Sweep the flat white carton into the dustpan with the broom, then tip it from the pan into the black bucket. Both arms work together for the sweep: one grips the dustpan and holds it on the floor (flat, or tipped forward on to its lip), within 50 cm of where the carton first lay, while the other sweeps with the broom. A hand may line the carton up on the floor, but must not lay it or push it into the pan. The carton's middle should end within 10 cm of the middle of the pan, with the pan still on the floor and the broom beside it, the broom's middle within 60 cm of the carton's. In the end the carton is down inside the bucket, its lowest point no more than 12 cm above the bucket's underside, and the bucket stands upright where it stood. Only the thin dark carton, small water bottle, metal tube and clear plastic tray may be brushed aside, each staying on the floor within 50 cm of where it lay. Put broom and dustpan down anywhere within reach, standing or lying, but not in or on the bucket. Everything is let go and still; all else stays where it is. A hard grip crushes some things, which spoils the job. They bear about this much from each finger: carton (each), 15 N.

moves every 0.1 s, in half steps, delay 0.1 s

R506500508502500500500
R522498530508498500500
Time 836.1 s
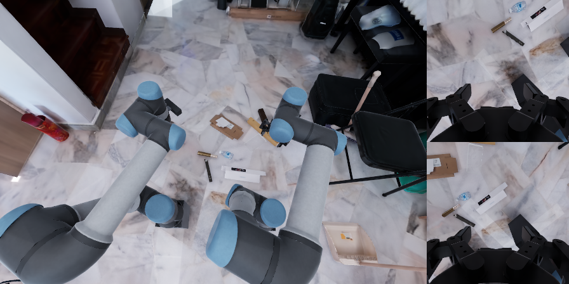C562 R568688354499600494571497430085 L443684360500600499572500431085

R545496564516496500500
R577494602525492498500
R614492638536488494500
R650488665544484490500
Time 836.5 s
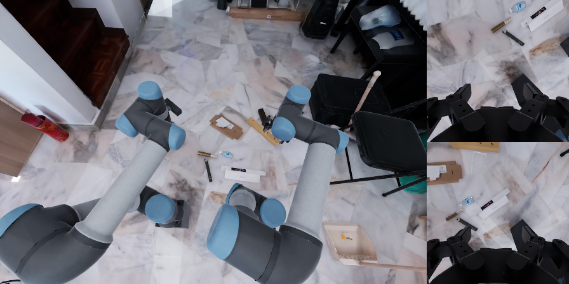C562 R573687360499600500573501431085 L443684360500600499572500431085

R687484682551482485500
R655486643540484487500
R678482643543484481500
R699478639545482476500
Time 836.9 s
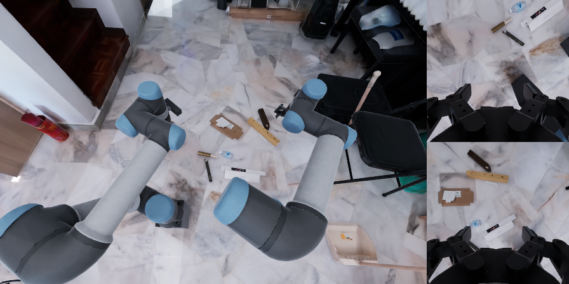C562 R591685380503598519577510437085 L443684360500600499572500431085

R728474640549480468500
R686480607539484472500
R697478596538482468500
R699478582535482465500
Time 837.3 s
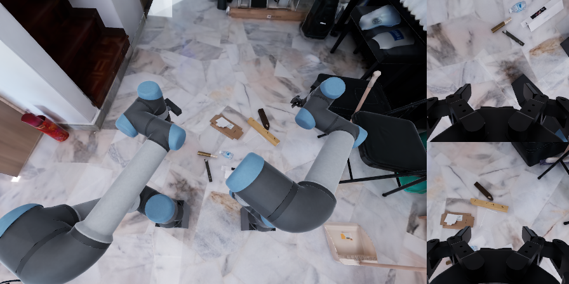C562 R615682396512592538583512445085 L443684360500600499572500431085

R705478571534482461500
R700478559530484460500
R673482543525486465500
R631486527517490471500
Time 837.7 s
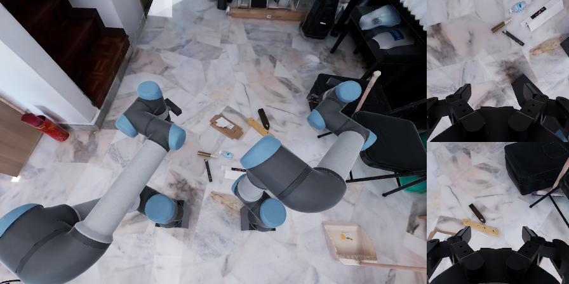C562 R639679406522583552588506453085 L443684360500600499572500431085

R587492516510494482500
R552498508507496489500
R526500504503498495500
R514502501
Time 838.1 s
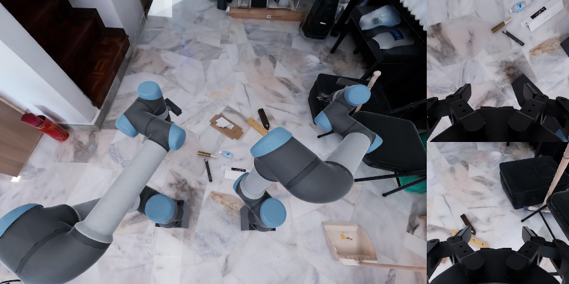C562 R651678408528577557590501456085 L443684360500600499572500431085

R506502499
R504504499
R502504500
hold
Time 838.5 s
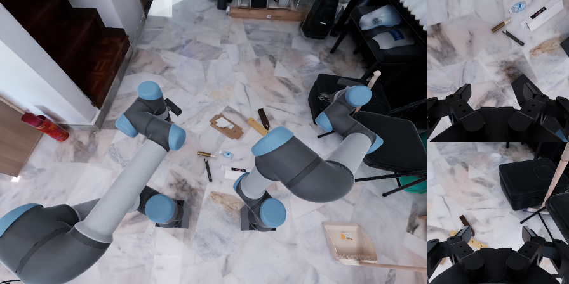C562 R653678408528576558590500456085 L443684360500600499572500431085

hold
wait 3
R508500502500498500500
R530500511501490496500
R568500524502480490500
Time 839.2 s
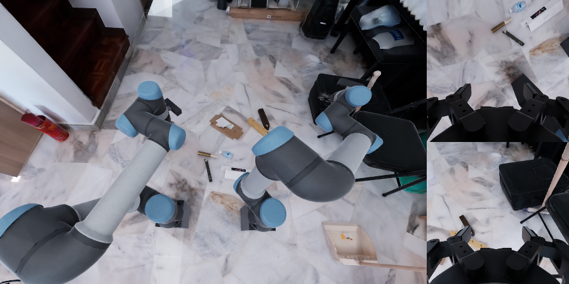C562 R653678409528577558590500457085 L443684360500600499572500431085

R611500536504468482500
R656502545506458475500
R694508548510448467500
R722514542512442460500
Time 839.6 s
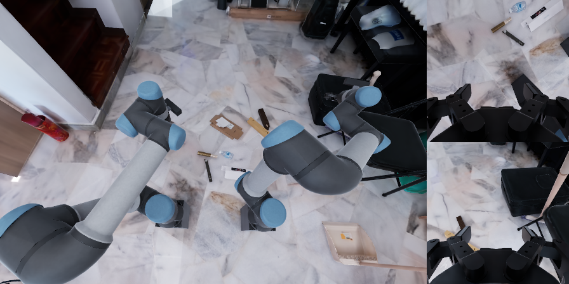C562 R664679412525574562594495467085 L443684360500600499572500431085

R740522530513440454500
R745530514516442450500
R737536498516446448500
R715538485516452450500
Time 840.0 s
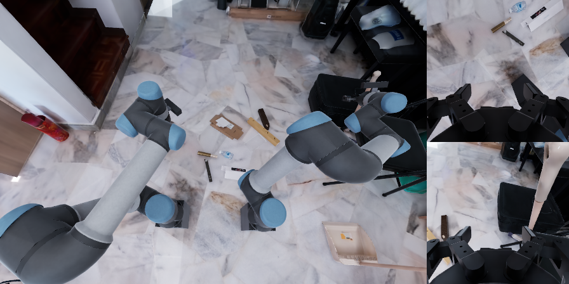C562 R692681417521567572597479490085 L443684360500600499572500431085

R682534479512460456500
R636528479510470465500
R588518484507482477500
R552510490505490487500
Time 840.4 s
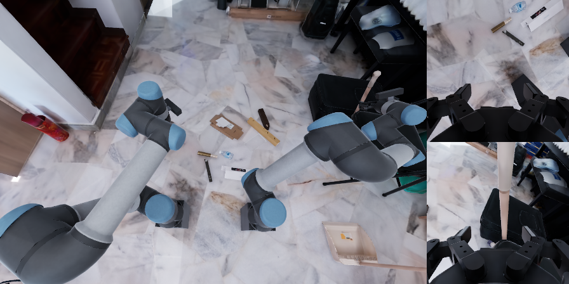C562 R715685415520558579592462506085 L443684360500600499572500431085

R526506494502494492500
R513502497
R507500497
R504500499
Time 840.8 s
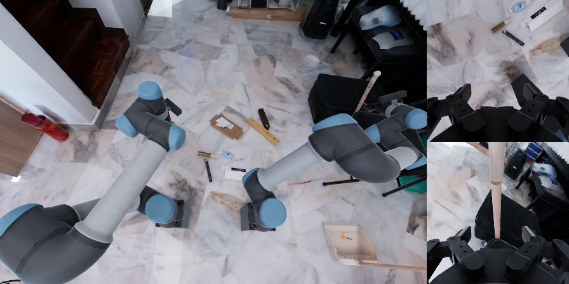C562 R719686414519557580590457508085 L443684360500600499572500431085

hold
hold
hold
hold
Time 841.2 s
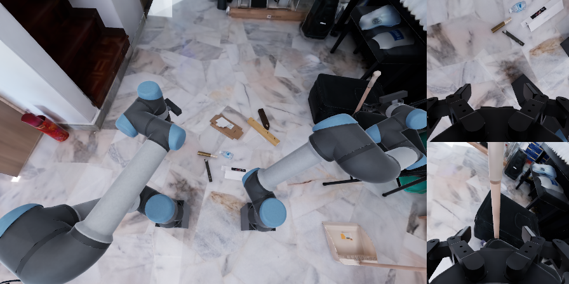C562 R720686414519556580590457509085 L443684360500600499572500431085

hold
R507516524
R520554581
R527594638
R525606654
R518586625
R509558584
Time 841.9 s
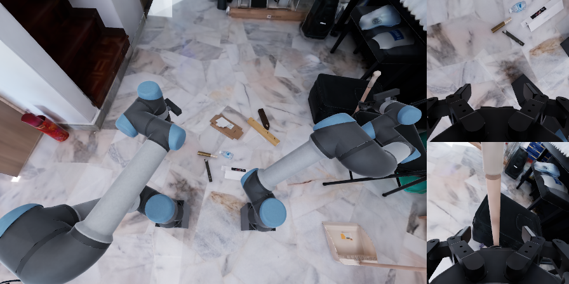C562 R723695426519557580590457509085 L443684360500600499572500431085

R503532548
R500516525
R499508512
R499502506
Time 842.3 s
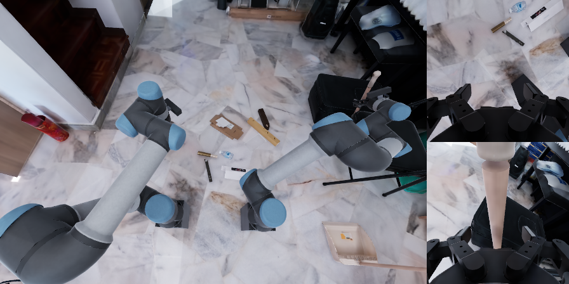C562 R724700434519557580590457509085 L443684360500600499572500431085

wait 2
R499498498
R499498496
R499498496
R499498496
R499496498
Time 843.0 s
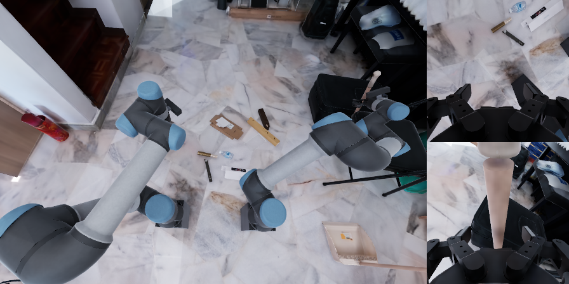C562 R723701435519557580590457509085 L443684360500600499572500431085

R500494498
R500494498
R500496498
hold
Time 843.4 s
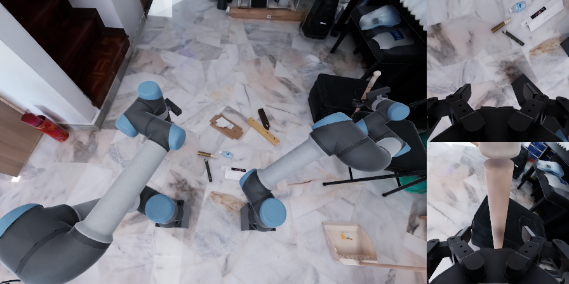C562 R723701435519557580590457509085 L443684360500600499572500431085

hold
hold
hold
R500500502500502500460
R500500502500502500460
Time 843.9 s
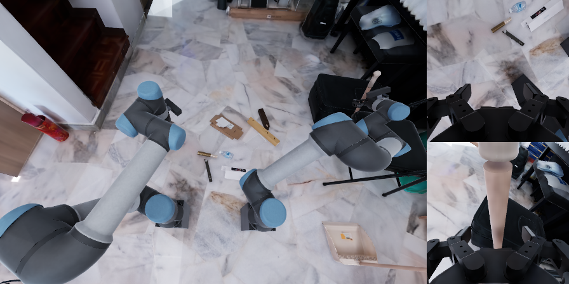C562 R723700435519556580590457509085 L443684360500600499572500431085

R500500502500502500460
hold
R500500502500500500460
R500500502500500500460
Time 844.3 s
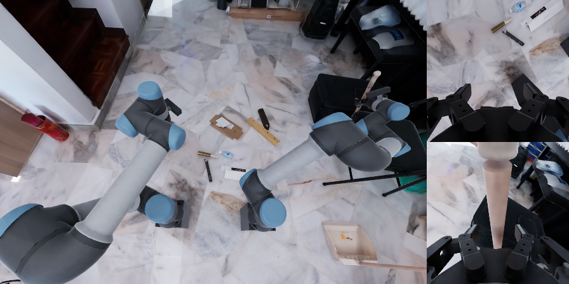C562 R724701435520557580590457508055 L443684360500600499572500431085

R500500502500500500460
R500500500500500500460
R500500500500500500460
R500500500500500500471
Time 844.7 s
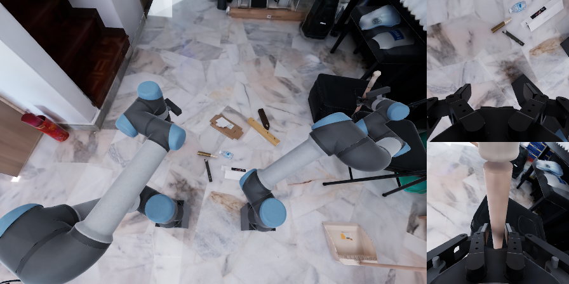C562 R723701435520557580590457508023 L443684360500600499572500431085

R500500500500500500482
R500500500500500500482
R500500500500500500482
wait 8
R496492501
R482470508498494500490
R459436515496486501490
R431396523494478501490
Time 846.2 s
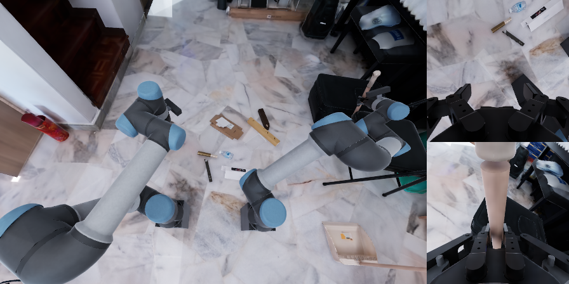C562 R723700435519557580590457508018 L443684360500600499572500431085

R403354529491470502490
R372320528491464502490
R346294525491460502490
R375334518494468501490
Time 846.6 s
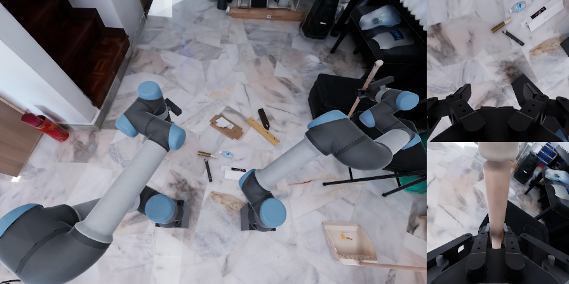C562 R712685438510560579589459520018 L443684360500600499572500431085

R360328510496466501490
R350326502496466501490
R335318494498464501490
R332322489498466501490
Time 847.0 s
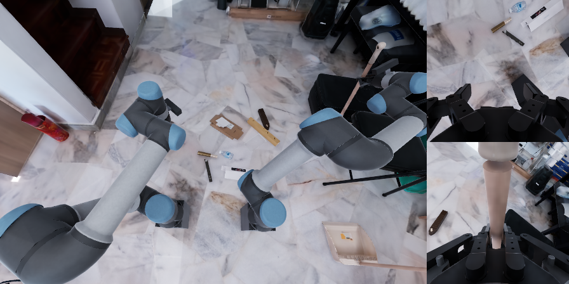C562 R695665440498562578586461534018 L443684360500600499572500431085

R346342484498470501490
R378378486500476502490
R418418489500484500490
R452450493500490500490
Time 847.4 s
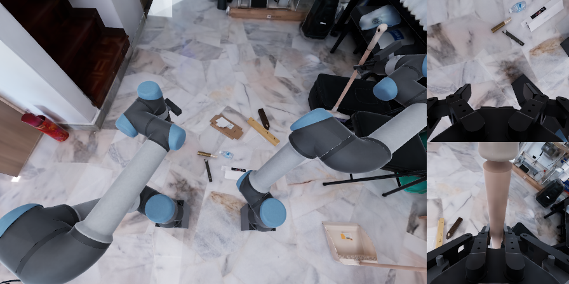C562 R677646438487563576581462545018 L443684360500600499572500431085

R474470496
R488482499
R494488501
R496490499
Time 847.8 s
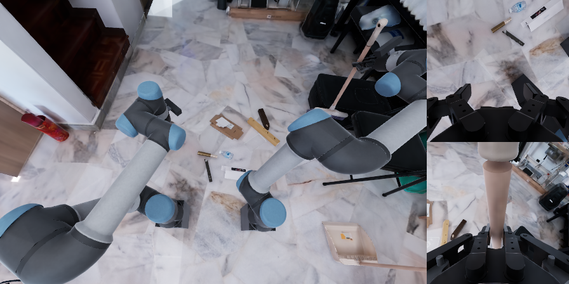C562 R673642438485563576580463547018 L443684360500600499572500431085

R498492500
R500494500
hold
hold
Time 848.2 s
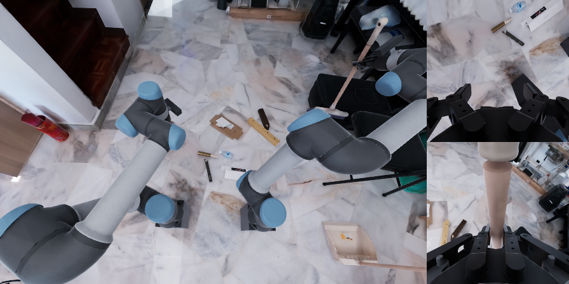C562 R673641438485563576580462547018 L443684360500600499572500431085

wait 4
R496502499
R484498500497504503490
R461492499495510505490
R434486499491516510490
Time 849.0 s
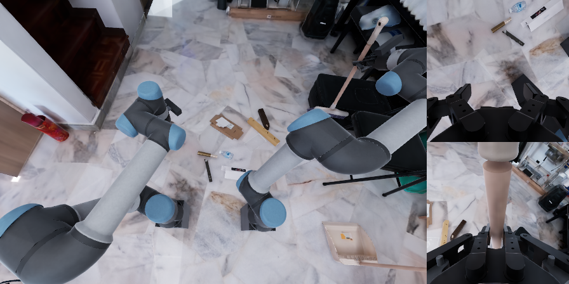C562 R672641438485563576580462547018 L443684360500600499572500431085

R407480495489522514490
R383474491486528515490
R360468484485534519490
R343464478485540521490
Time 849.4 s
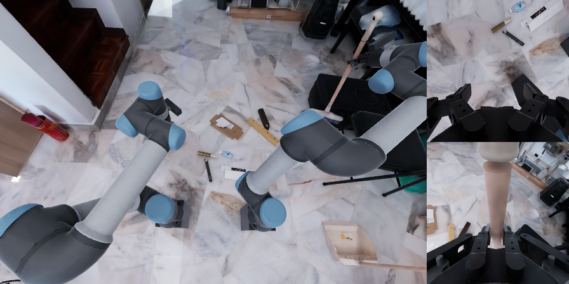C562 R662638437488566574585468542018 L443684360500600499572500431085

R329462468484546523490
R321462458486552523490
R315464446490556524490
R316466436492558525490
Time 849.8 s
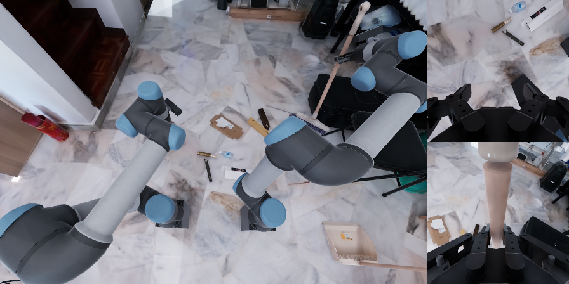C562 R640633433496570571595480524018 L443684360500600499572500431085

R318468424496560526490
R326472418500562525490
R336474412504560526490
R349480409509560525490
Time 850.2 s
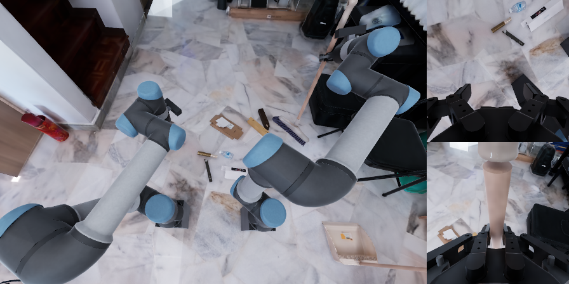C562 R620629426505571570599489503018 L443684360500600499572500431085

R363484408511556523490
R379488412513552524490
R396492418513546522490
R414496428512540517490
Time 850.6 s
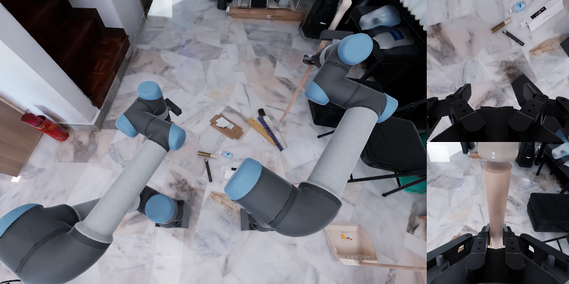C562 R603626415515569570598499480018 L443684360500600499572500431085

R434500441511532515490
R453502456508522510490
R470504470504514507490
R483504484503508505490
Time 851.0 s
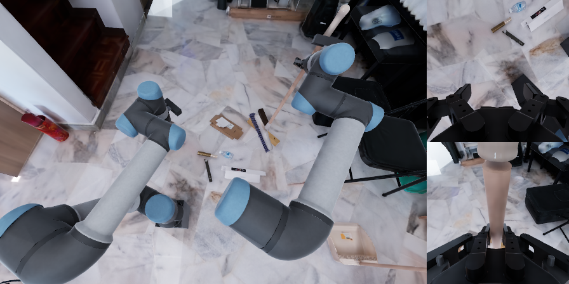C562 R594625408521567571594507466018 L443684360500600499572500431085

R492506492
R497506497
R499506498
R500506500
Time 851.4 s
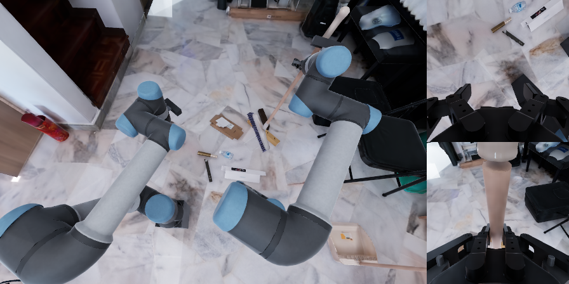C562 R593624406522566572593508464018 L443684360500600499572500431085

R500506500
R500504500
hold
hold
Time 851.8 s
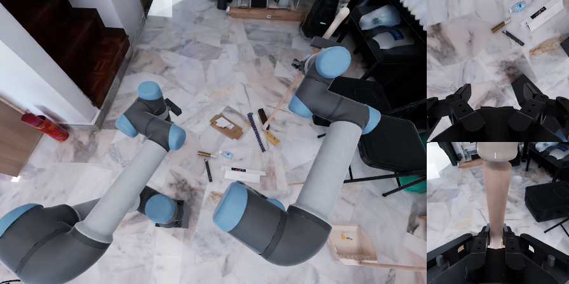C562 R593625406522567571593509464018 L443684360500600499572500431085

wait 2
L507500506
L525498524505502497500
L554494552512504494500
L593490586518508492500
L635486616526512488500
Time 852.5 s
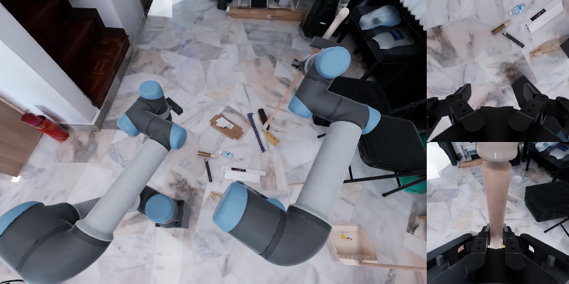C562 R593625406522567571593509464018 L446684362500600501571500430085

L677484640531514483500
L719482654536516478500
L681486621529514480500
L710484619530514476500
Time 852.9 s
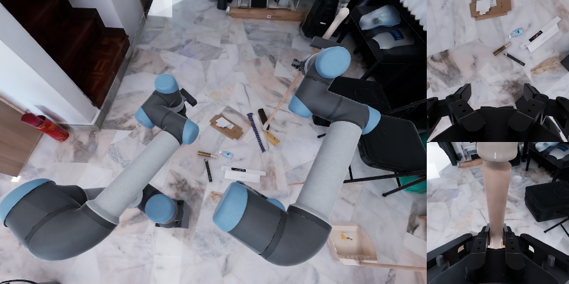C562 R593625406522567571593509464018 L464683378507599512568504427085

L740484616533516473500
L697488589526514477500
L732488587529516474500
L762488576530518468500
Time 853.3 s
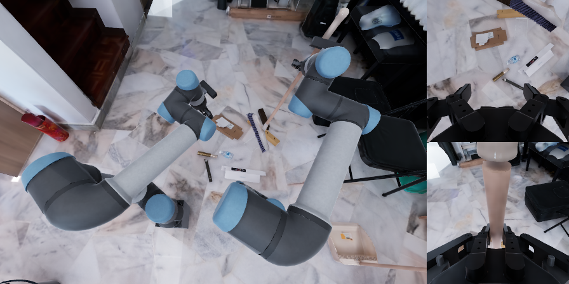C562 R593625406522567571593509464018 L490681391518595524564507423085

L713490556522514474500
L744490547524516469500
L760492532524516467500
L709494520519514472500
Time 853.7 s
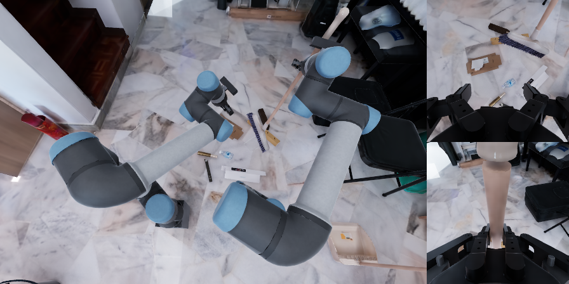C562 R593625406522567571593509464018 L521680400533589533559508420085

L724496507519514470500
L725498493518514467500
L730500482516516467500
L718500473516514467500
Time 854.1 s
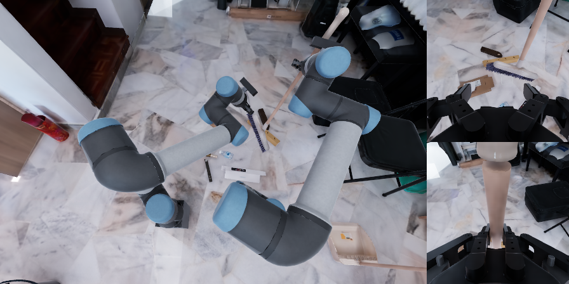C562 R593625406522567571593509464018 L545679401544582537555508417085

L686502470513514472500
L640502473509510478500
L591502480506506485500
L554500488502504492500
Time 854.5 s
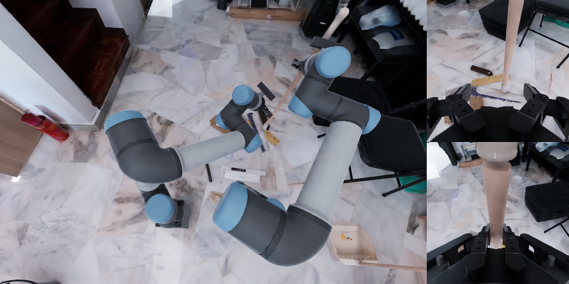C562 R593625406522567571593509464018 L567679398556574539551506414085

L528500494
L515500497
L509500498
L507500497
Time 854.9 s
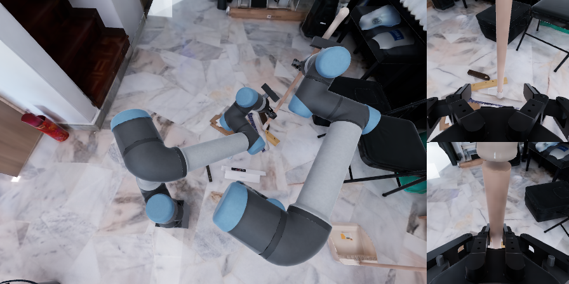C562 R593625406522567571593509464018 L572680397558572539551505414085

L504500499
hold
hold
hold
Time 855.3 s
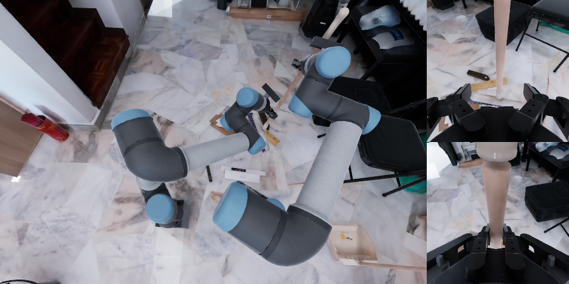C562 R593625406522567571593509464018 L573680397558572538550505414085

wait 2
L520520511
L561568537
L599618560
L608632566
L584608553
L555574536
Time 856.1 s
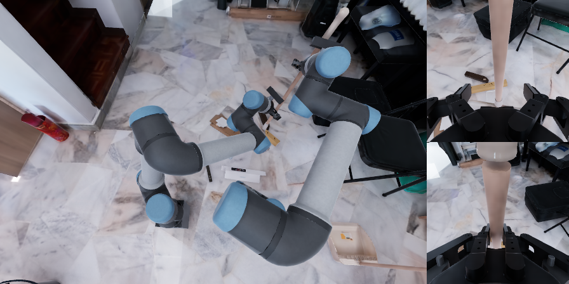C562 R593625406522567571593509464018 L582690402558572538550505414085

L528540521
L514520511
L504508507
L501504504
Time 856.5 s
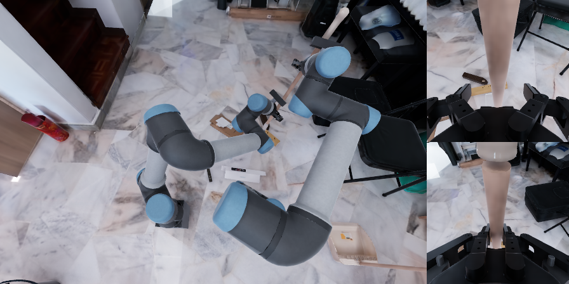C562 R593625406522567571593509464018 L587697405558572538550505414085

L499500504
hold
hold
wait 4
L500498500500500500460
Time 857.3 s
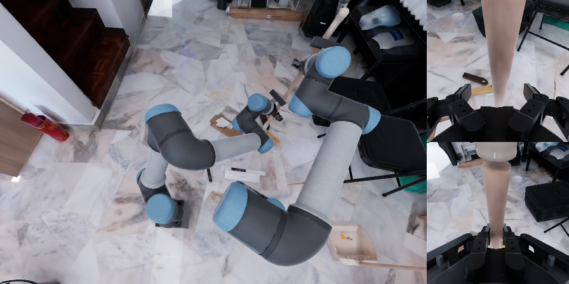C562 R593625406522567571593509464018 L587698406558572538550505414085

L500498500500500500460
L500498500500500500460
hold
L500498500500500498460
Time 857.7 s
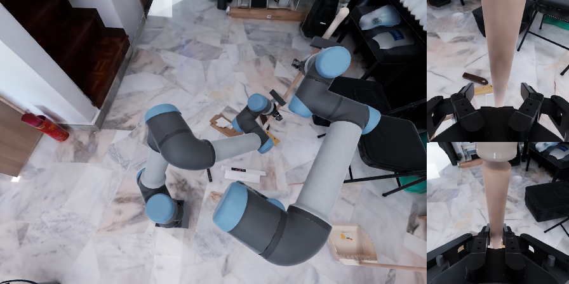C562 R593625406522567571593509464018 L587698406558572538550505414069

L500498500500500498460
L500498500500500498460
L500500498500500500460
L499502498500500500460
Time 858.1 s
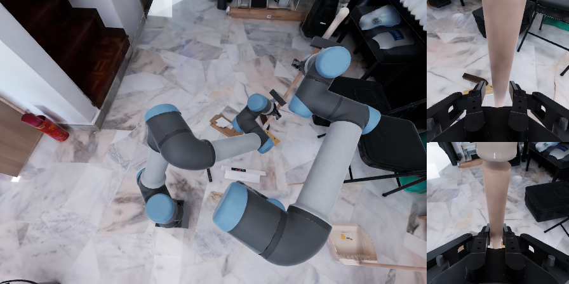C562 R593625406522567571593509464018 L587697406558572538550505414034

L499502498500500500472
L499502498500500500482
L498502500500500500482
L500502500500500502482
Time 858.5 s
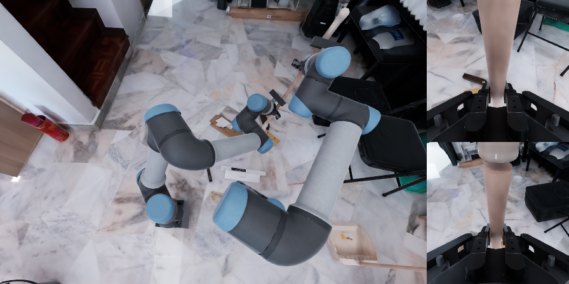C562 R593625406522567571593509464018 L587697406559571538550505414018

hold
hold
hold
hold
hold
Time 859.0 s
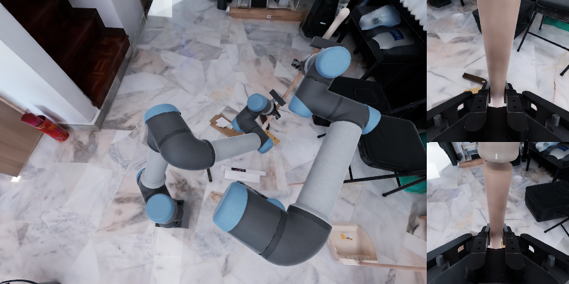C562 R593625406522567571593509464018 L587697406558572538550505414018

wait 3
R500500500500500500540
R500500500500500500540
R500500500500500500540
R500500500500500500540
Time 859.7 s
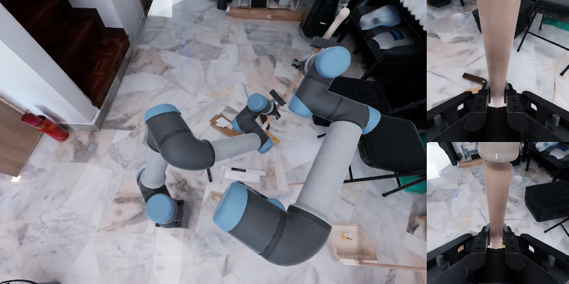C562 R593625406522567571593509464020 L587697406558572538550505414018

R500500500500500500540
R500500500500500500540
R500502500500500500534
R498502500500500500527
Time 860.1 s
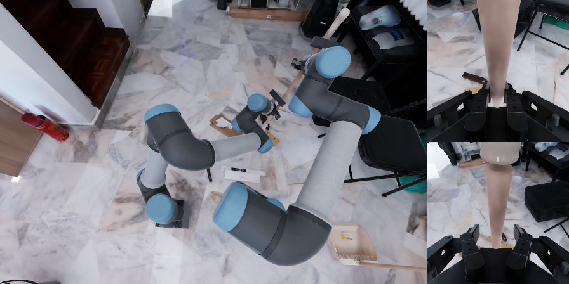C562 R593625406522567571593508464059 L587698406558572538550505414018

R498502500500500500525
R498502500500500500516
hold
hold
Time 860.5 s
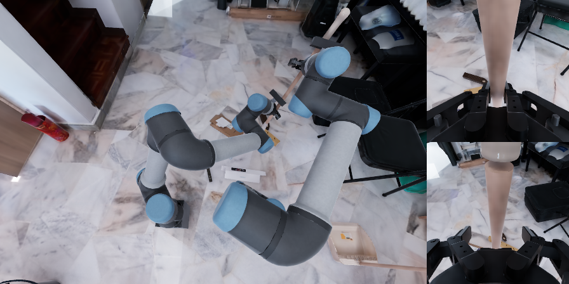C562 R593625406522566571593508464085 L587697406558572538550505414018

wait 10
R496480481
R486436439
R469398394
R464388383
R469410402
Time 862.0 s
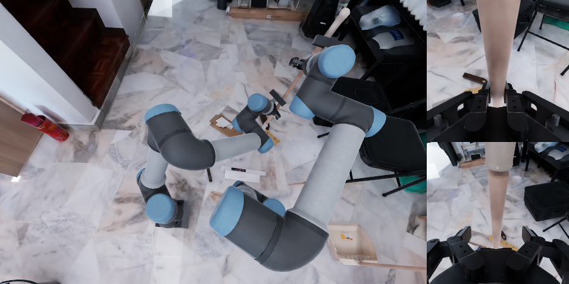C562 R591620400522567571593508463085 L587697406558572538550505414018

R476440435
R486466462
R494482482
R498490491
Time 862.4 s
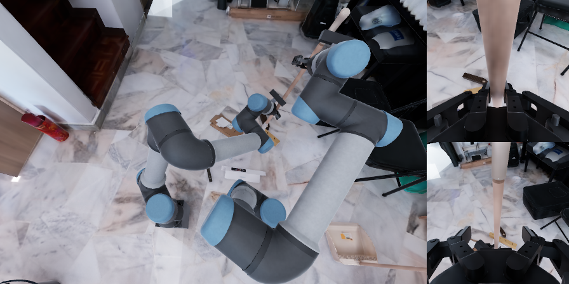C562 R588611391522567571593509463085 L587697406558572538550505414018

R499494496
R500494498
hold
hold
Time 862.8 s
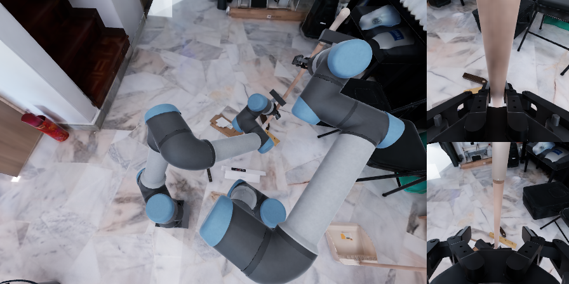C562 R588610390522567571593508464085 L587697406558572538550505414018

hold
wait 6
R514510503500502500500
R552532508500510500500
R609566509500522500500
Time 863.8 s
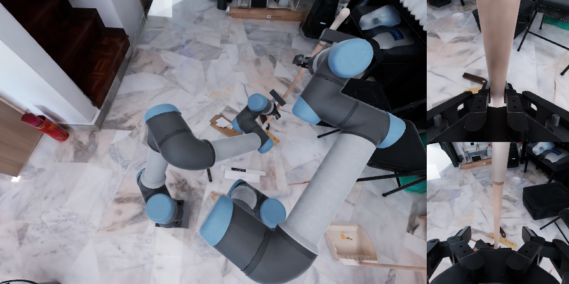C562 R588610390522566571593508463085 L587697406558572538550505414018

R678608503500536502500
R746650486500552502500
R710630481500544502500
R746658451500554500500
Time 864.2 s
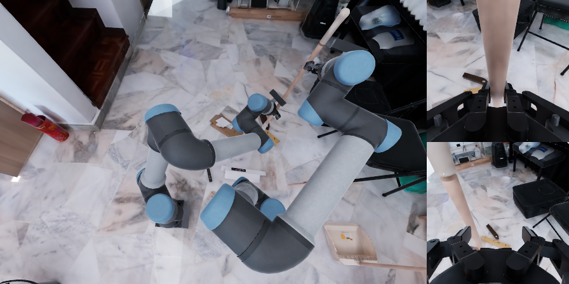C562 R607621391531566568587509452085 L587697406558572538550505414018

R681620454500540500500
R721656416500550500500
R667622428500540502500
R706662384500552502500
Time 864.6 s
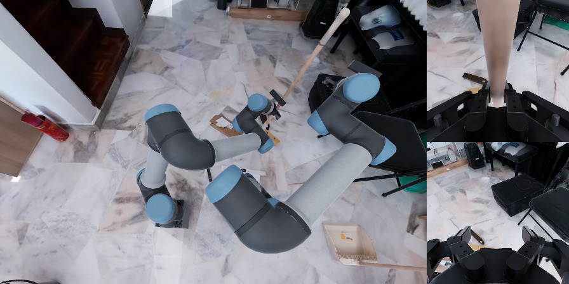C562 R636639384545566560575509434085 L587698406558572538550505414018

R656626403500540502500
R686662355500554502500
R639626383500542500500
R656660333500552500500
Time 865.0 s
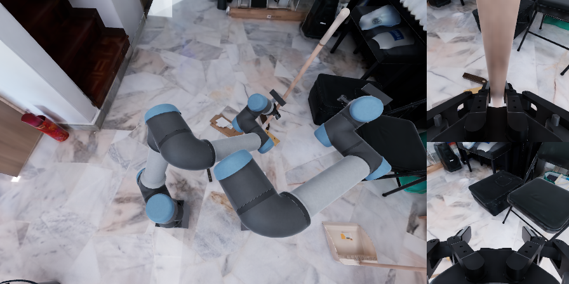C562 R654654373554566551562509422085 L587698406558572538550505414018

R614624366500540500500
R620650323500550500500
R613666290500558502500
R584634325500548502500
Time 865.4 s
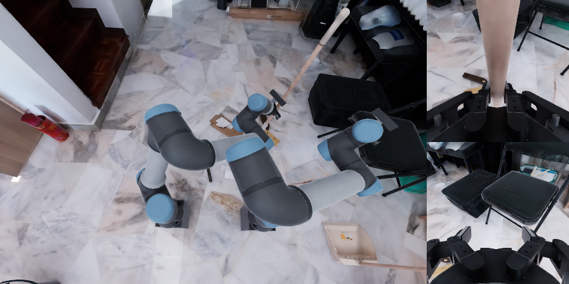C562 R671671355564566540546509412085 L587698406558572538550505414018

R571640309500550502500
R550630314500548502500
R535618325500544500500
R521594359500536500500
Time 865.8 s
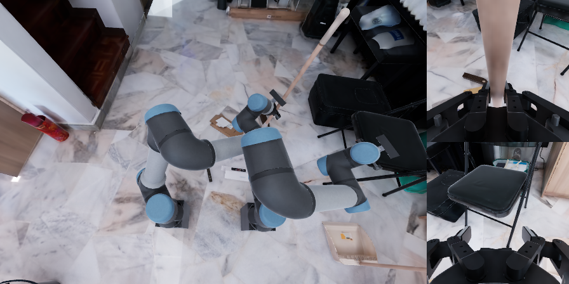C562 R681687332570567525527509404085 L587698406558572538550505414018

R510564404500524500500
R503540443500516500500
R501522469500508502500
R499512485
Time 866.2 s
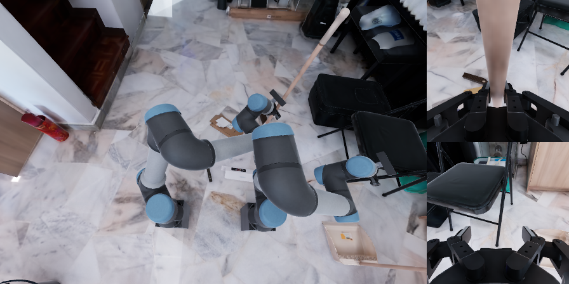C562 R683696319573566517515508402085 L587698406558572538550505414018

R497508493
R499506496
R499506498
R498504500
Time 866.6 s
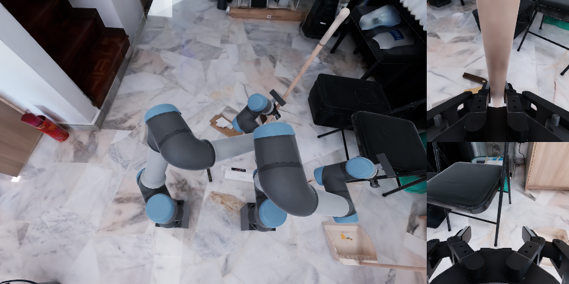C562 R683697317573567516514508401085 L587698406558572538550505414018

hold
hold
hold
hold
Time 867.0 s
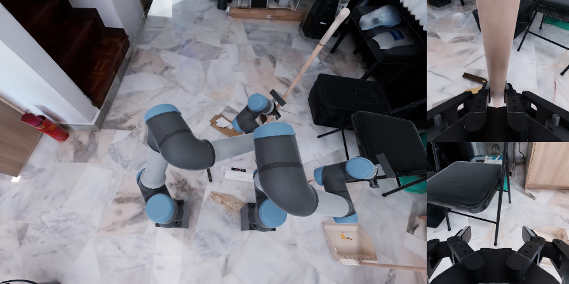C562 R683698317573567516514508401085 L587698406558572538550505414018

hold
R506502493
R525514471
R550530434496500501500
R578552387494500501500
R600572335491500502500
R612588284490500500500
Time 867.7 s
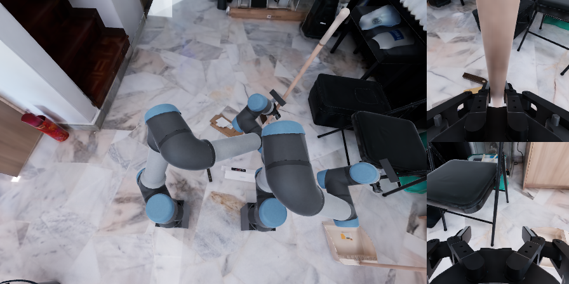C562 R689702308572568515513507401085 L587698406558572538550505414018

R588572319492500500500
R583580285492500498500
R570590254491502494500
R552572296493502494500
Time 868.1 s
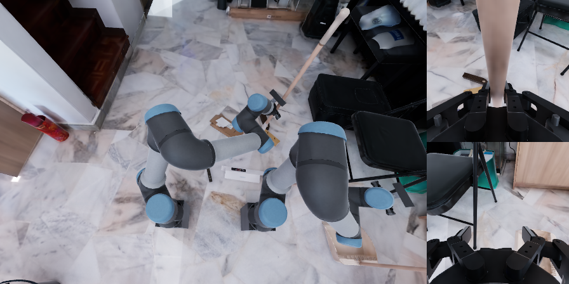C562 R699712287571569513513504401085 L587698406558572538550505414018

R539582265492502492500
R522588242492502490500
R512568291494502490500
R495574275493504488500
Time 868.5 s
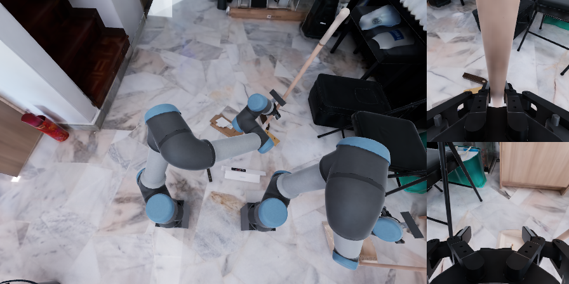C562 R705722259573567510513501401085 L587698406558572538550505414018

R477574273491504486500
R465574274491506486500
R458566295491506486500
R461550341493504488500
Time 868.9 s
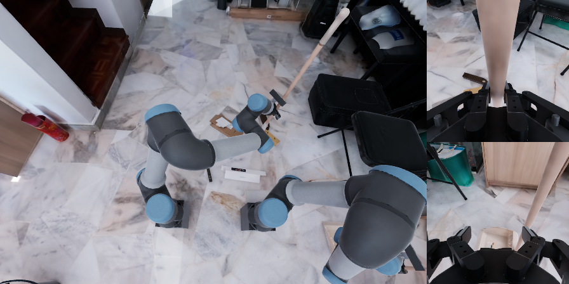C562 R703731233577564507511498401085 L587698406558572538550505414018

R472532393494502492500
R484518437495502495500
R492508465
R498502481
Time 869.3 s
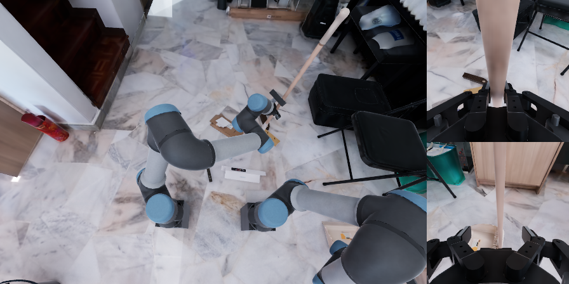C562 R699736218579561504509495401085 L587698406558572538550505414018

R500498490
R502498492
R501498494
R501498496
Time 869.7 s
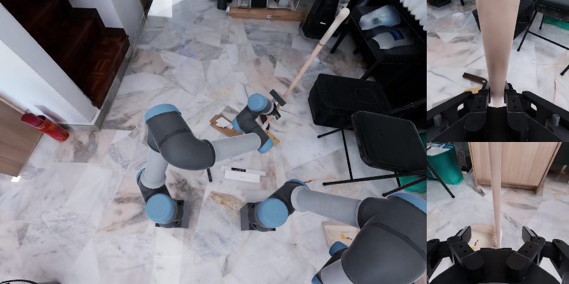C562 R699737217579561504509495401085 L587698406558572538550505414018

hold
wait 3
L490512500500502500490
L464544498497510505490
L420590489491522512490
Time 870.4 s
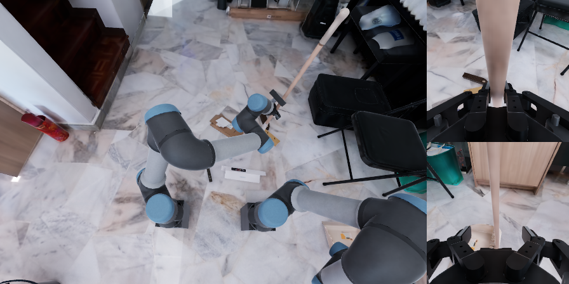C562 R699736216579561503509494401085 L587698406558572538550505414018

L369640480484536517490
L318678459475550519490
L344648463478542513490
L315658440473550508490
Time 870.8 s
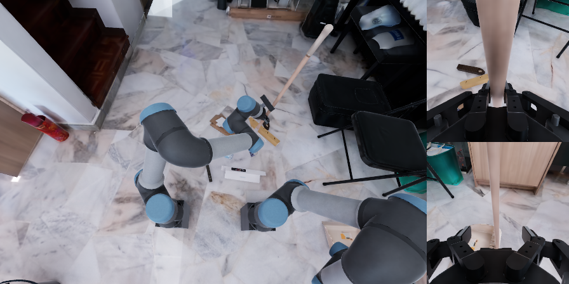C562 R699736216579561503509494401085 L574713404557578526538503408018

L290658414471554501490
L329622425476542498490
L308620399471546491490
L301604377469546482490
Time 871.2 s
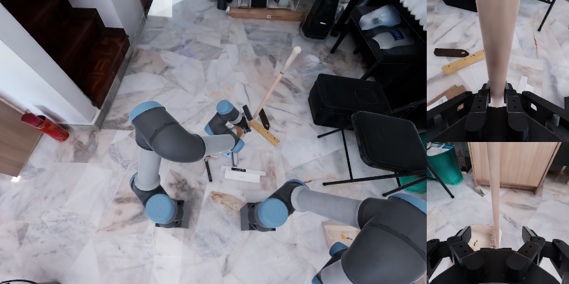C562 R699737216579561503509494401085 L552731396558581505518493402018

L343578399475536484490
L340564384475534476490
L351546383478530472490
L364534386480524471490
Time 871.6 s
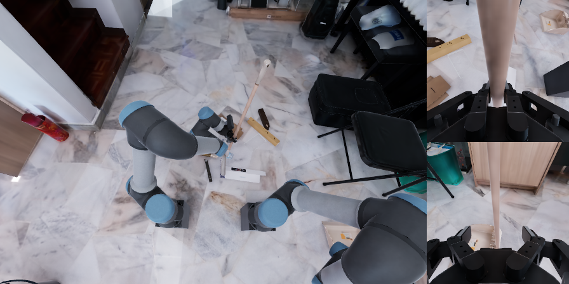C562 R699737216579561503509494401085 L531742382563576486501481402018

L391520405484518474490
L425510433490512481490
L456504461493506488490
L476502480497504493490
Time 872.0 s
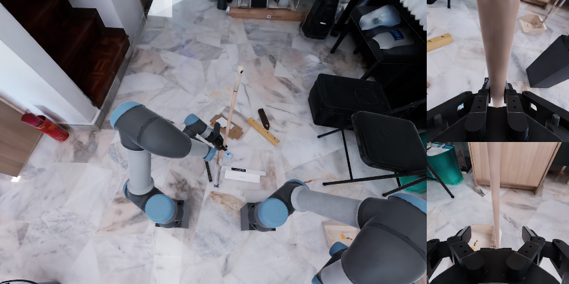C562 R699736216579561503509494401085 L518745371569568475490475404018

L488500491
L493500494
L497500497
hold
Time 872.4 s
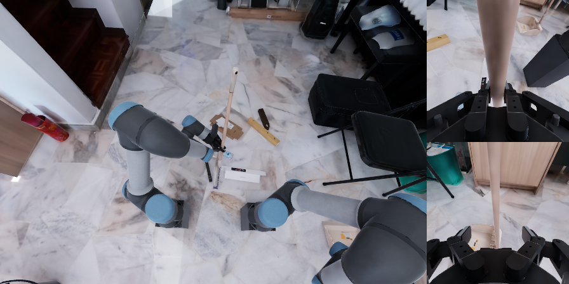C562 R699736216579561503509494401085 L516745369570566473488474404018

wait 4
L478522487493500494490
L437552461484504480490
L418566446480504473490
L427558450483502477490
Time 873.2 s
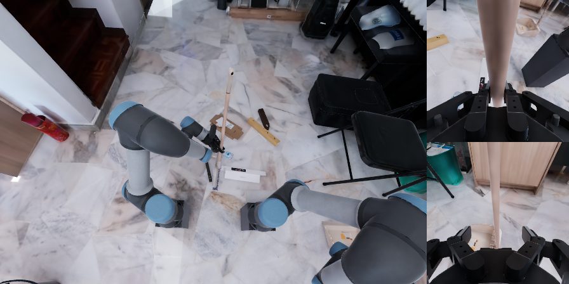C562 R699736216579561503509494401085 L513747367572564472487472405018

L449542463488502483490
L470524479492500490490
L484514488495500495490
L493508494
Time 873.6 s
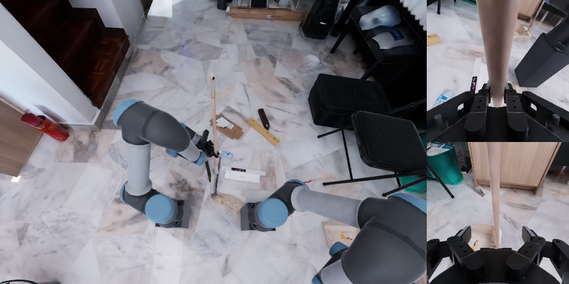C562 R699736216579561503509494401085 L506753363576556468483468407018

L497506495
L499506498
L500504498
hold
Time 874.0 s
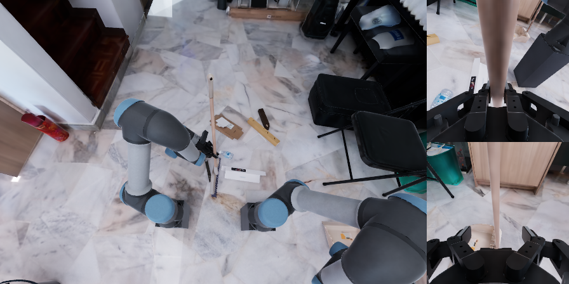C562 R699736216579561503509494401085 L505753362577555467483467407018

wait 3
R525516500
R580556500
R634600509
R648614516
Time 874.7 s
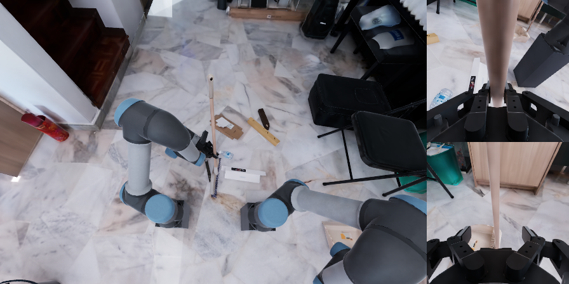C562 R702738216579561503509494401085 L505754362577555467483467407018

R619596518
R578568516
R543540510
R521522505
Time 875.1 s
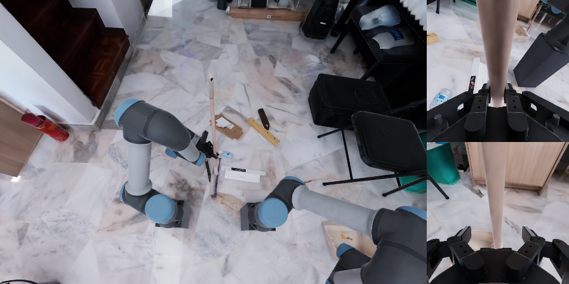C562 R717750218579561503509494401085 L505754362577555467483467407018

R510512502
R506508501
R502506500
hold
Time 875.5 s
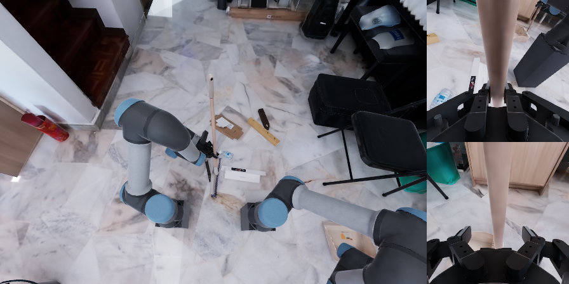C562 R719751218579561503509494401085 L505754362577555467483467407018

hold
hold
hold
hold
R498498500500500500460
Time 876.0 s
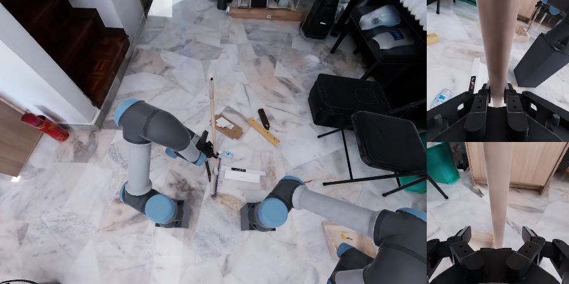C562 R719752218579561503509494401085 L505754362577555467483467407018

R498498500500500500460
R500498500500500500460
hold
R500498500500500500460
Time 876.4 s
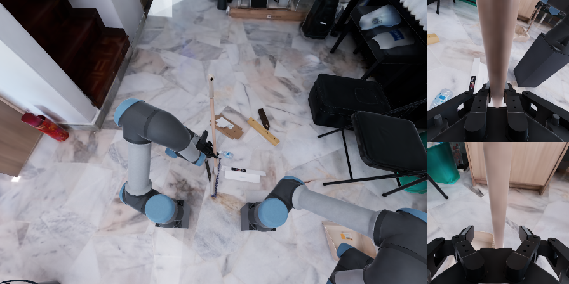C562 R719752218579561503509494401069 L505754362577555467483467407018

R500498500500500500460
R500498500500500500460
R500498500500500500460
R500498500500500500460
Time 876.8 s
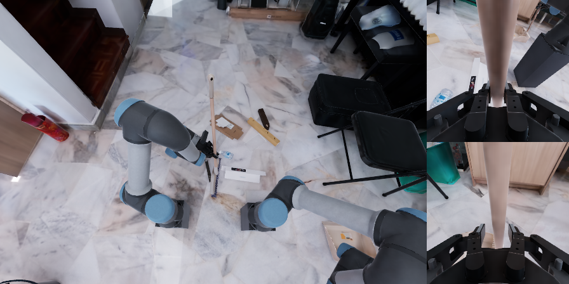C562 R719752218579561504509494401034 L505754362577555467483467407018

R500498500500500500472
R500500500500500500484
R500500500500500500484
R500500500500500500484
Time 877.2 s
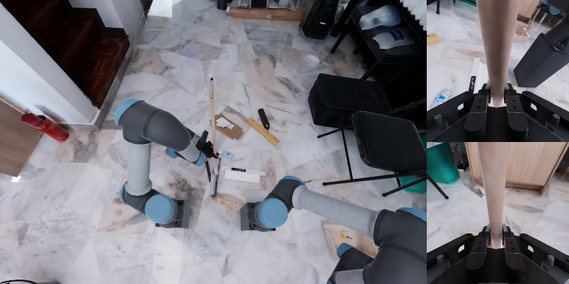C562 R719752218579561504509494401016 L505754362577555467483467407018

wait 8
R497492512500496500490
R488470544498486500490
R471438596496472501490
R449406656494456501490
R421380716492442498490
R430402683494450499490
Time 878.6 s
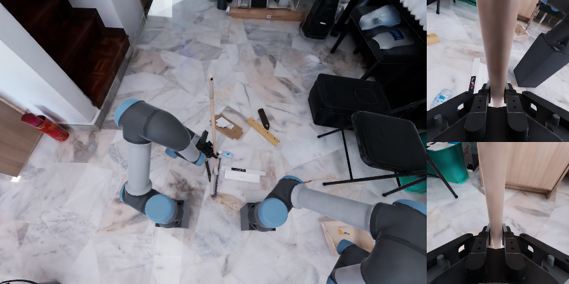C562 R715745228578561510519493402016 L505753362577555467483467407018

R406396716495444497490
R380398741496438493490
R399420696496450493490
R375422719496444491490
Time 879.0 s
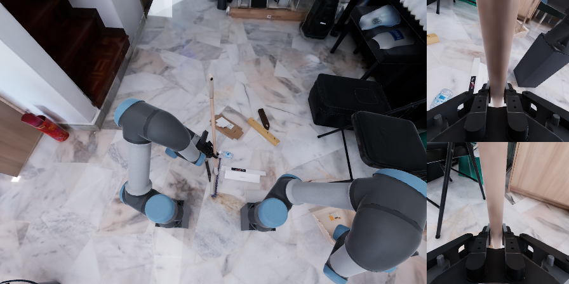C562 R705732253575561527541490409016 L505753362577555467483467407018

R361434724497444487490
R387452677498456489490
R380460677499456487490
R389470657501462488490
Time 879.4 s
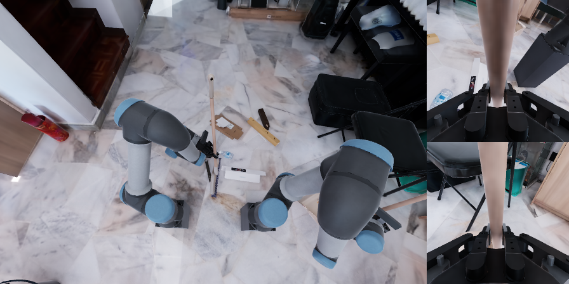C562 R690724278569558542559487421016 L505753362577555467483467407018

R406478628500468490490
R433486591501478494490
R458494556501486496490
R479498530500492498490
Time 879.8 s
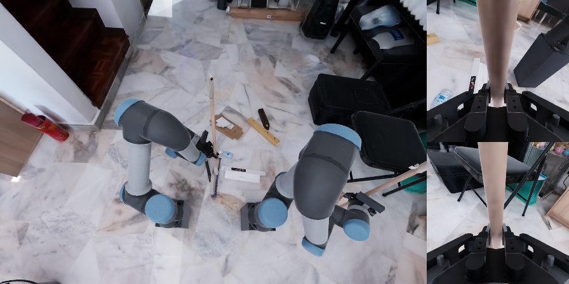C562 R679721294566555551569484429016 L505753362577555467483467407018

R491500514
R496500507
R497500503
hold
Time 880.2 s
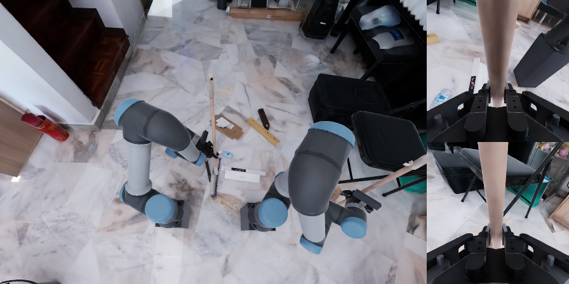C562 R677721297565555553570484431016 L505753362577555467483467407018

hold
hold
hold
hold
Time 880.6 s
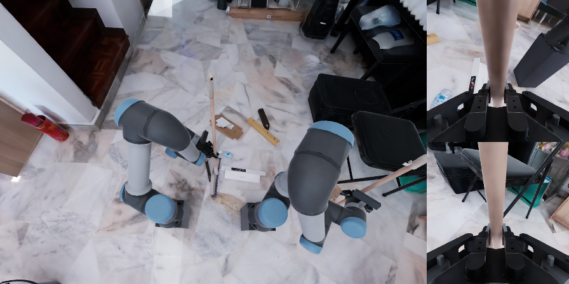C562 R676721297564555553571484431016 L505753362577555467483467407018

R499506514500494500490
R488526553497478503490
R470552608495456505490
R444580668492430508490
R413602714492410508490
R422584677492424506490
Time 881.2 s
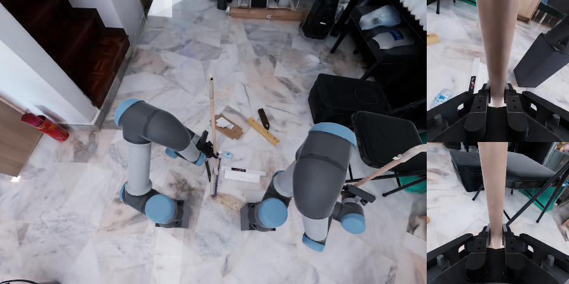C562 R673726308554557562581484444016 L505753362577555467483467407018

R399592686494416507490
R382592680495416505490
R373590672497416505490
R387574640497430503490
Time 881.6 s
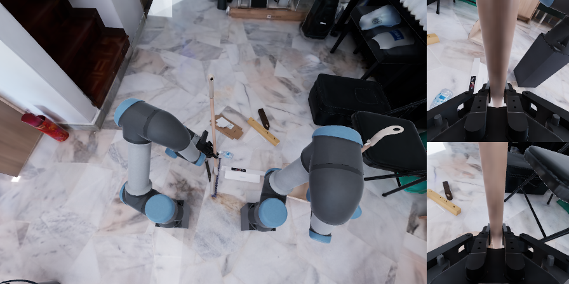C562 R661737331528560575596485476016 L505753362577555467483467407018

R418552596497450503490
R450532556500470502490
R475518529500484502490
R489510512500492500490
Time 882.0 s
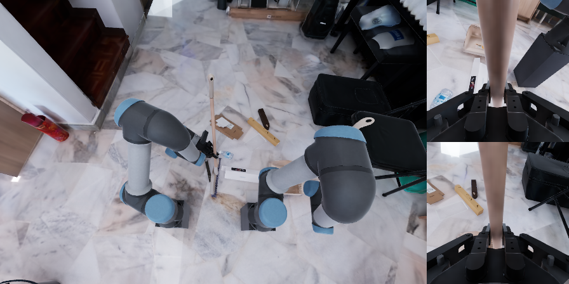C562 R650744345509561579599487499016 L505753362577555467483467407018

R497504505
hold
hold
hold
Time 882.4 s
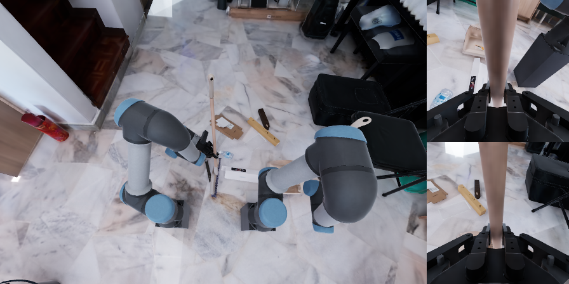C562 R649745346507561579599487502016 L505753362577555467483467407018

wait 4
R500504498 L500506500
R502508499 L500512500
R504512499 L500516500
R504514499 L500518500
R504514499 L500518502
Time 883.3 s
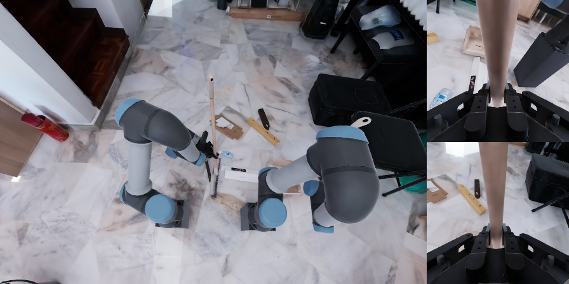C562 R649745346507561579599487502016 L505755362577555467483467407018

R504512499 L500516502
R504510499 L500516502
R504510499 L500514502
R504508499 L501512502
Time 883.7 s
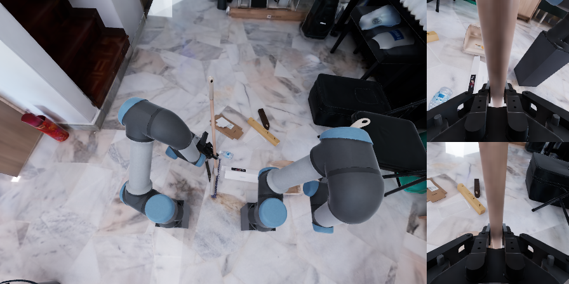C562 R650747346507561579599487502016 L505757362577555467483467407018

R504508499 L501510502
R504508499 L501510502
R502506499 L501508502
R502506499 L501508502
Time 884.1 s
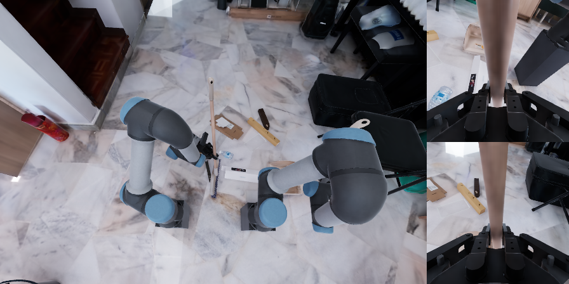C562 R650748346507561579599487502016 L505758362577555467483467407018

R502506499 L501508502
R502506499 L501508502
R502506499 L501508502
R502506499 L501508502
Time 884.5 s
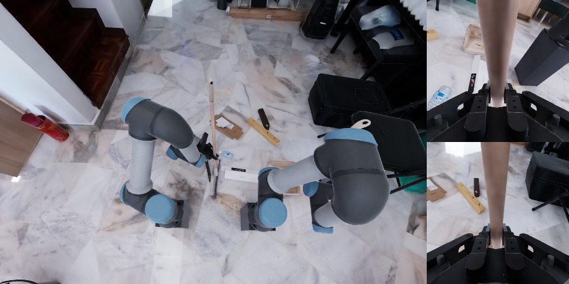C562 R650749346507561579599487502016 L505759362577555467483467407018

R502506499 L501508502
R502506499 L501508502
R502506499 L501508502
R502506499 L501506502
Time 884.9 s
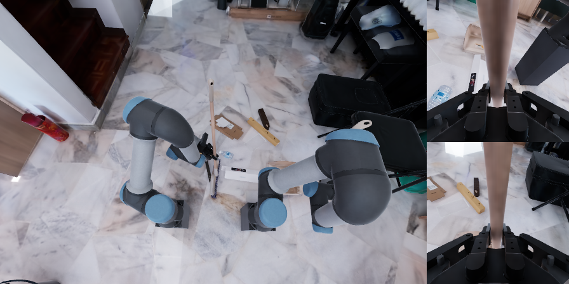C562 R651749346507561579599487502016 L505760362577555467483467407018

R502504500 L501504502
hold
hold
hold
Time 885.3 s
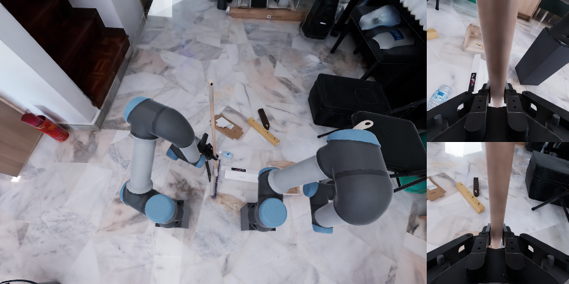C562 R651750346507561579599487502016 L505761362577555467483467407018

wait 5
L511500496
L524500495
L534500494
L543500494
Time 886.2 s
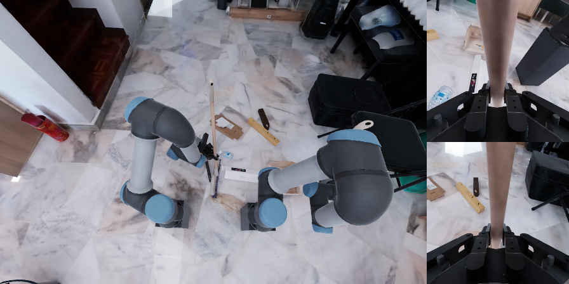C562 R651750346507561579599486502016 L506761362577555467483468407018

L546500494
L549502493
L551502493
L540502495
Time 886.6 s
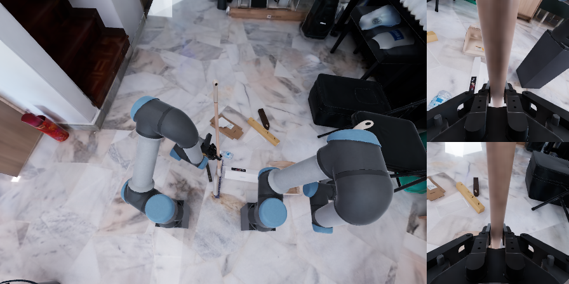C562 R651750346507561579599486502016 L511761361577555467483468407018

L540502495
L540502495
L543502494
L547500493
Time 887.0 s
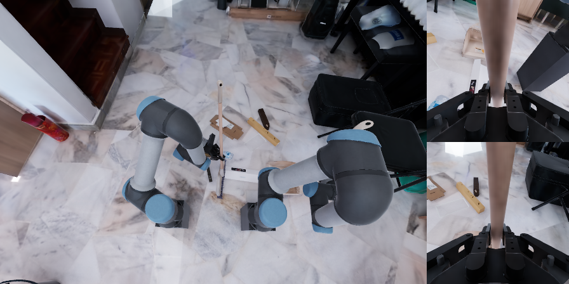C562 R651750346507561579599487502016 L516761361577555467483468407018

L549500493
L549500493
L551502493
L538502495
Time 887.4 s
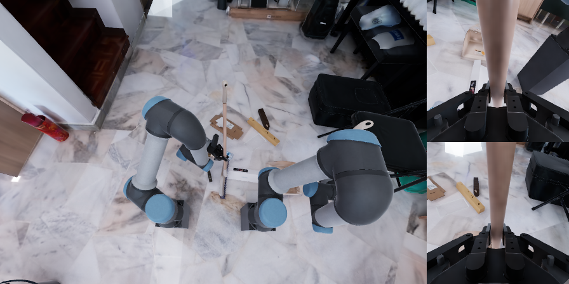C562 R651750346507561579599487502016 L522761360577555467483468407018

L540502495
L540502495
L545500494
L547500493
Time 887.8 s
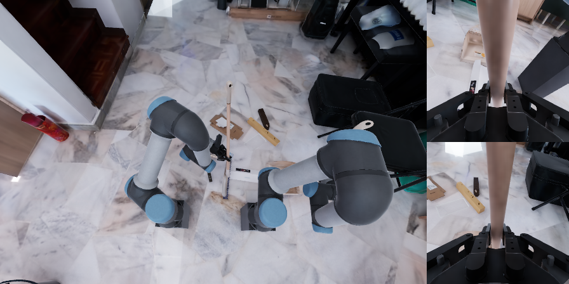C562 R651750346507561579599487502016 L527761360577555467483467407018

L549500493
L549502493
L551502493
L540502495
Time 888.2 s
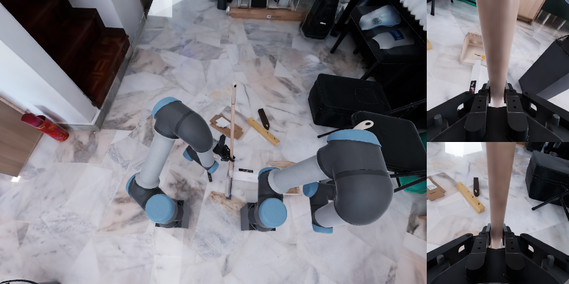C562 R651750346507561579599487502016 L532761359577555467483467407018

L540502495
L541502493
L543500494
L547500493
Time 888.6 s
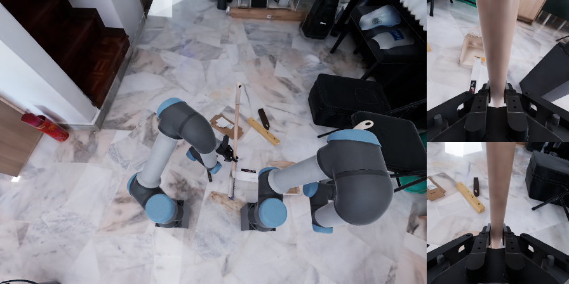C562 R651750346507561579599487502016 L537761358577555467483467407018

L549500493
L551502493
L551502493
L540502495
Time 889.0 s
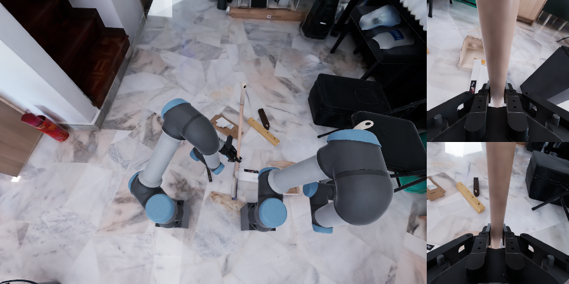C562 R651750346507561579599487502016 L544761358577555467483467407018

L541502493
L541500493
L543500494
L547500493
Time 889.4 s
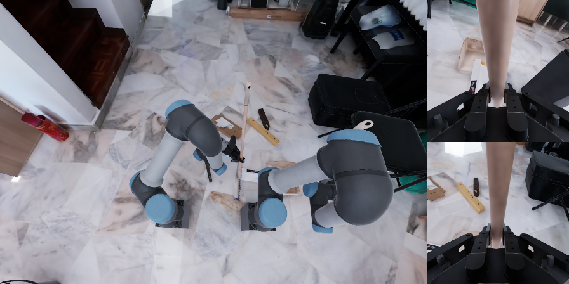C562 R651750346507561579599487502016 L548761357577555467483467407018

L549502493
L551502493
L551502493
L540502495
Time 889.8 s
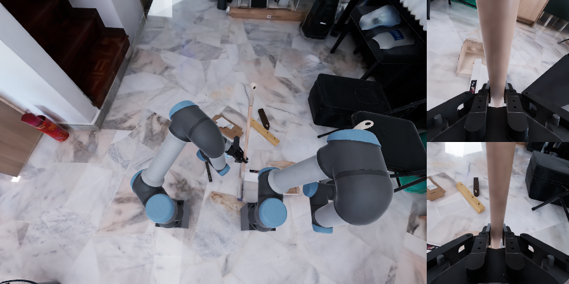C562 R651750346507561579599487502016 L553761357577555467483467407018

L538500495
L541500493
L543500494
L547502493
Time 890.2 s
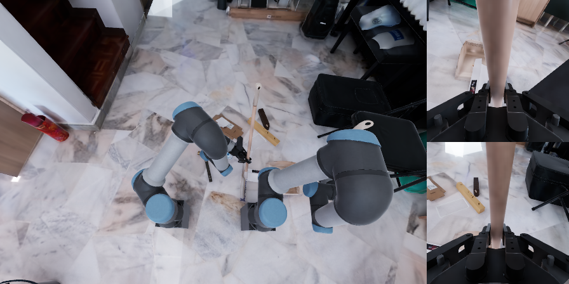C562 R651750346507561579599487502016 L559761356577555467483467407018

L549502493
L551502493
L551502493
L541500493
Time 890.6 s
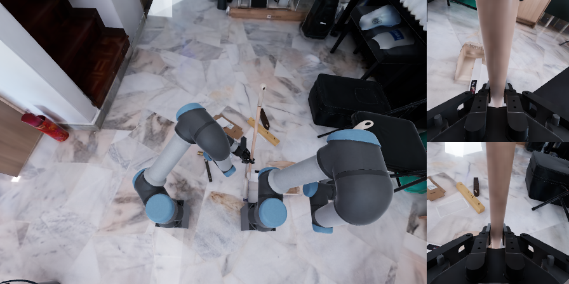C562 R651750346507561579599487502016 L564761355577555467483467407018

L541500493
L541500493
L545500494
L547502493
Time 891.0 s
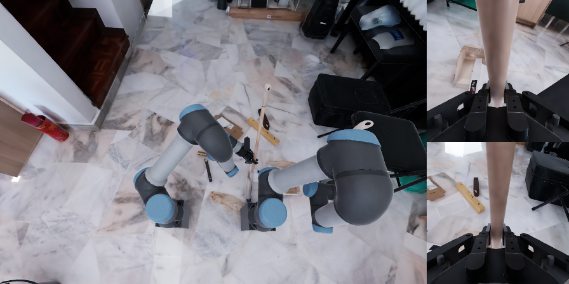C562 R651750346507561579599487502016 L569761355577555467483467407018

L549502493
L547502493
L545502494
L541502493
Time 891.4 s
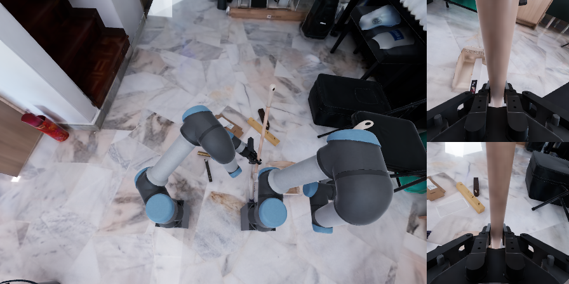C562 R651750346507561579599487502016 L574761354577554467483468407018

L522492495
L507482497
L492474498
L484464500
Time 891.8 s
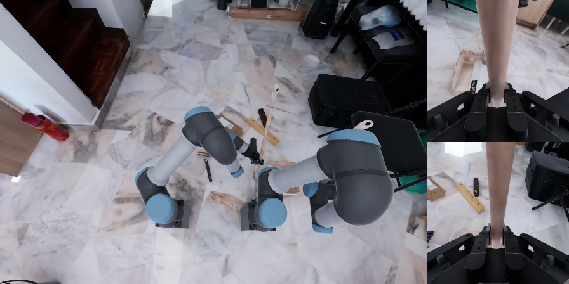C562 R651750346507561579599487502016 L577760354577555467483467407018

L477458501
L475456502
L479464503
L485472503
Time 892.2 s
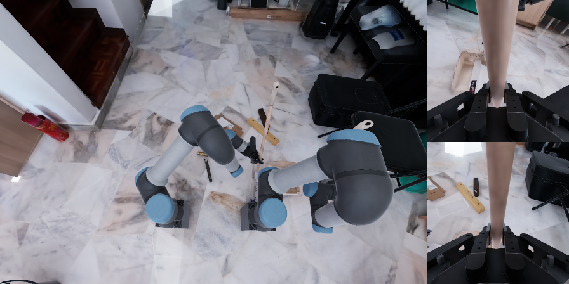C562 R651750346507561579599487502016 L575756354577555467483467407018

L491482502
L494488501
L496492499
L498492500
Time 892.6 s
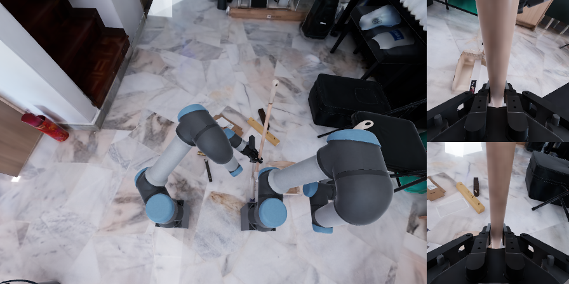C562 R651750346507561579599487502016 L574754354577555467483467407018

L498494500
L500496500
hold
hold
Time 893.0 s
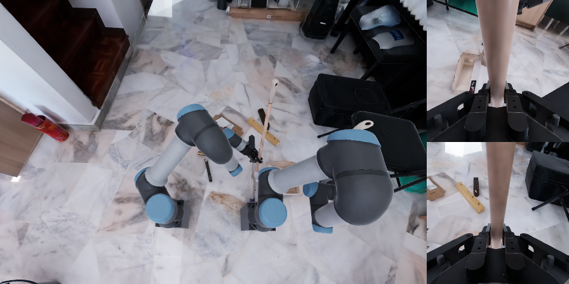C562 R651750346507561579599487502016 L574754354577555467483467407018

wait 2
L493496511501498502490
L471486536503494503490
L433470575506488508490
L385452615511480513490
L330434647514474518490
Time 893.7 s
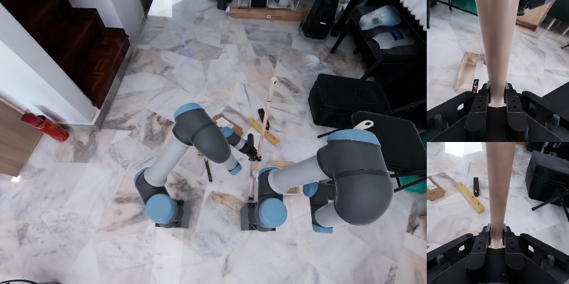C562 R651750346507561579599487502016 L570752358577556469486468406018

L272422664517468523490
L309436630514474520490
L268434622513472522490
L231432605512470526490
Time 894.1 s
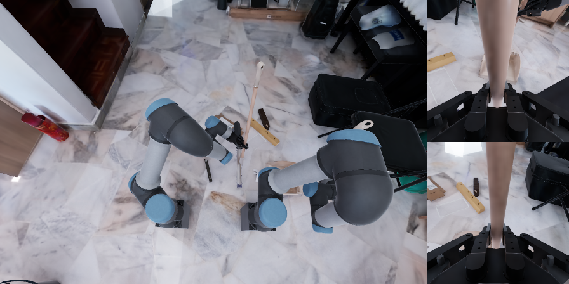C562 R651750346507561579599487502016 L548743376575564482499473404018

L278448577510476521490
L237444560509474525490
L305462534506482520490
L266460517505480524490
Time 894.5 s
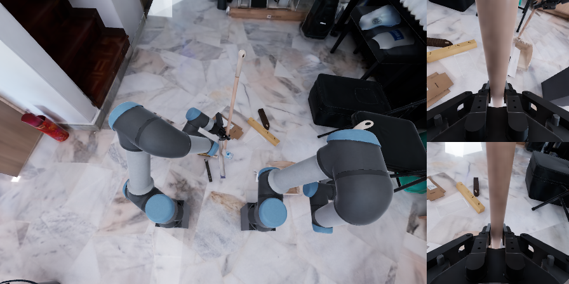C562 R651750346507561579599487502016 L519736387570571493512478403018

L239460492504478526490
L285470487503482521490
L270472464501480521490
L275476445499482520490
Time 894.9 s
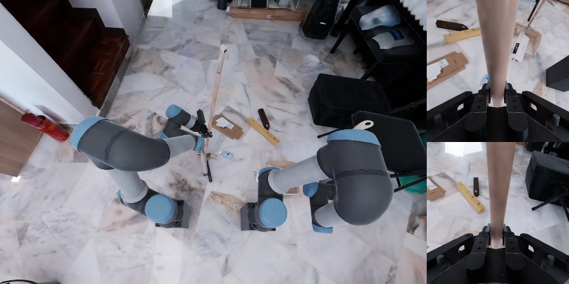C562 R651750346507561579599487502016 L488731387563578500523482404018

L280480430497482520490
L306484426496484518490
L353490435496488516490
L404496453498492510490
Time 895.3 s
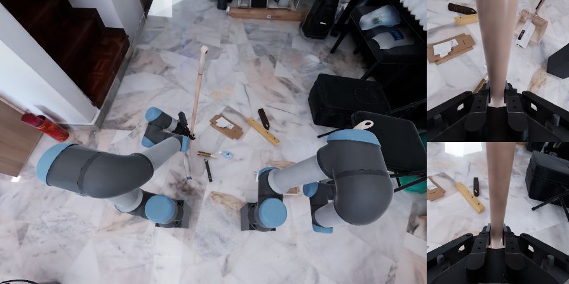C562 R651750346507561579599487502016 L466728381557582504530483406018

L445500471499496506490
L471502483
L485502492
L493502496
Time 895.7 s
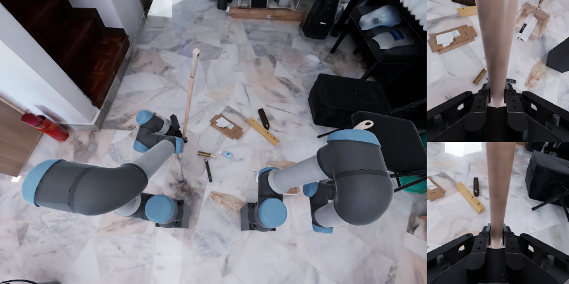C562 R651750346507561579599487502016 L457727376555584505533483407018

L496502499
hold
hold
hold
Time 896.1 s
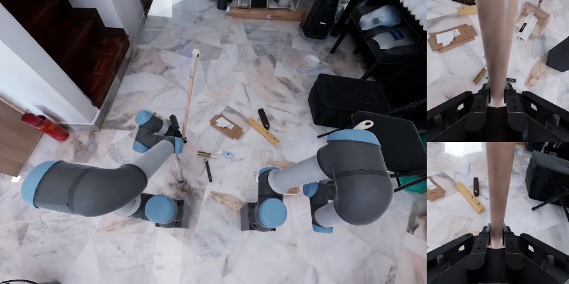C562 R651750346507561579599487502016 L456728376554584505533483407018

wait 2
L499504506498498501490
L497516520490494506490
L493532546479486510490
L487556573467478517490
L483582601455470524490
L475614624445462532490
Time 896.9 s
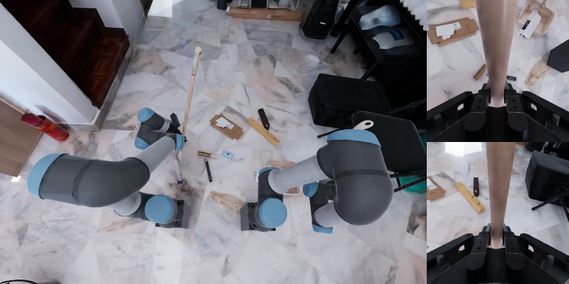C562 R651750346507561579599487502016 L455731380551586501539478410018

L469646639435454540490
L461678647429448549490
L454710645425446556490
L464670609442458544490
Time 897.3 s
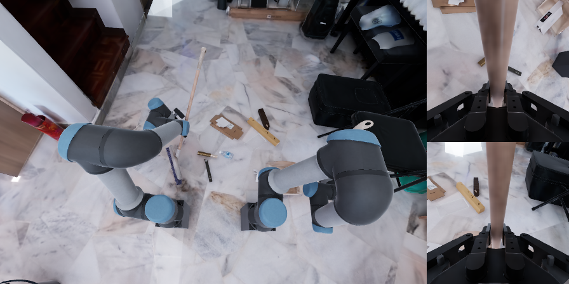C562 R651750346507561579599487502016 L451747396538591486558464427018

L459690597443458550490
L453710586444458555490
L445740577440456562490
L456694555453466551490
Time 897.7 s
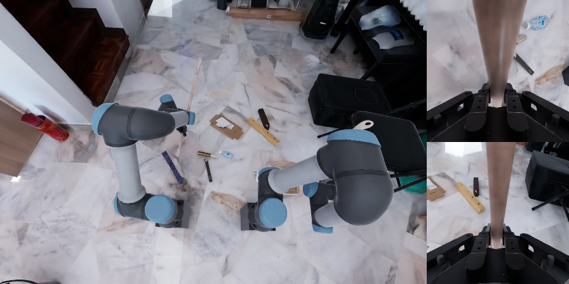C562 R651750346507561579599487502016 L445774411521592465580464452018

L451706542453468553490
L448712527454470555490
L443722513455472559490
L442722501457474560490
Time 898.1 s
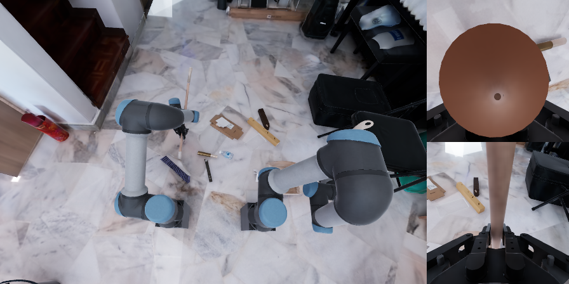C562 R651750346507561579599487502016 L439796416508587451591474469018

L445704489462478555490
L454672485469484546490
L465628484478488534490
L478584487486494523490
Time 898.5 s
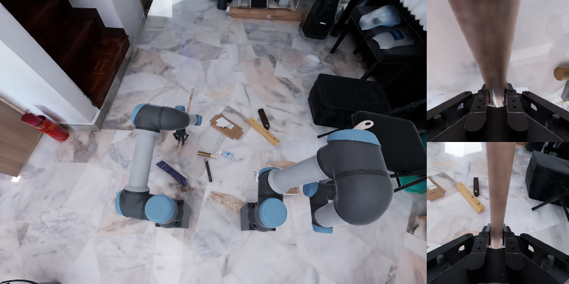C562 R651750346507561579599487502016 L433820415494578438598492481018

L488550491493496513490
L495526495496498507490
L500514498
L502508499
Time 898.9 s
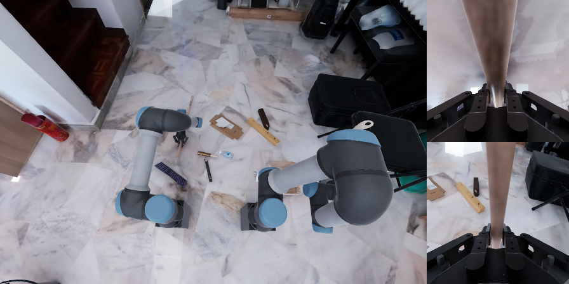C562 R651750346507561579599487502016 L430827414490575434599498483018

L502506499
L502504499
hold
hold
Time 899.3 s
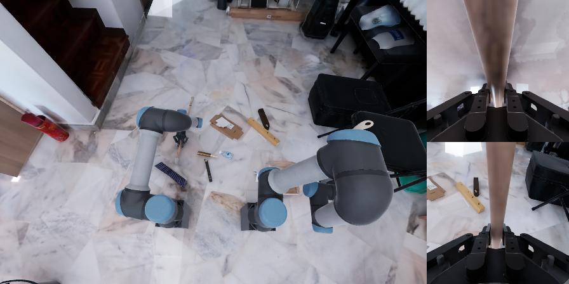C562 R651750346507561579599487502016 L430828414490574434599499483018

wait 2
L500502500500500500540
L500502500500500500540
L500502500500500500540
L500502500500500500540
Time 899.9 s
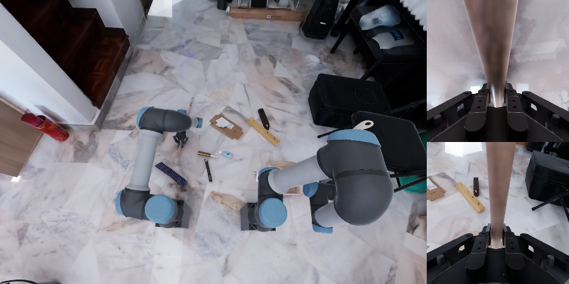C562 R651750346507561579599487502016 L430828414490574434599499483019

L500502500500500498540
L500500500500500498540
L502500500500500498534
L500498500500500500527
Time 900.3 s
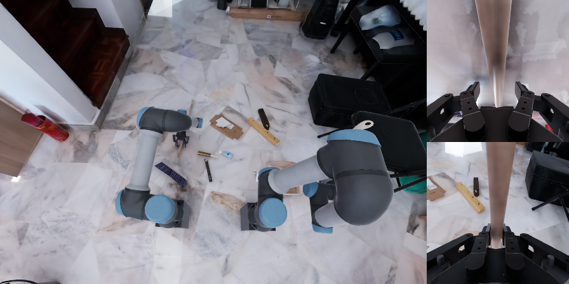C562 R651750346507561579599487502016 L431828414490574434599499483059

L500498500500500500525
L500498500500500500516
hold
hold
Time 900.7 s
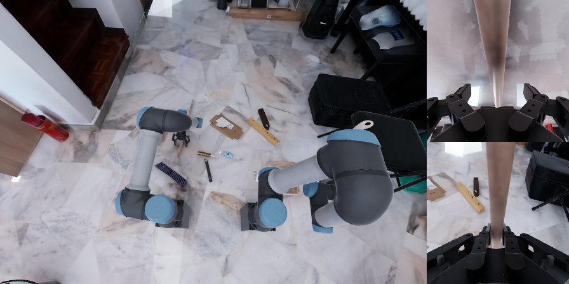C562 R651750346507561579599487502016 L431828414490575434599499483085

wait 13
L501494502501500496500
L509476512509500490500
L518446527518500475500
L529408544531502462500
L540366557545506447500
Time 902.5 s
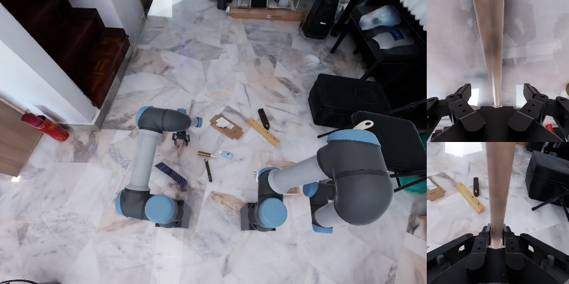C562 R651750346507561579599487502016 L432825415493577436598495483084

L548320567561510434500
L553278570574516423500
L555236564587524418500
L541286545572520437500
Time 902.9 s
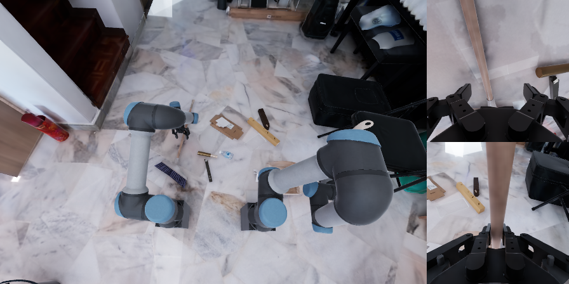C562 R651750346507561579599487502016 L437806423513589455594474476084

L538262531581526437500
L537238511591532437500
L526288502573528451500
L526258484586534450500
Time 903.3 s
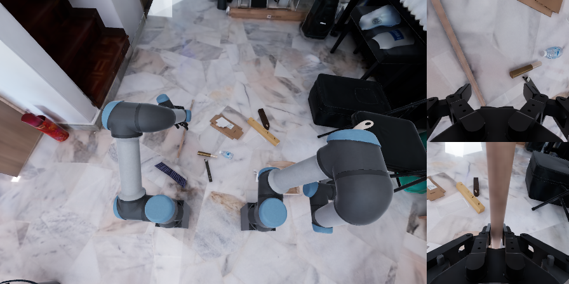C562 R651750346507561579599487502016 L443772428539591488578460452084

L526240461595538453500
L519292463576530464500
L520276441586534467500
L519274420589536470500
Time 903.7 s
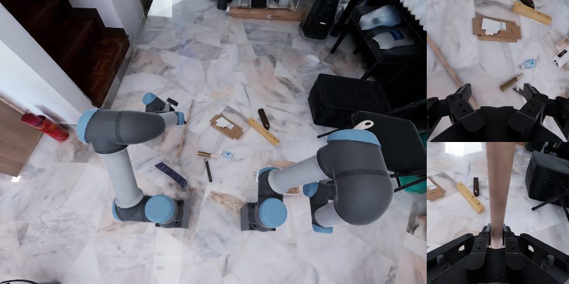C562 R651750346507561579599487502016 L446748425553584509565467432084

L519272402593538472500
L517284393590538476500
L514318396578532481500
L509366416560524487500
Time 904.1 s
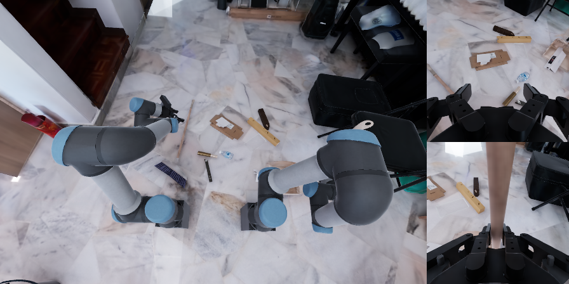C562 R651750346507561579599487502016 L449721415565570529551488415084

L505416442541516493500
L502452466524508495500
L500478482513504499500
L500490492
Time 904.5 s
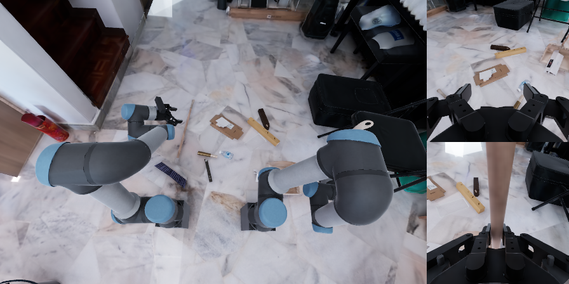C562 R651750346507561579599487502016 L450708407571560537543504410084

L499496496
hold
hold
hold
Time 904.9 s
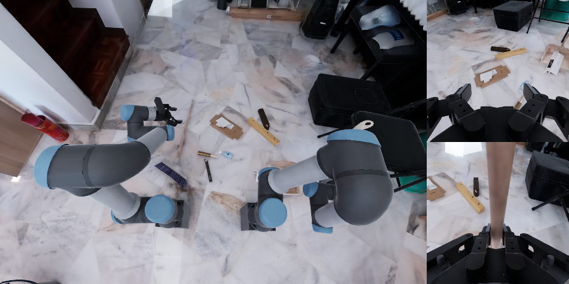C562 R651750346507561579599487502016 L450707406571560538543506410084

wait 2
R492496508500498500490
R471484534498490501490
R438464572498476501490
R393442613495462503490
R344418646495448505490
R297398664493436504490
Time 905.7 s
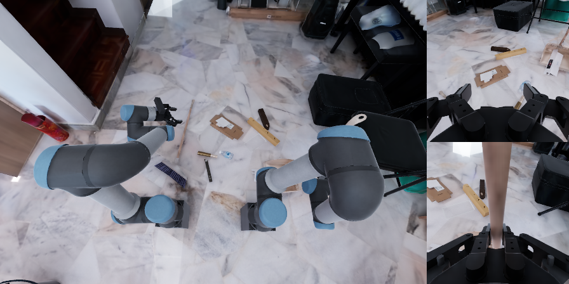C562 R645746354500562579599487510016 L450707406571560538543506410084

R328414630493448503490
R296404625493442503490
R271398610493440503490
R314418582494452501490
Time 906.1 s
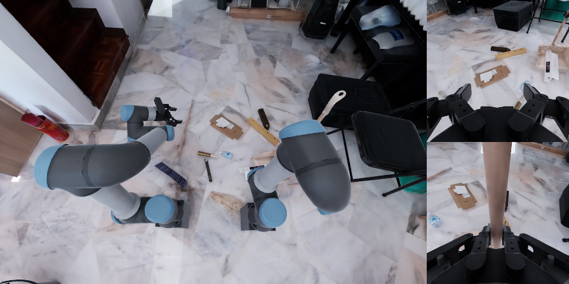C562 R622735371480564575594489534016 L450707406571560538543506410084

R292412570494450501490
R290414553494452501490
R296418538494454501490
R330432526496462501490
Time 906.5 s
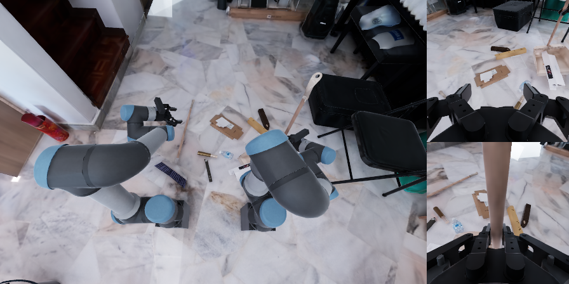C562 R597725381465565567584491553016 L449707406571560538543506410084

R382454513496474499490
R429472506498484500490
R463484502498492500490
R482492500
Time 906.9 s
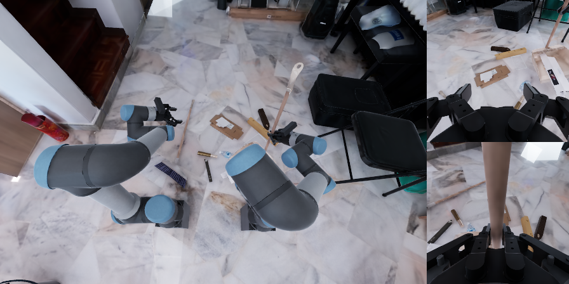C562 R581719383456566561577492564016 L449707406571560538543506410084

R492496500
R498496501
R500498500
hold
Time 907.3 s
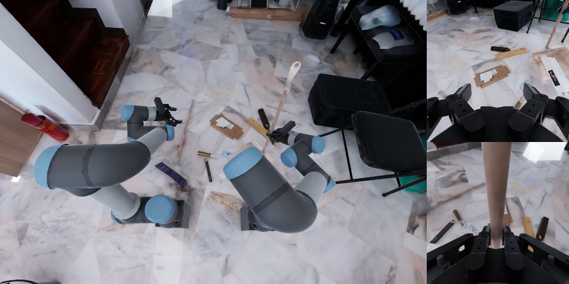C562 R579718383456567560576492565016 L449707406571560538543506410084

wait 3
R497498505500498500490
R480488522502488500490
R456474547502476500490
R421460576501460502490
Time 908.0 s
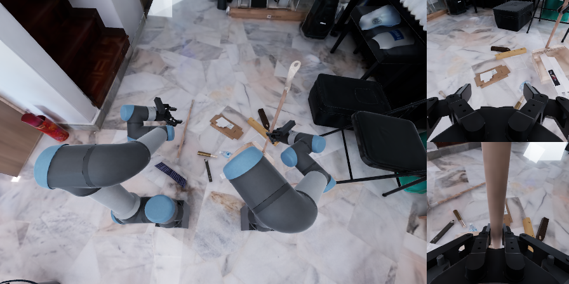C562 R579717384455567559575492566016 L449707406571560538543506410084

R379448603501444504490
R335438626503430507490
R284434640503418507490
R320450612501434506490
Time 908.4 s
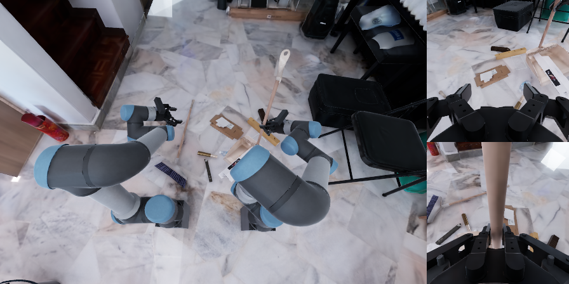C562 R566711395443566549560493580016 L449707406571560538543506410084

R281452609501430506490
R242456602501424506490
R285468577501440506490
R241470569501432506490
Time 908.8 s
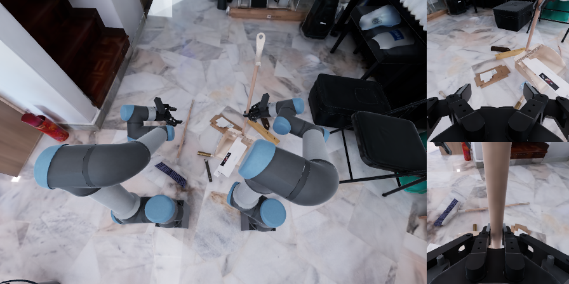C562 R541704409429564530533493594016 L449707406571560538543506410084

R305482545499450504490
R262482534499442506490
R229486518499438506490
R276490511499448504490
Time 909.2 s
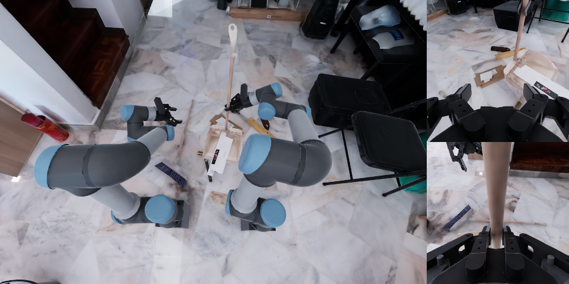C562 R514701416423562511509493599016 L449707406571560538543506410084

R255494494499446504490
R260498481497448503490
R273500471497452503490
R314502471497462503490
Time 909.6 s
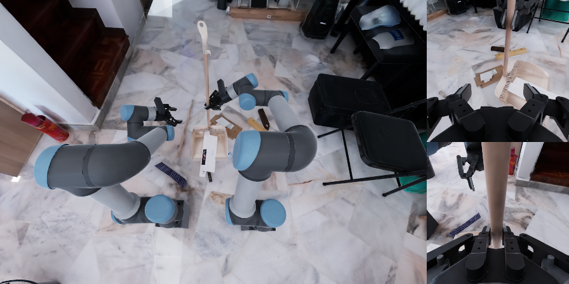C562 R484699417421561493487494599016 L449707406571560538543506410084

R372504476497474503490
R424504484500484502490
R459504490500492502490
R481504495
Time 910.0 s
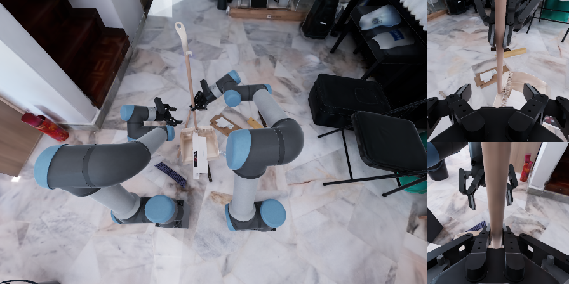C562 R467699414422560483474494596016 L449707406571560538543506410084

R490504498
R494506499
R496506499
R498504500
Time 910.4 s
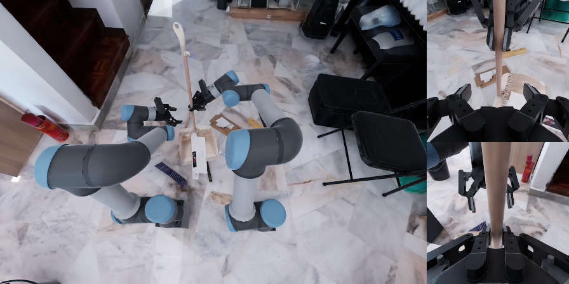C562 R465699413422560482473494596016 L449707406571560538543506410084

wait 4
L521518515500502500500
L568558543500506500500
L616598564500510500500
L630608566500512500500
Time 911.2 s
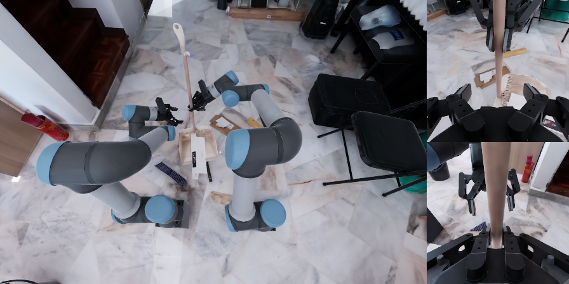C562 R465700413422560482473494596016 L452709408571560537542506410084

L605588551500510500500
L573560531500506500500
L541534518
L521518509
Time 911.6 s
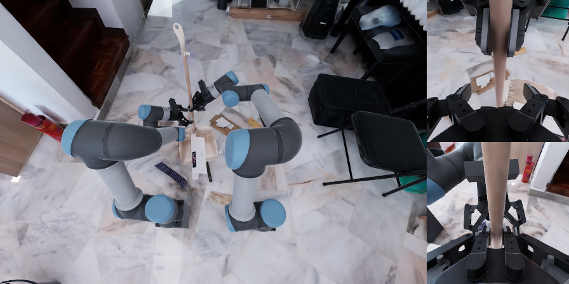C562 R465700413422560482473494596016 L465720415573559534538506408084

L509510504
L505506503
L502504500
hold
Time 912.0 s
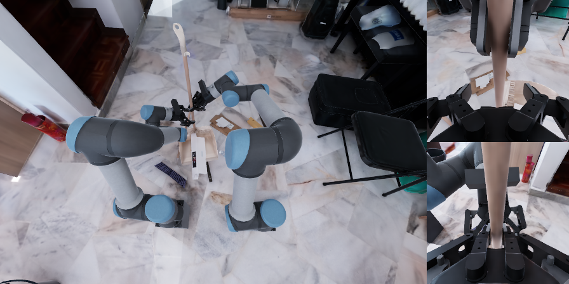C562 R465700413422560482473494596016 L467722415573559534538506408084

hold
hold
hold
L498498500498500500460
L498498500498500500460
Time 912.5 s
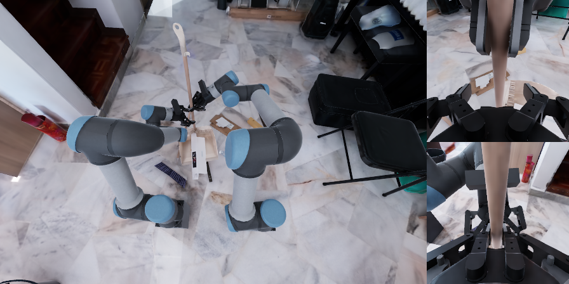C562 R465700413422560482473494596016 L467722415573560534538506408084

L500498500500500500460
hold
L500496500500500500460
L500496500500500500460
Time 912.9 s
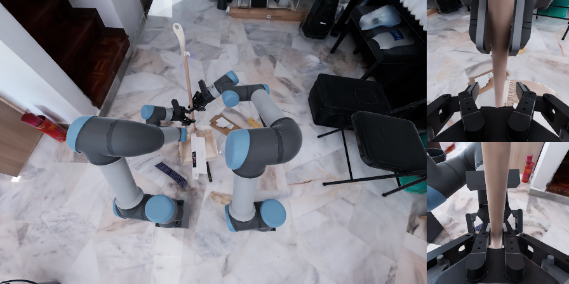C562 R465700413422560482473494596016 L467722415573560534538505408054

L500496500500500500460
L500498500500500500460
L500498500500500500460
L500500500500500500472
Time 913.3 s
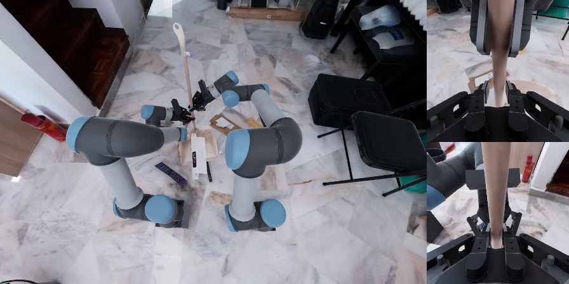C562 R465700413422560482473494596016 L467722415573560534538505408022

L500500502500500500483
L500500502500500500483
L500500502500500500483
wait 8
R500500500500500500540
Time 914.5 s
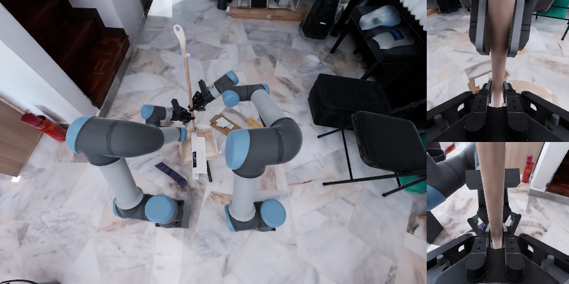C562 R465700413422560482473494596016 L467722415573560533538505408017

R500500500500500500540
R500500500500500500540
R500500500500500500540
R500502500498500500540
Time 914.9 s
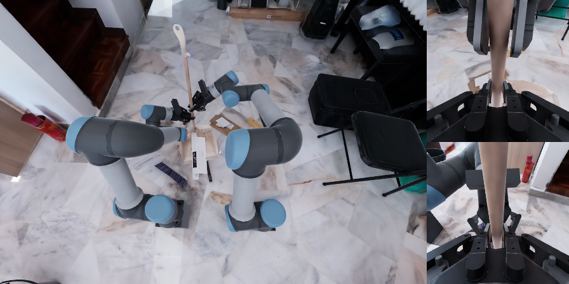C562 R465700413422560482473494596028 L467722415573560533538505408017

R500502500498500500540
R500502500500500500536
R500502502500500500528
R500502502500500500526
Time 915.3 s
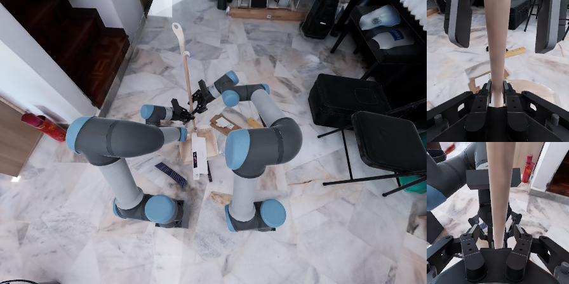C562 R465700413422560482473494596068 L467722415573560534538505408017

R500502502500500500517
hold
hold
hold
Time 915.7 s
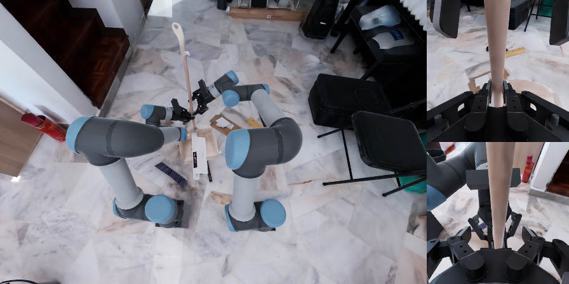C562 R465700413422560482473494596085 L467722416573560534538505408017

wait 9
R510492502
R536472513
R569446520
R599422525
R613410525
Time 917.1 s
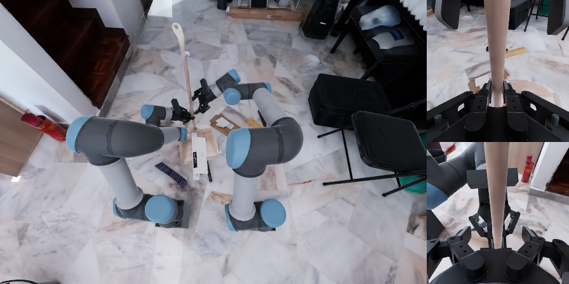C562 R468698415422560481473495596085 L467722416573560534538505408017

R600416519
R573438511
R546458505
R524474502
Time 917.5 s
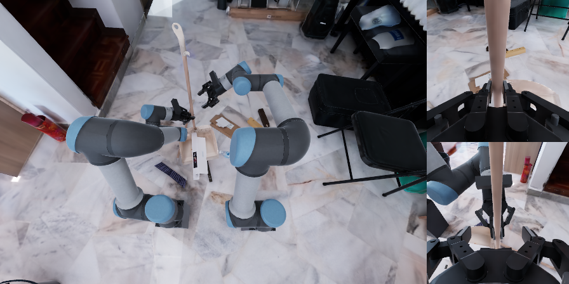C562 R480689417422560481473495596085 L467722416573560534538505408017

R513484499
R506488499
R502492499
R500494498
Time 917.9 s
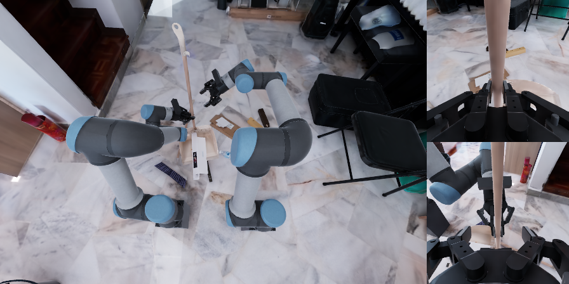C562 R482687417422560481473495596085 L467722415573560534538505408016

hold
hold
hold
hold
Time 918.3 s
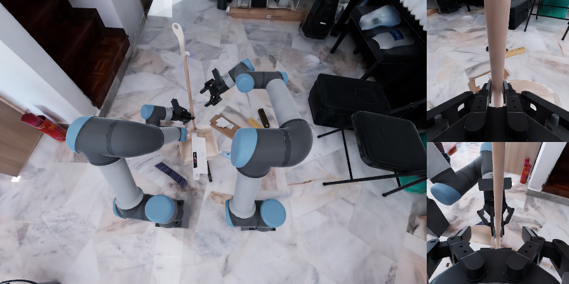C562 R482686417422560482473494596085 L467722415573560533538505408016

R498504500
R498504500
R498504500
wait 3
L488498499500496500490
L454492502500488502490
L403480504497472503490
L337466503495454503490
L268452491493434504490
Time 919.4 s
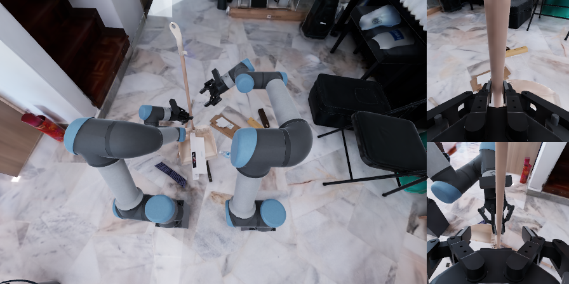C562 R482686417422560482473494596085 L462721416571560537542505410016

L301460488495442503490
L255452469493428504490
L212444439493412504490
L261452442493428503490
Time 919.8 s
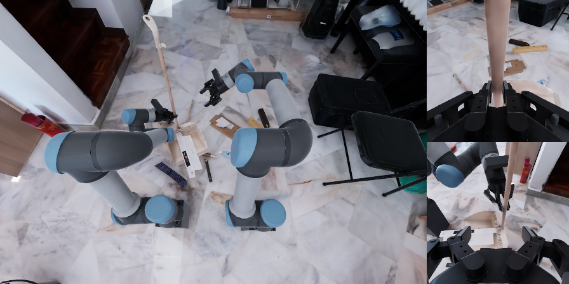C562 R482686417422560482473494596085 L436716415558563552564504423016

L216444405493410503490
L289458420496432501490
L244450374494414501490
L306462397496434499490
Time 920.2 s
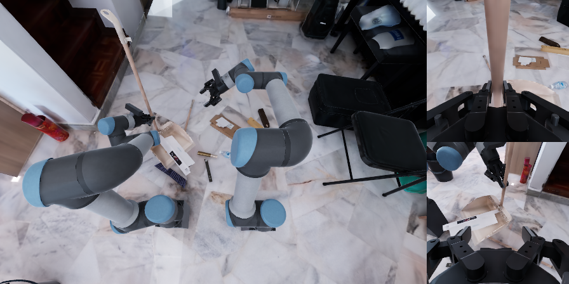C562 R482686417422560482473494596085 L405710406537565566586503449016

L258452340496412499490
L317462371496430499490
L276454308496408499490
L331464345498428500490
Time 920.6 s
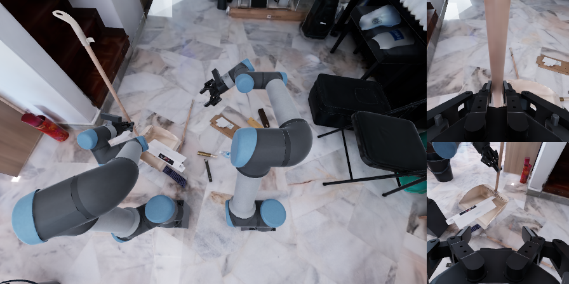C562 R482686417422560481473495596085 L378706390515566573598502479016

L301456281499408498490
L352466324500428498490
L335460260500408498490
L378470309500428498490
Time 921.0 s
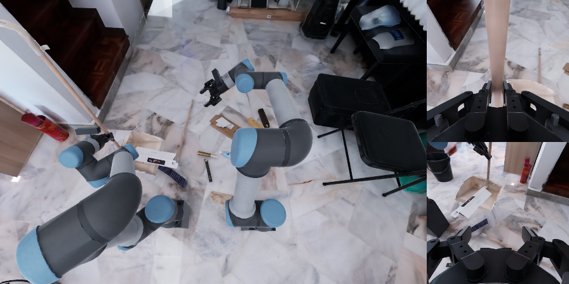C562 R482686417422560481473495596085 L356701368490567573599501513016

L370464248502408499490
L406474303502430499490
L408470246504412499490
L435476304504432499490
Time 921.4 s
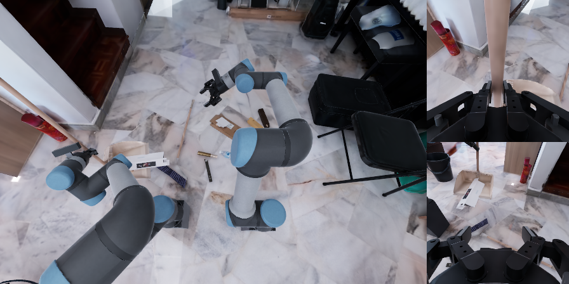C562 R482686417422560481473495596085 L341697342466567566589500545016

L441474252506416501490
L457472219508406502490
L472478269506424501490
L488478253508418502490
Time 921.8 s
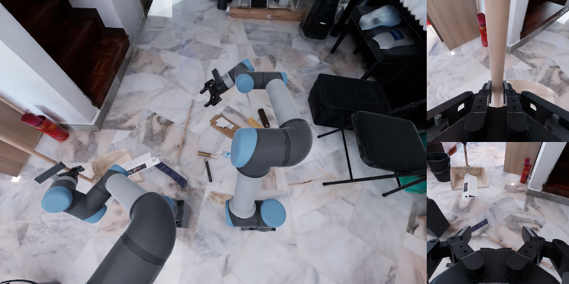C562 R482686417422560481473494596085 L333694313446566553569499572016

L507480259508420502490
L520482266507420504490
L528484293507428504490
L527488340505446503490
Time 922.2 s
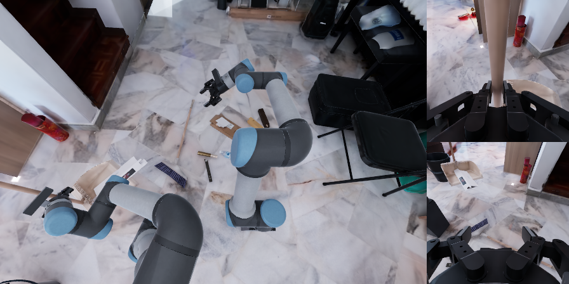C562 R482686417422560481473494596085 L332692284431564534541497591016

L522492396503464503490
L514496440502480500490
L507498469500488500490
L504498484
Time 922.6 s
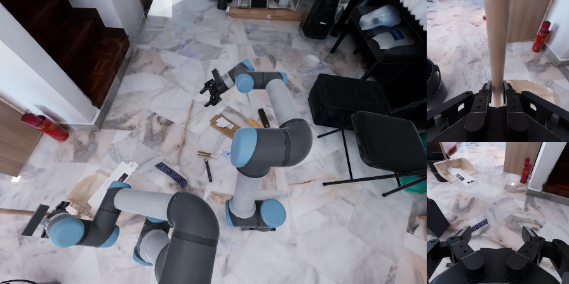C562 R482686417422560481473494596085 L335691269425562522525496597016

L502498492
L501498494
hold
hold
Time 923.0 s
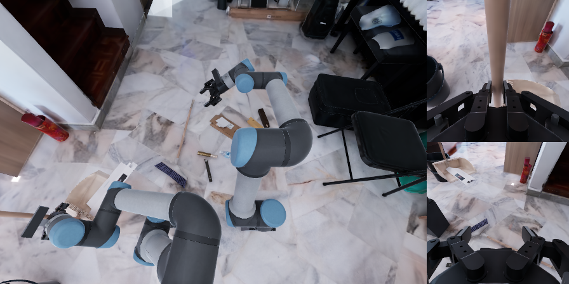C562 R482686417422560481473494596085 L335691268425563520522496597016

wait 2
L492496490500496500490
L468486460500484500490
L437474411499466498490
L400458349497444497490
L369450278495422497490
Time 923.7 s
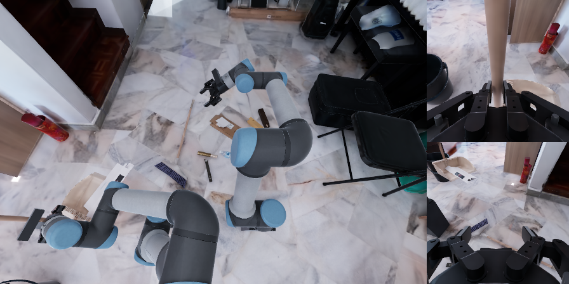C562 R482686417422560481473494596085 L332689263424563515516496599016

L391458308497432497490
L384460251495418497490
L417474310496440499490
L414476244494422499490
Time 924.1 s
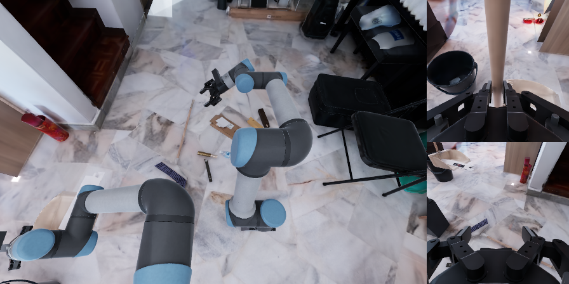C562 R482686417422560481473494596085 L318684239424564490486498599016

L440486299496442499490
L441490225494422499490
L461494283496440499490
L471504212494422501490
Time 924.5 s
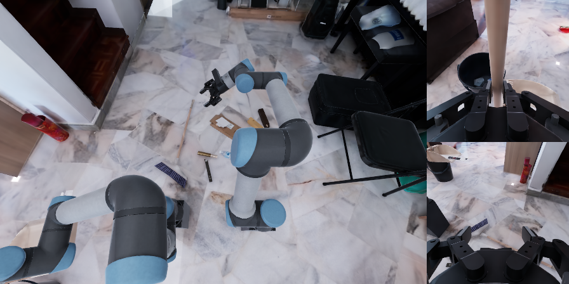C562 R482686417422560481473494596085 L309682207432564465455500589016

L483506274494440501490
L505518209492424500490
L509516276494442501490
L534528224492430500490
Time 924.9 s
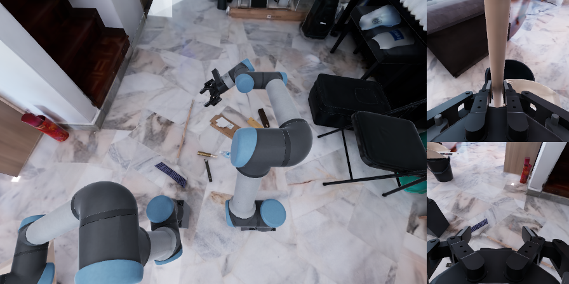C562 R482686417422560481473494596085 L308682180443563448434502575016

L531524290494448501490
L554536254494438501490
L573542244492436500490
L563536295494448501490
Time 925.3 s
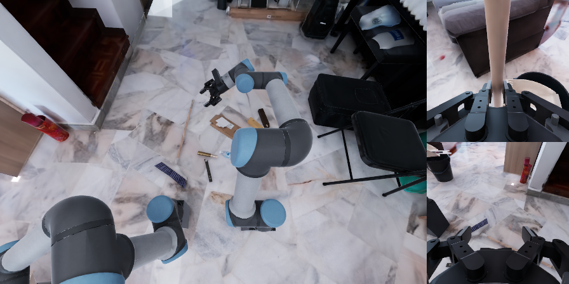C562 R482686417422560481473494596085 L312685152458562433417504556016

L570538307494450501490
L559532354496462499490
L542524399496474499490
L527516437498484500490
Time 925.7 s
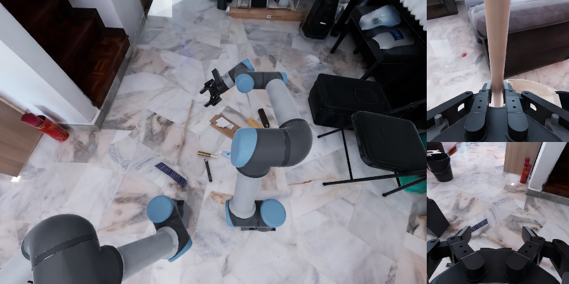C562 R482686417422560481473494596085 L320689128473560424407505537016

L514510466498492500490
L506506483
L500504490
L499502494
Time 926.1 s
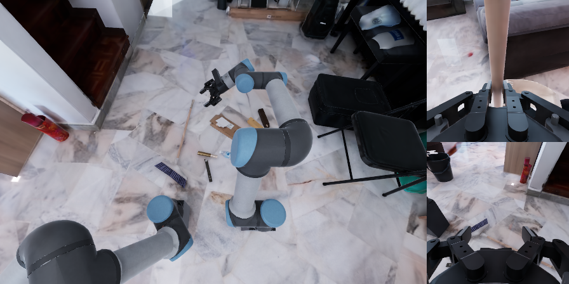C562 R482686417422560481473494596085 L323691123477559423406506533016

L499502496
hold
hold
hold
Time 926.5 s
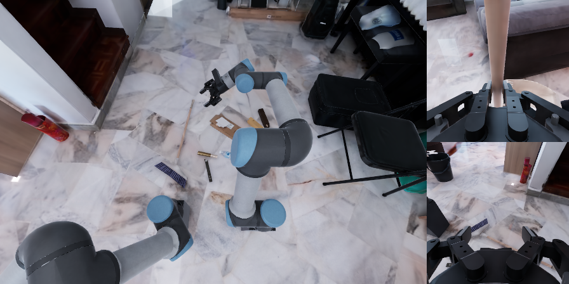C562 R482686417422560482473494596085 L323691122477559423406506532016

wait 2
L489498504499500496490
L462490512495498485490
L422478525489498467490
L378460547481498450490
L341436572472498436490
L319414595464500426490
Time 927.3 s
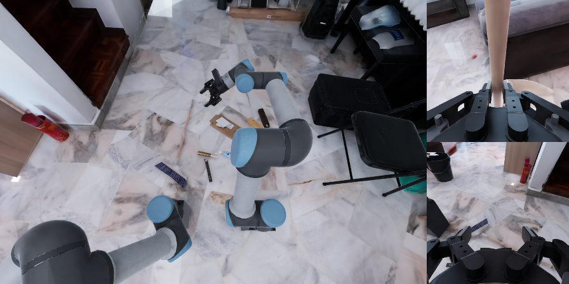C562 R482686417422560482473494596085 L313688125487558419407521530016

L313396614458502424490
L327392617456504432490
L361406603463506446490
L405434574473506465490
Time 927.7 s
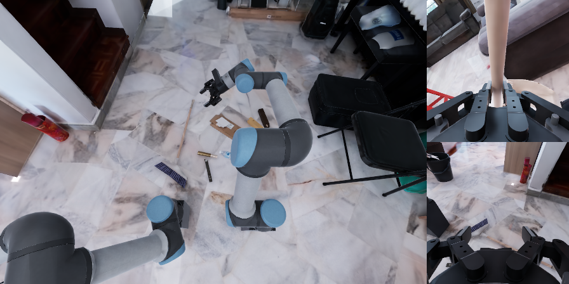C562 R482686417422560482473494596085 L294678135501547412417549525016

L442460548485504478490
L467480527493502488490
L482492514497502493490
L490496508
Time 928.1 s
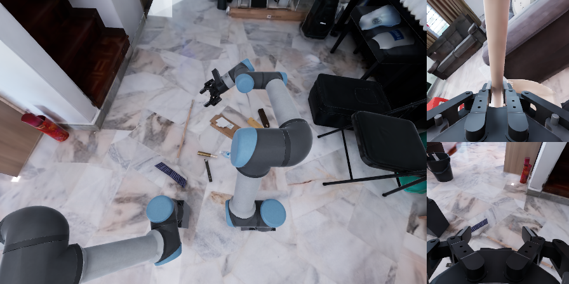C562 R482686417422560482473494596085 L285671142504539408423560522016

L494500507
L497500505
hold
hold
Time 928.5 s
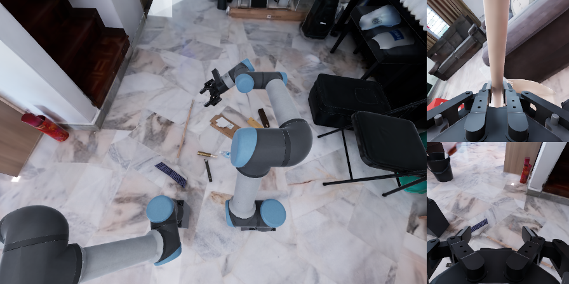C562 R482686417422560482473494596085 L284671143504539408424561523016

hold
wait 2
L553518475503490505490
L652552439508472508490
L705570425510464511490
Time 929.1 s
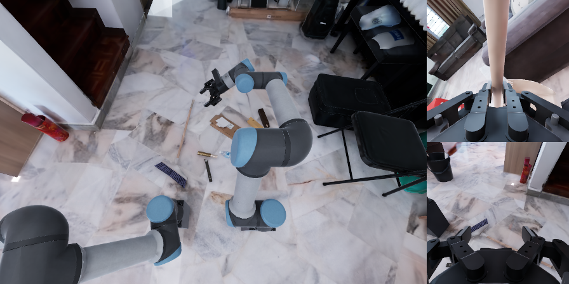C562 R482686417422560482473494596085 L286672142505539408424561522016

L684560434508468510490
L636542454506476508490
L582522474503486505490
L544508488501492502490
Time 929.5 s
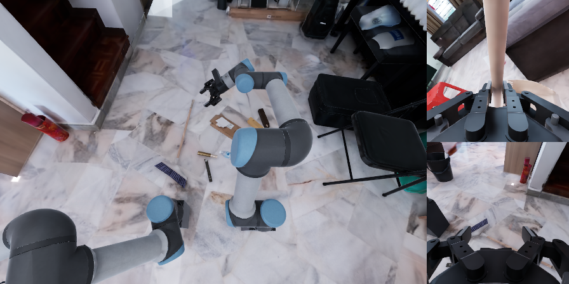C562 R482686417422560482473494596085 L306680135515543411420558514016

L522502493
L513498497
L507496497
L504496499
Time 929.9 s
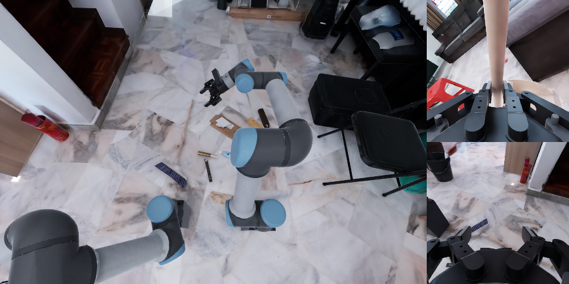C562 R482686417422560482473494596085 L310681134517543411419557512016

hold
hold
hold
hold
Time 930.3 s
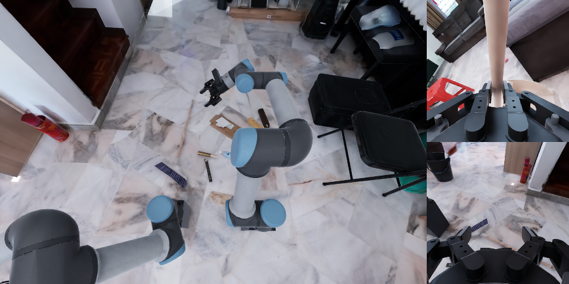C562 R482686417422560482473494596085 L310680133517543411419557512016

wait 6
L503514495501498502490
L522552476502490509490
L550610452502478519490
L592678425503464530490
L635742404503450540490
L620706419502456533490
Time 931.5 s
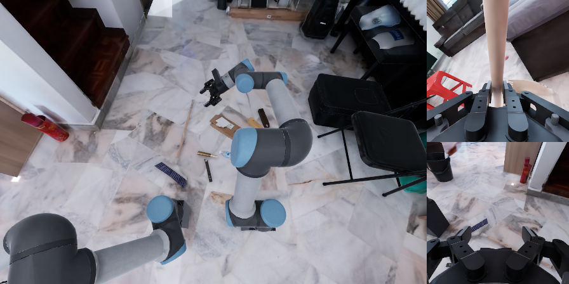C562 R482686417422560482473494596085 L315690129520545413414551506016

L655740415501448539490
L621680440499460529490
L660718439500450535490
L627668456500462525490
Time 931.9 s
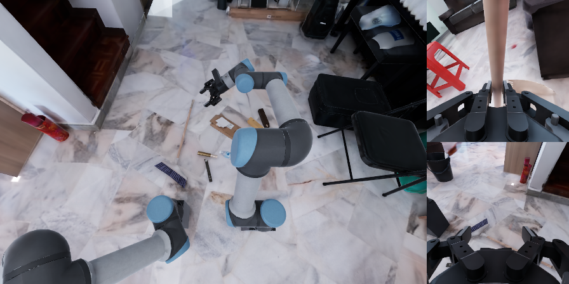C562 R482686417422560482473494596085 L331716119529549418408537489016

L671706456499450533490
L634660470498462524490
L673692473497450530490
L636648483497462522490
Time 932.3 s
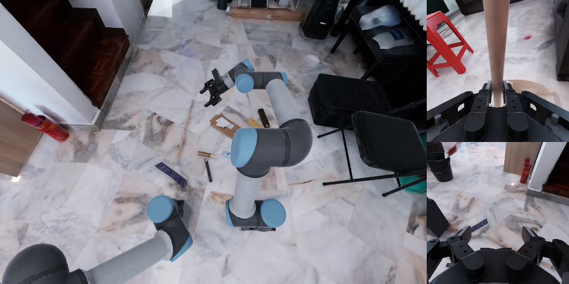C562 R482686417422560482473494596085 L348738114537553424407525472016

L667672490496454528490
L679678499494450527490
L648644502495460523490
L642634507495460521490
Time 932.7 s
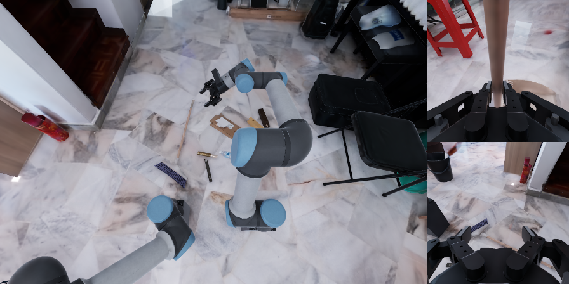C562 R482686417422560482473494596085 L366757112544556430412514455016

L613604510496470516490
L580574509498478510490
L554548507499486506490
L532528505500492502490
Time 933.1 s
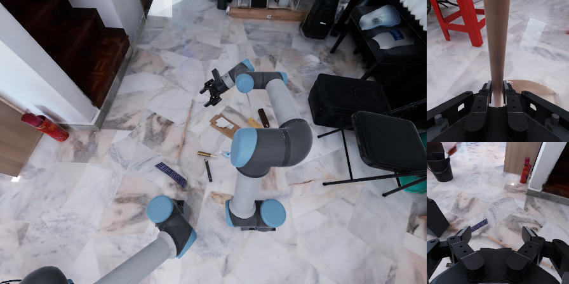C562 R482686417422560482473494596085 L379770112549559435418506444016

L520518503
L514512503
L510510502
L508508502
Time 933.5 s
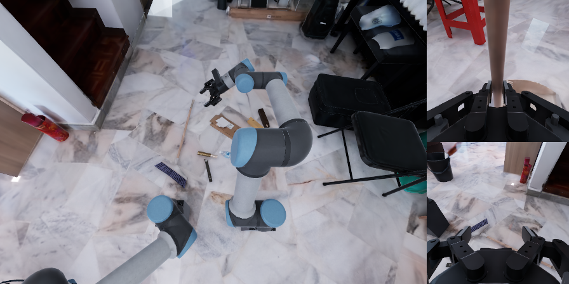C562 R482686417422560482473494596085 L382772113550559436419506442016

L506504501
hold
hold
hold
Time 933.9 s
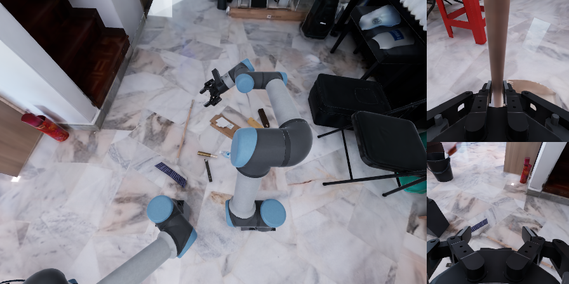C562 R482686417422560482473494596085 L383773113550559437419506441016

hold
hold
L498498500500500500540
L498498500500500500540
L498498500500500500540
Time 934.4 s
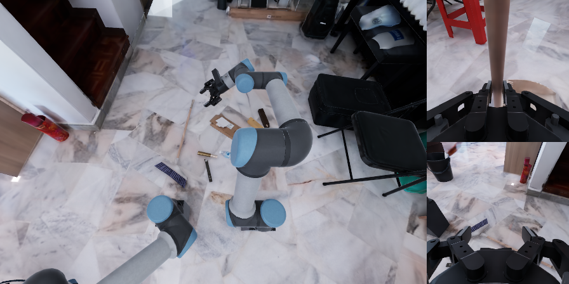C562 R482686417422560482473494596085 L383773113550559437419506441016

L498498500500500502540
L498498500500500502540
L498498500500500502540
L498498500500500502535
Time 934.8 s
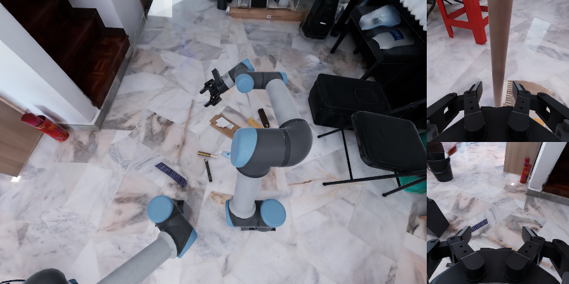C562 R482686417422560482473494596085 L383773113550559437419506441053

L498498500500500500528
L498498500500500500526
L498498500500500500516
hold
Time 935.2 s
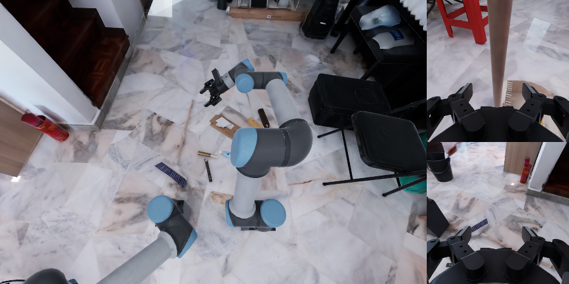C562 R482686417422560482473494596085 L383773113550559437419506441083

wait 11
L484484517
L450448554
L424412595
L421404607
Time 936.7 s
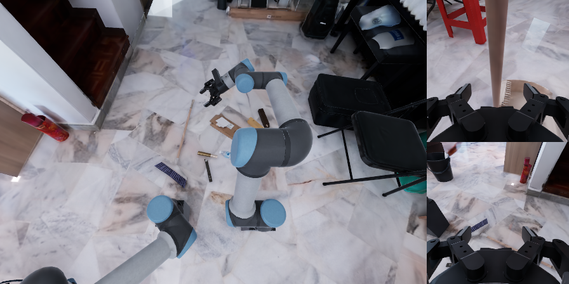C562 R482686417422560482473494596085 L380770115550559437419505441084

L441422587
L463448559
L482472533
L494488517
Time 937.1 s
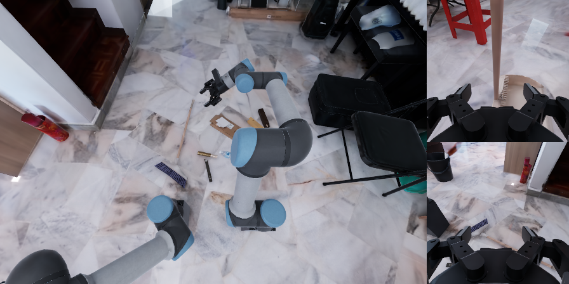C562 R482686417422560482473494596085 L372760126550559437419505441084

L500496510
L501498504
hold
hold
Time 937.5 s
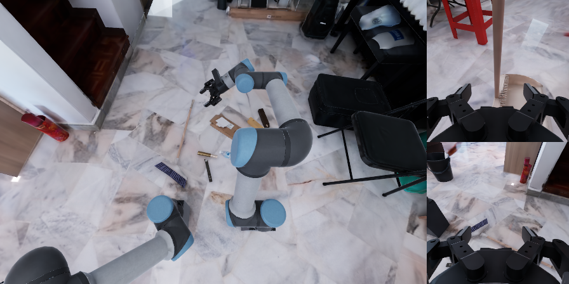C562 R482686417422560482473494596085 L371759127550559437419505441084

hold
hold
hold
hold
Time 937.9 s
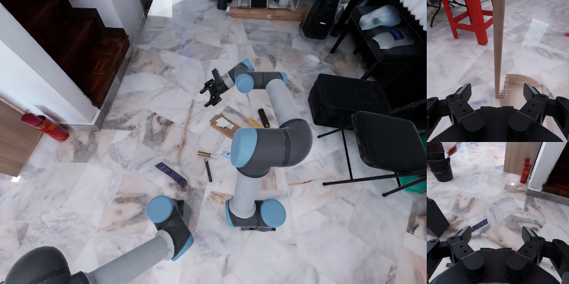C562 R482686417422560482473494596085 L371759127550559437419506441084

hold
hold
hold
hold
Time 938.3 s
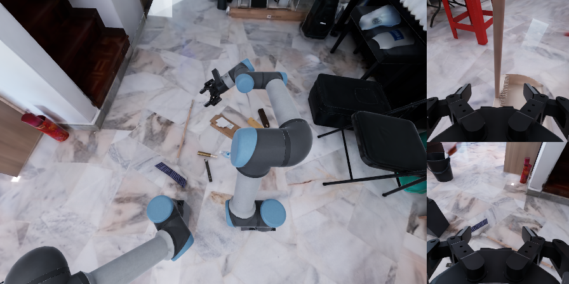C562 R482686417422560482473494596085 L371759127550559437419506441084

hold
hold
hold
hold
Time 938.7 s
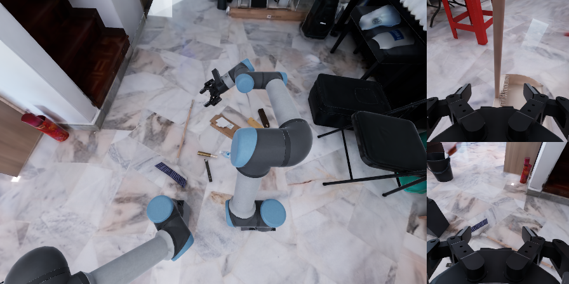C562 R482686417422560482473494596085 L371759127550559437419506441084

done
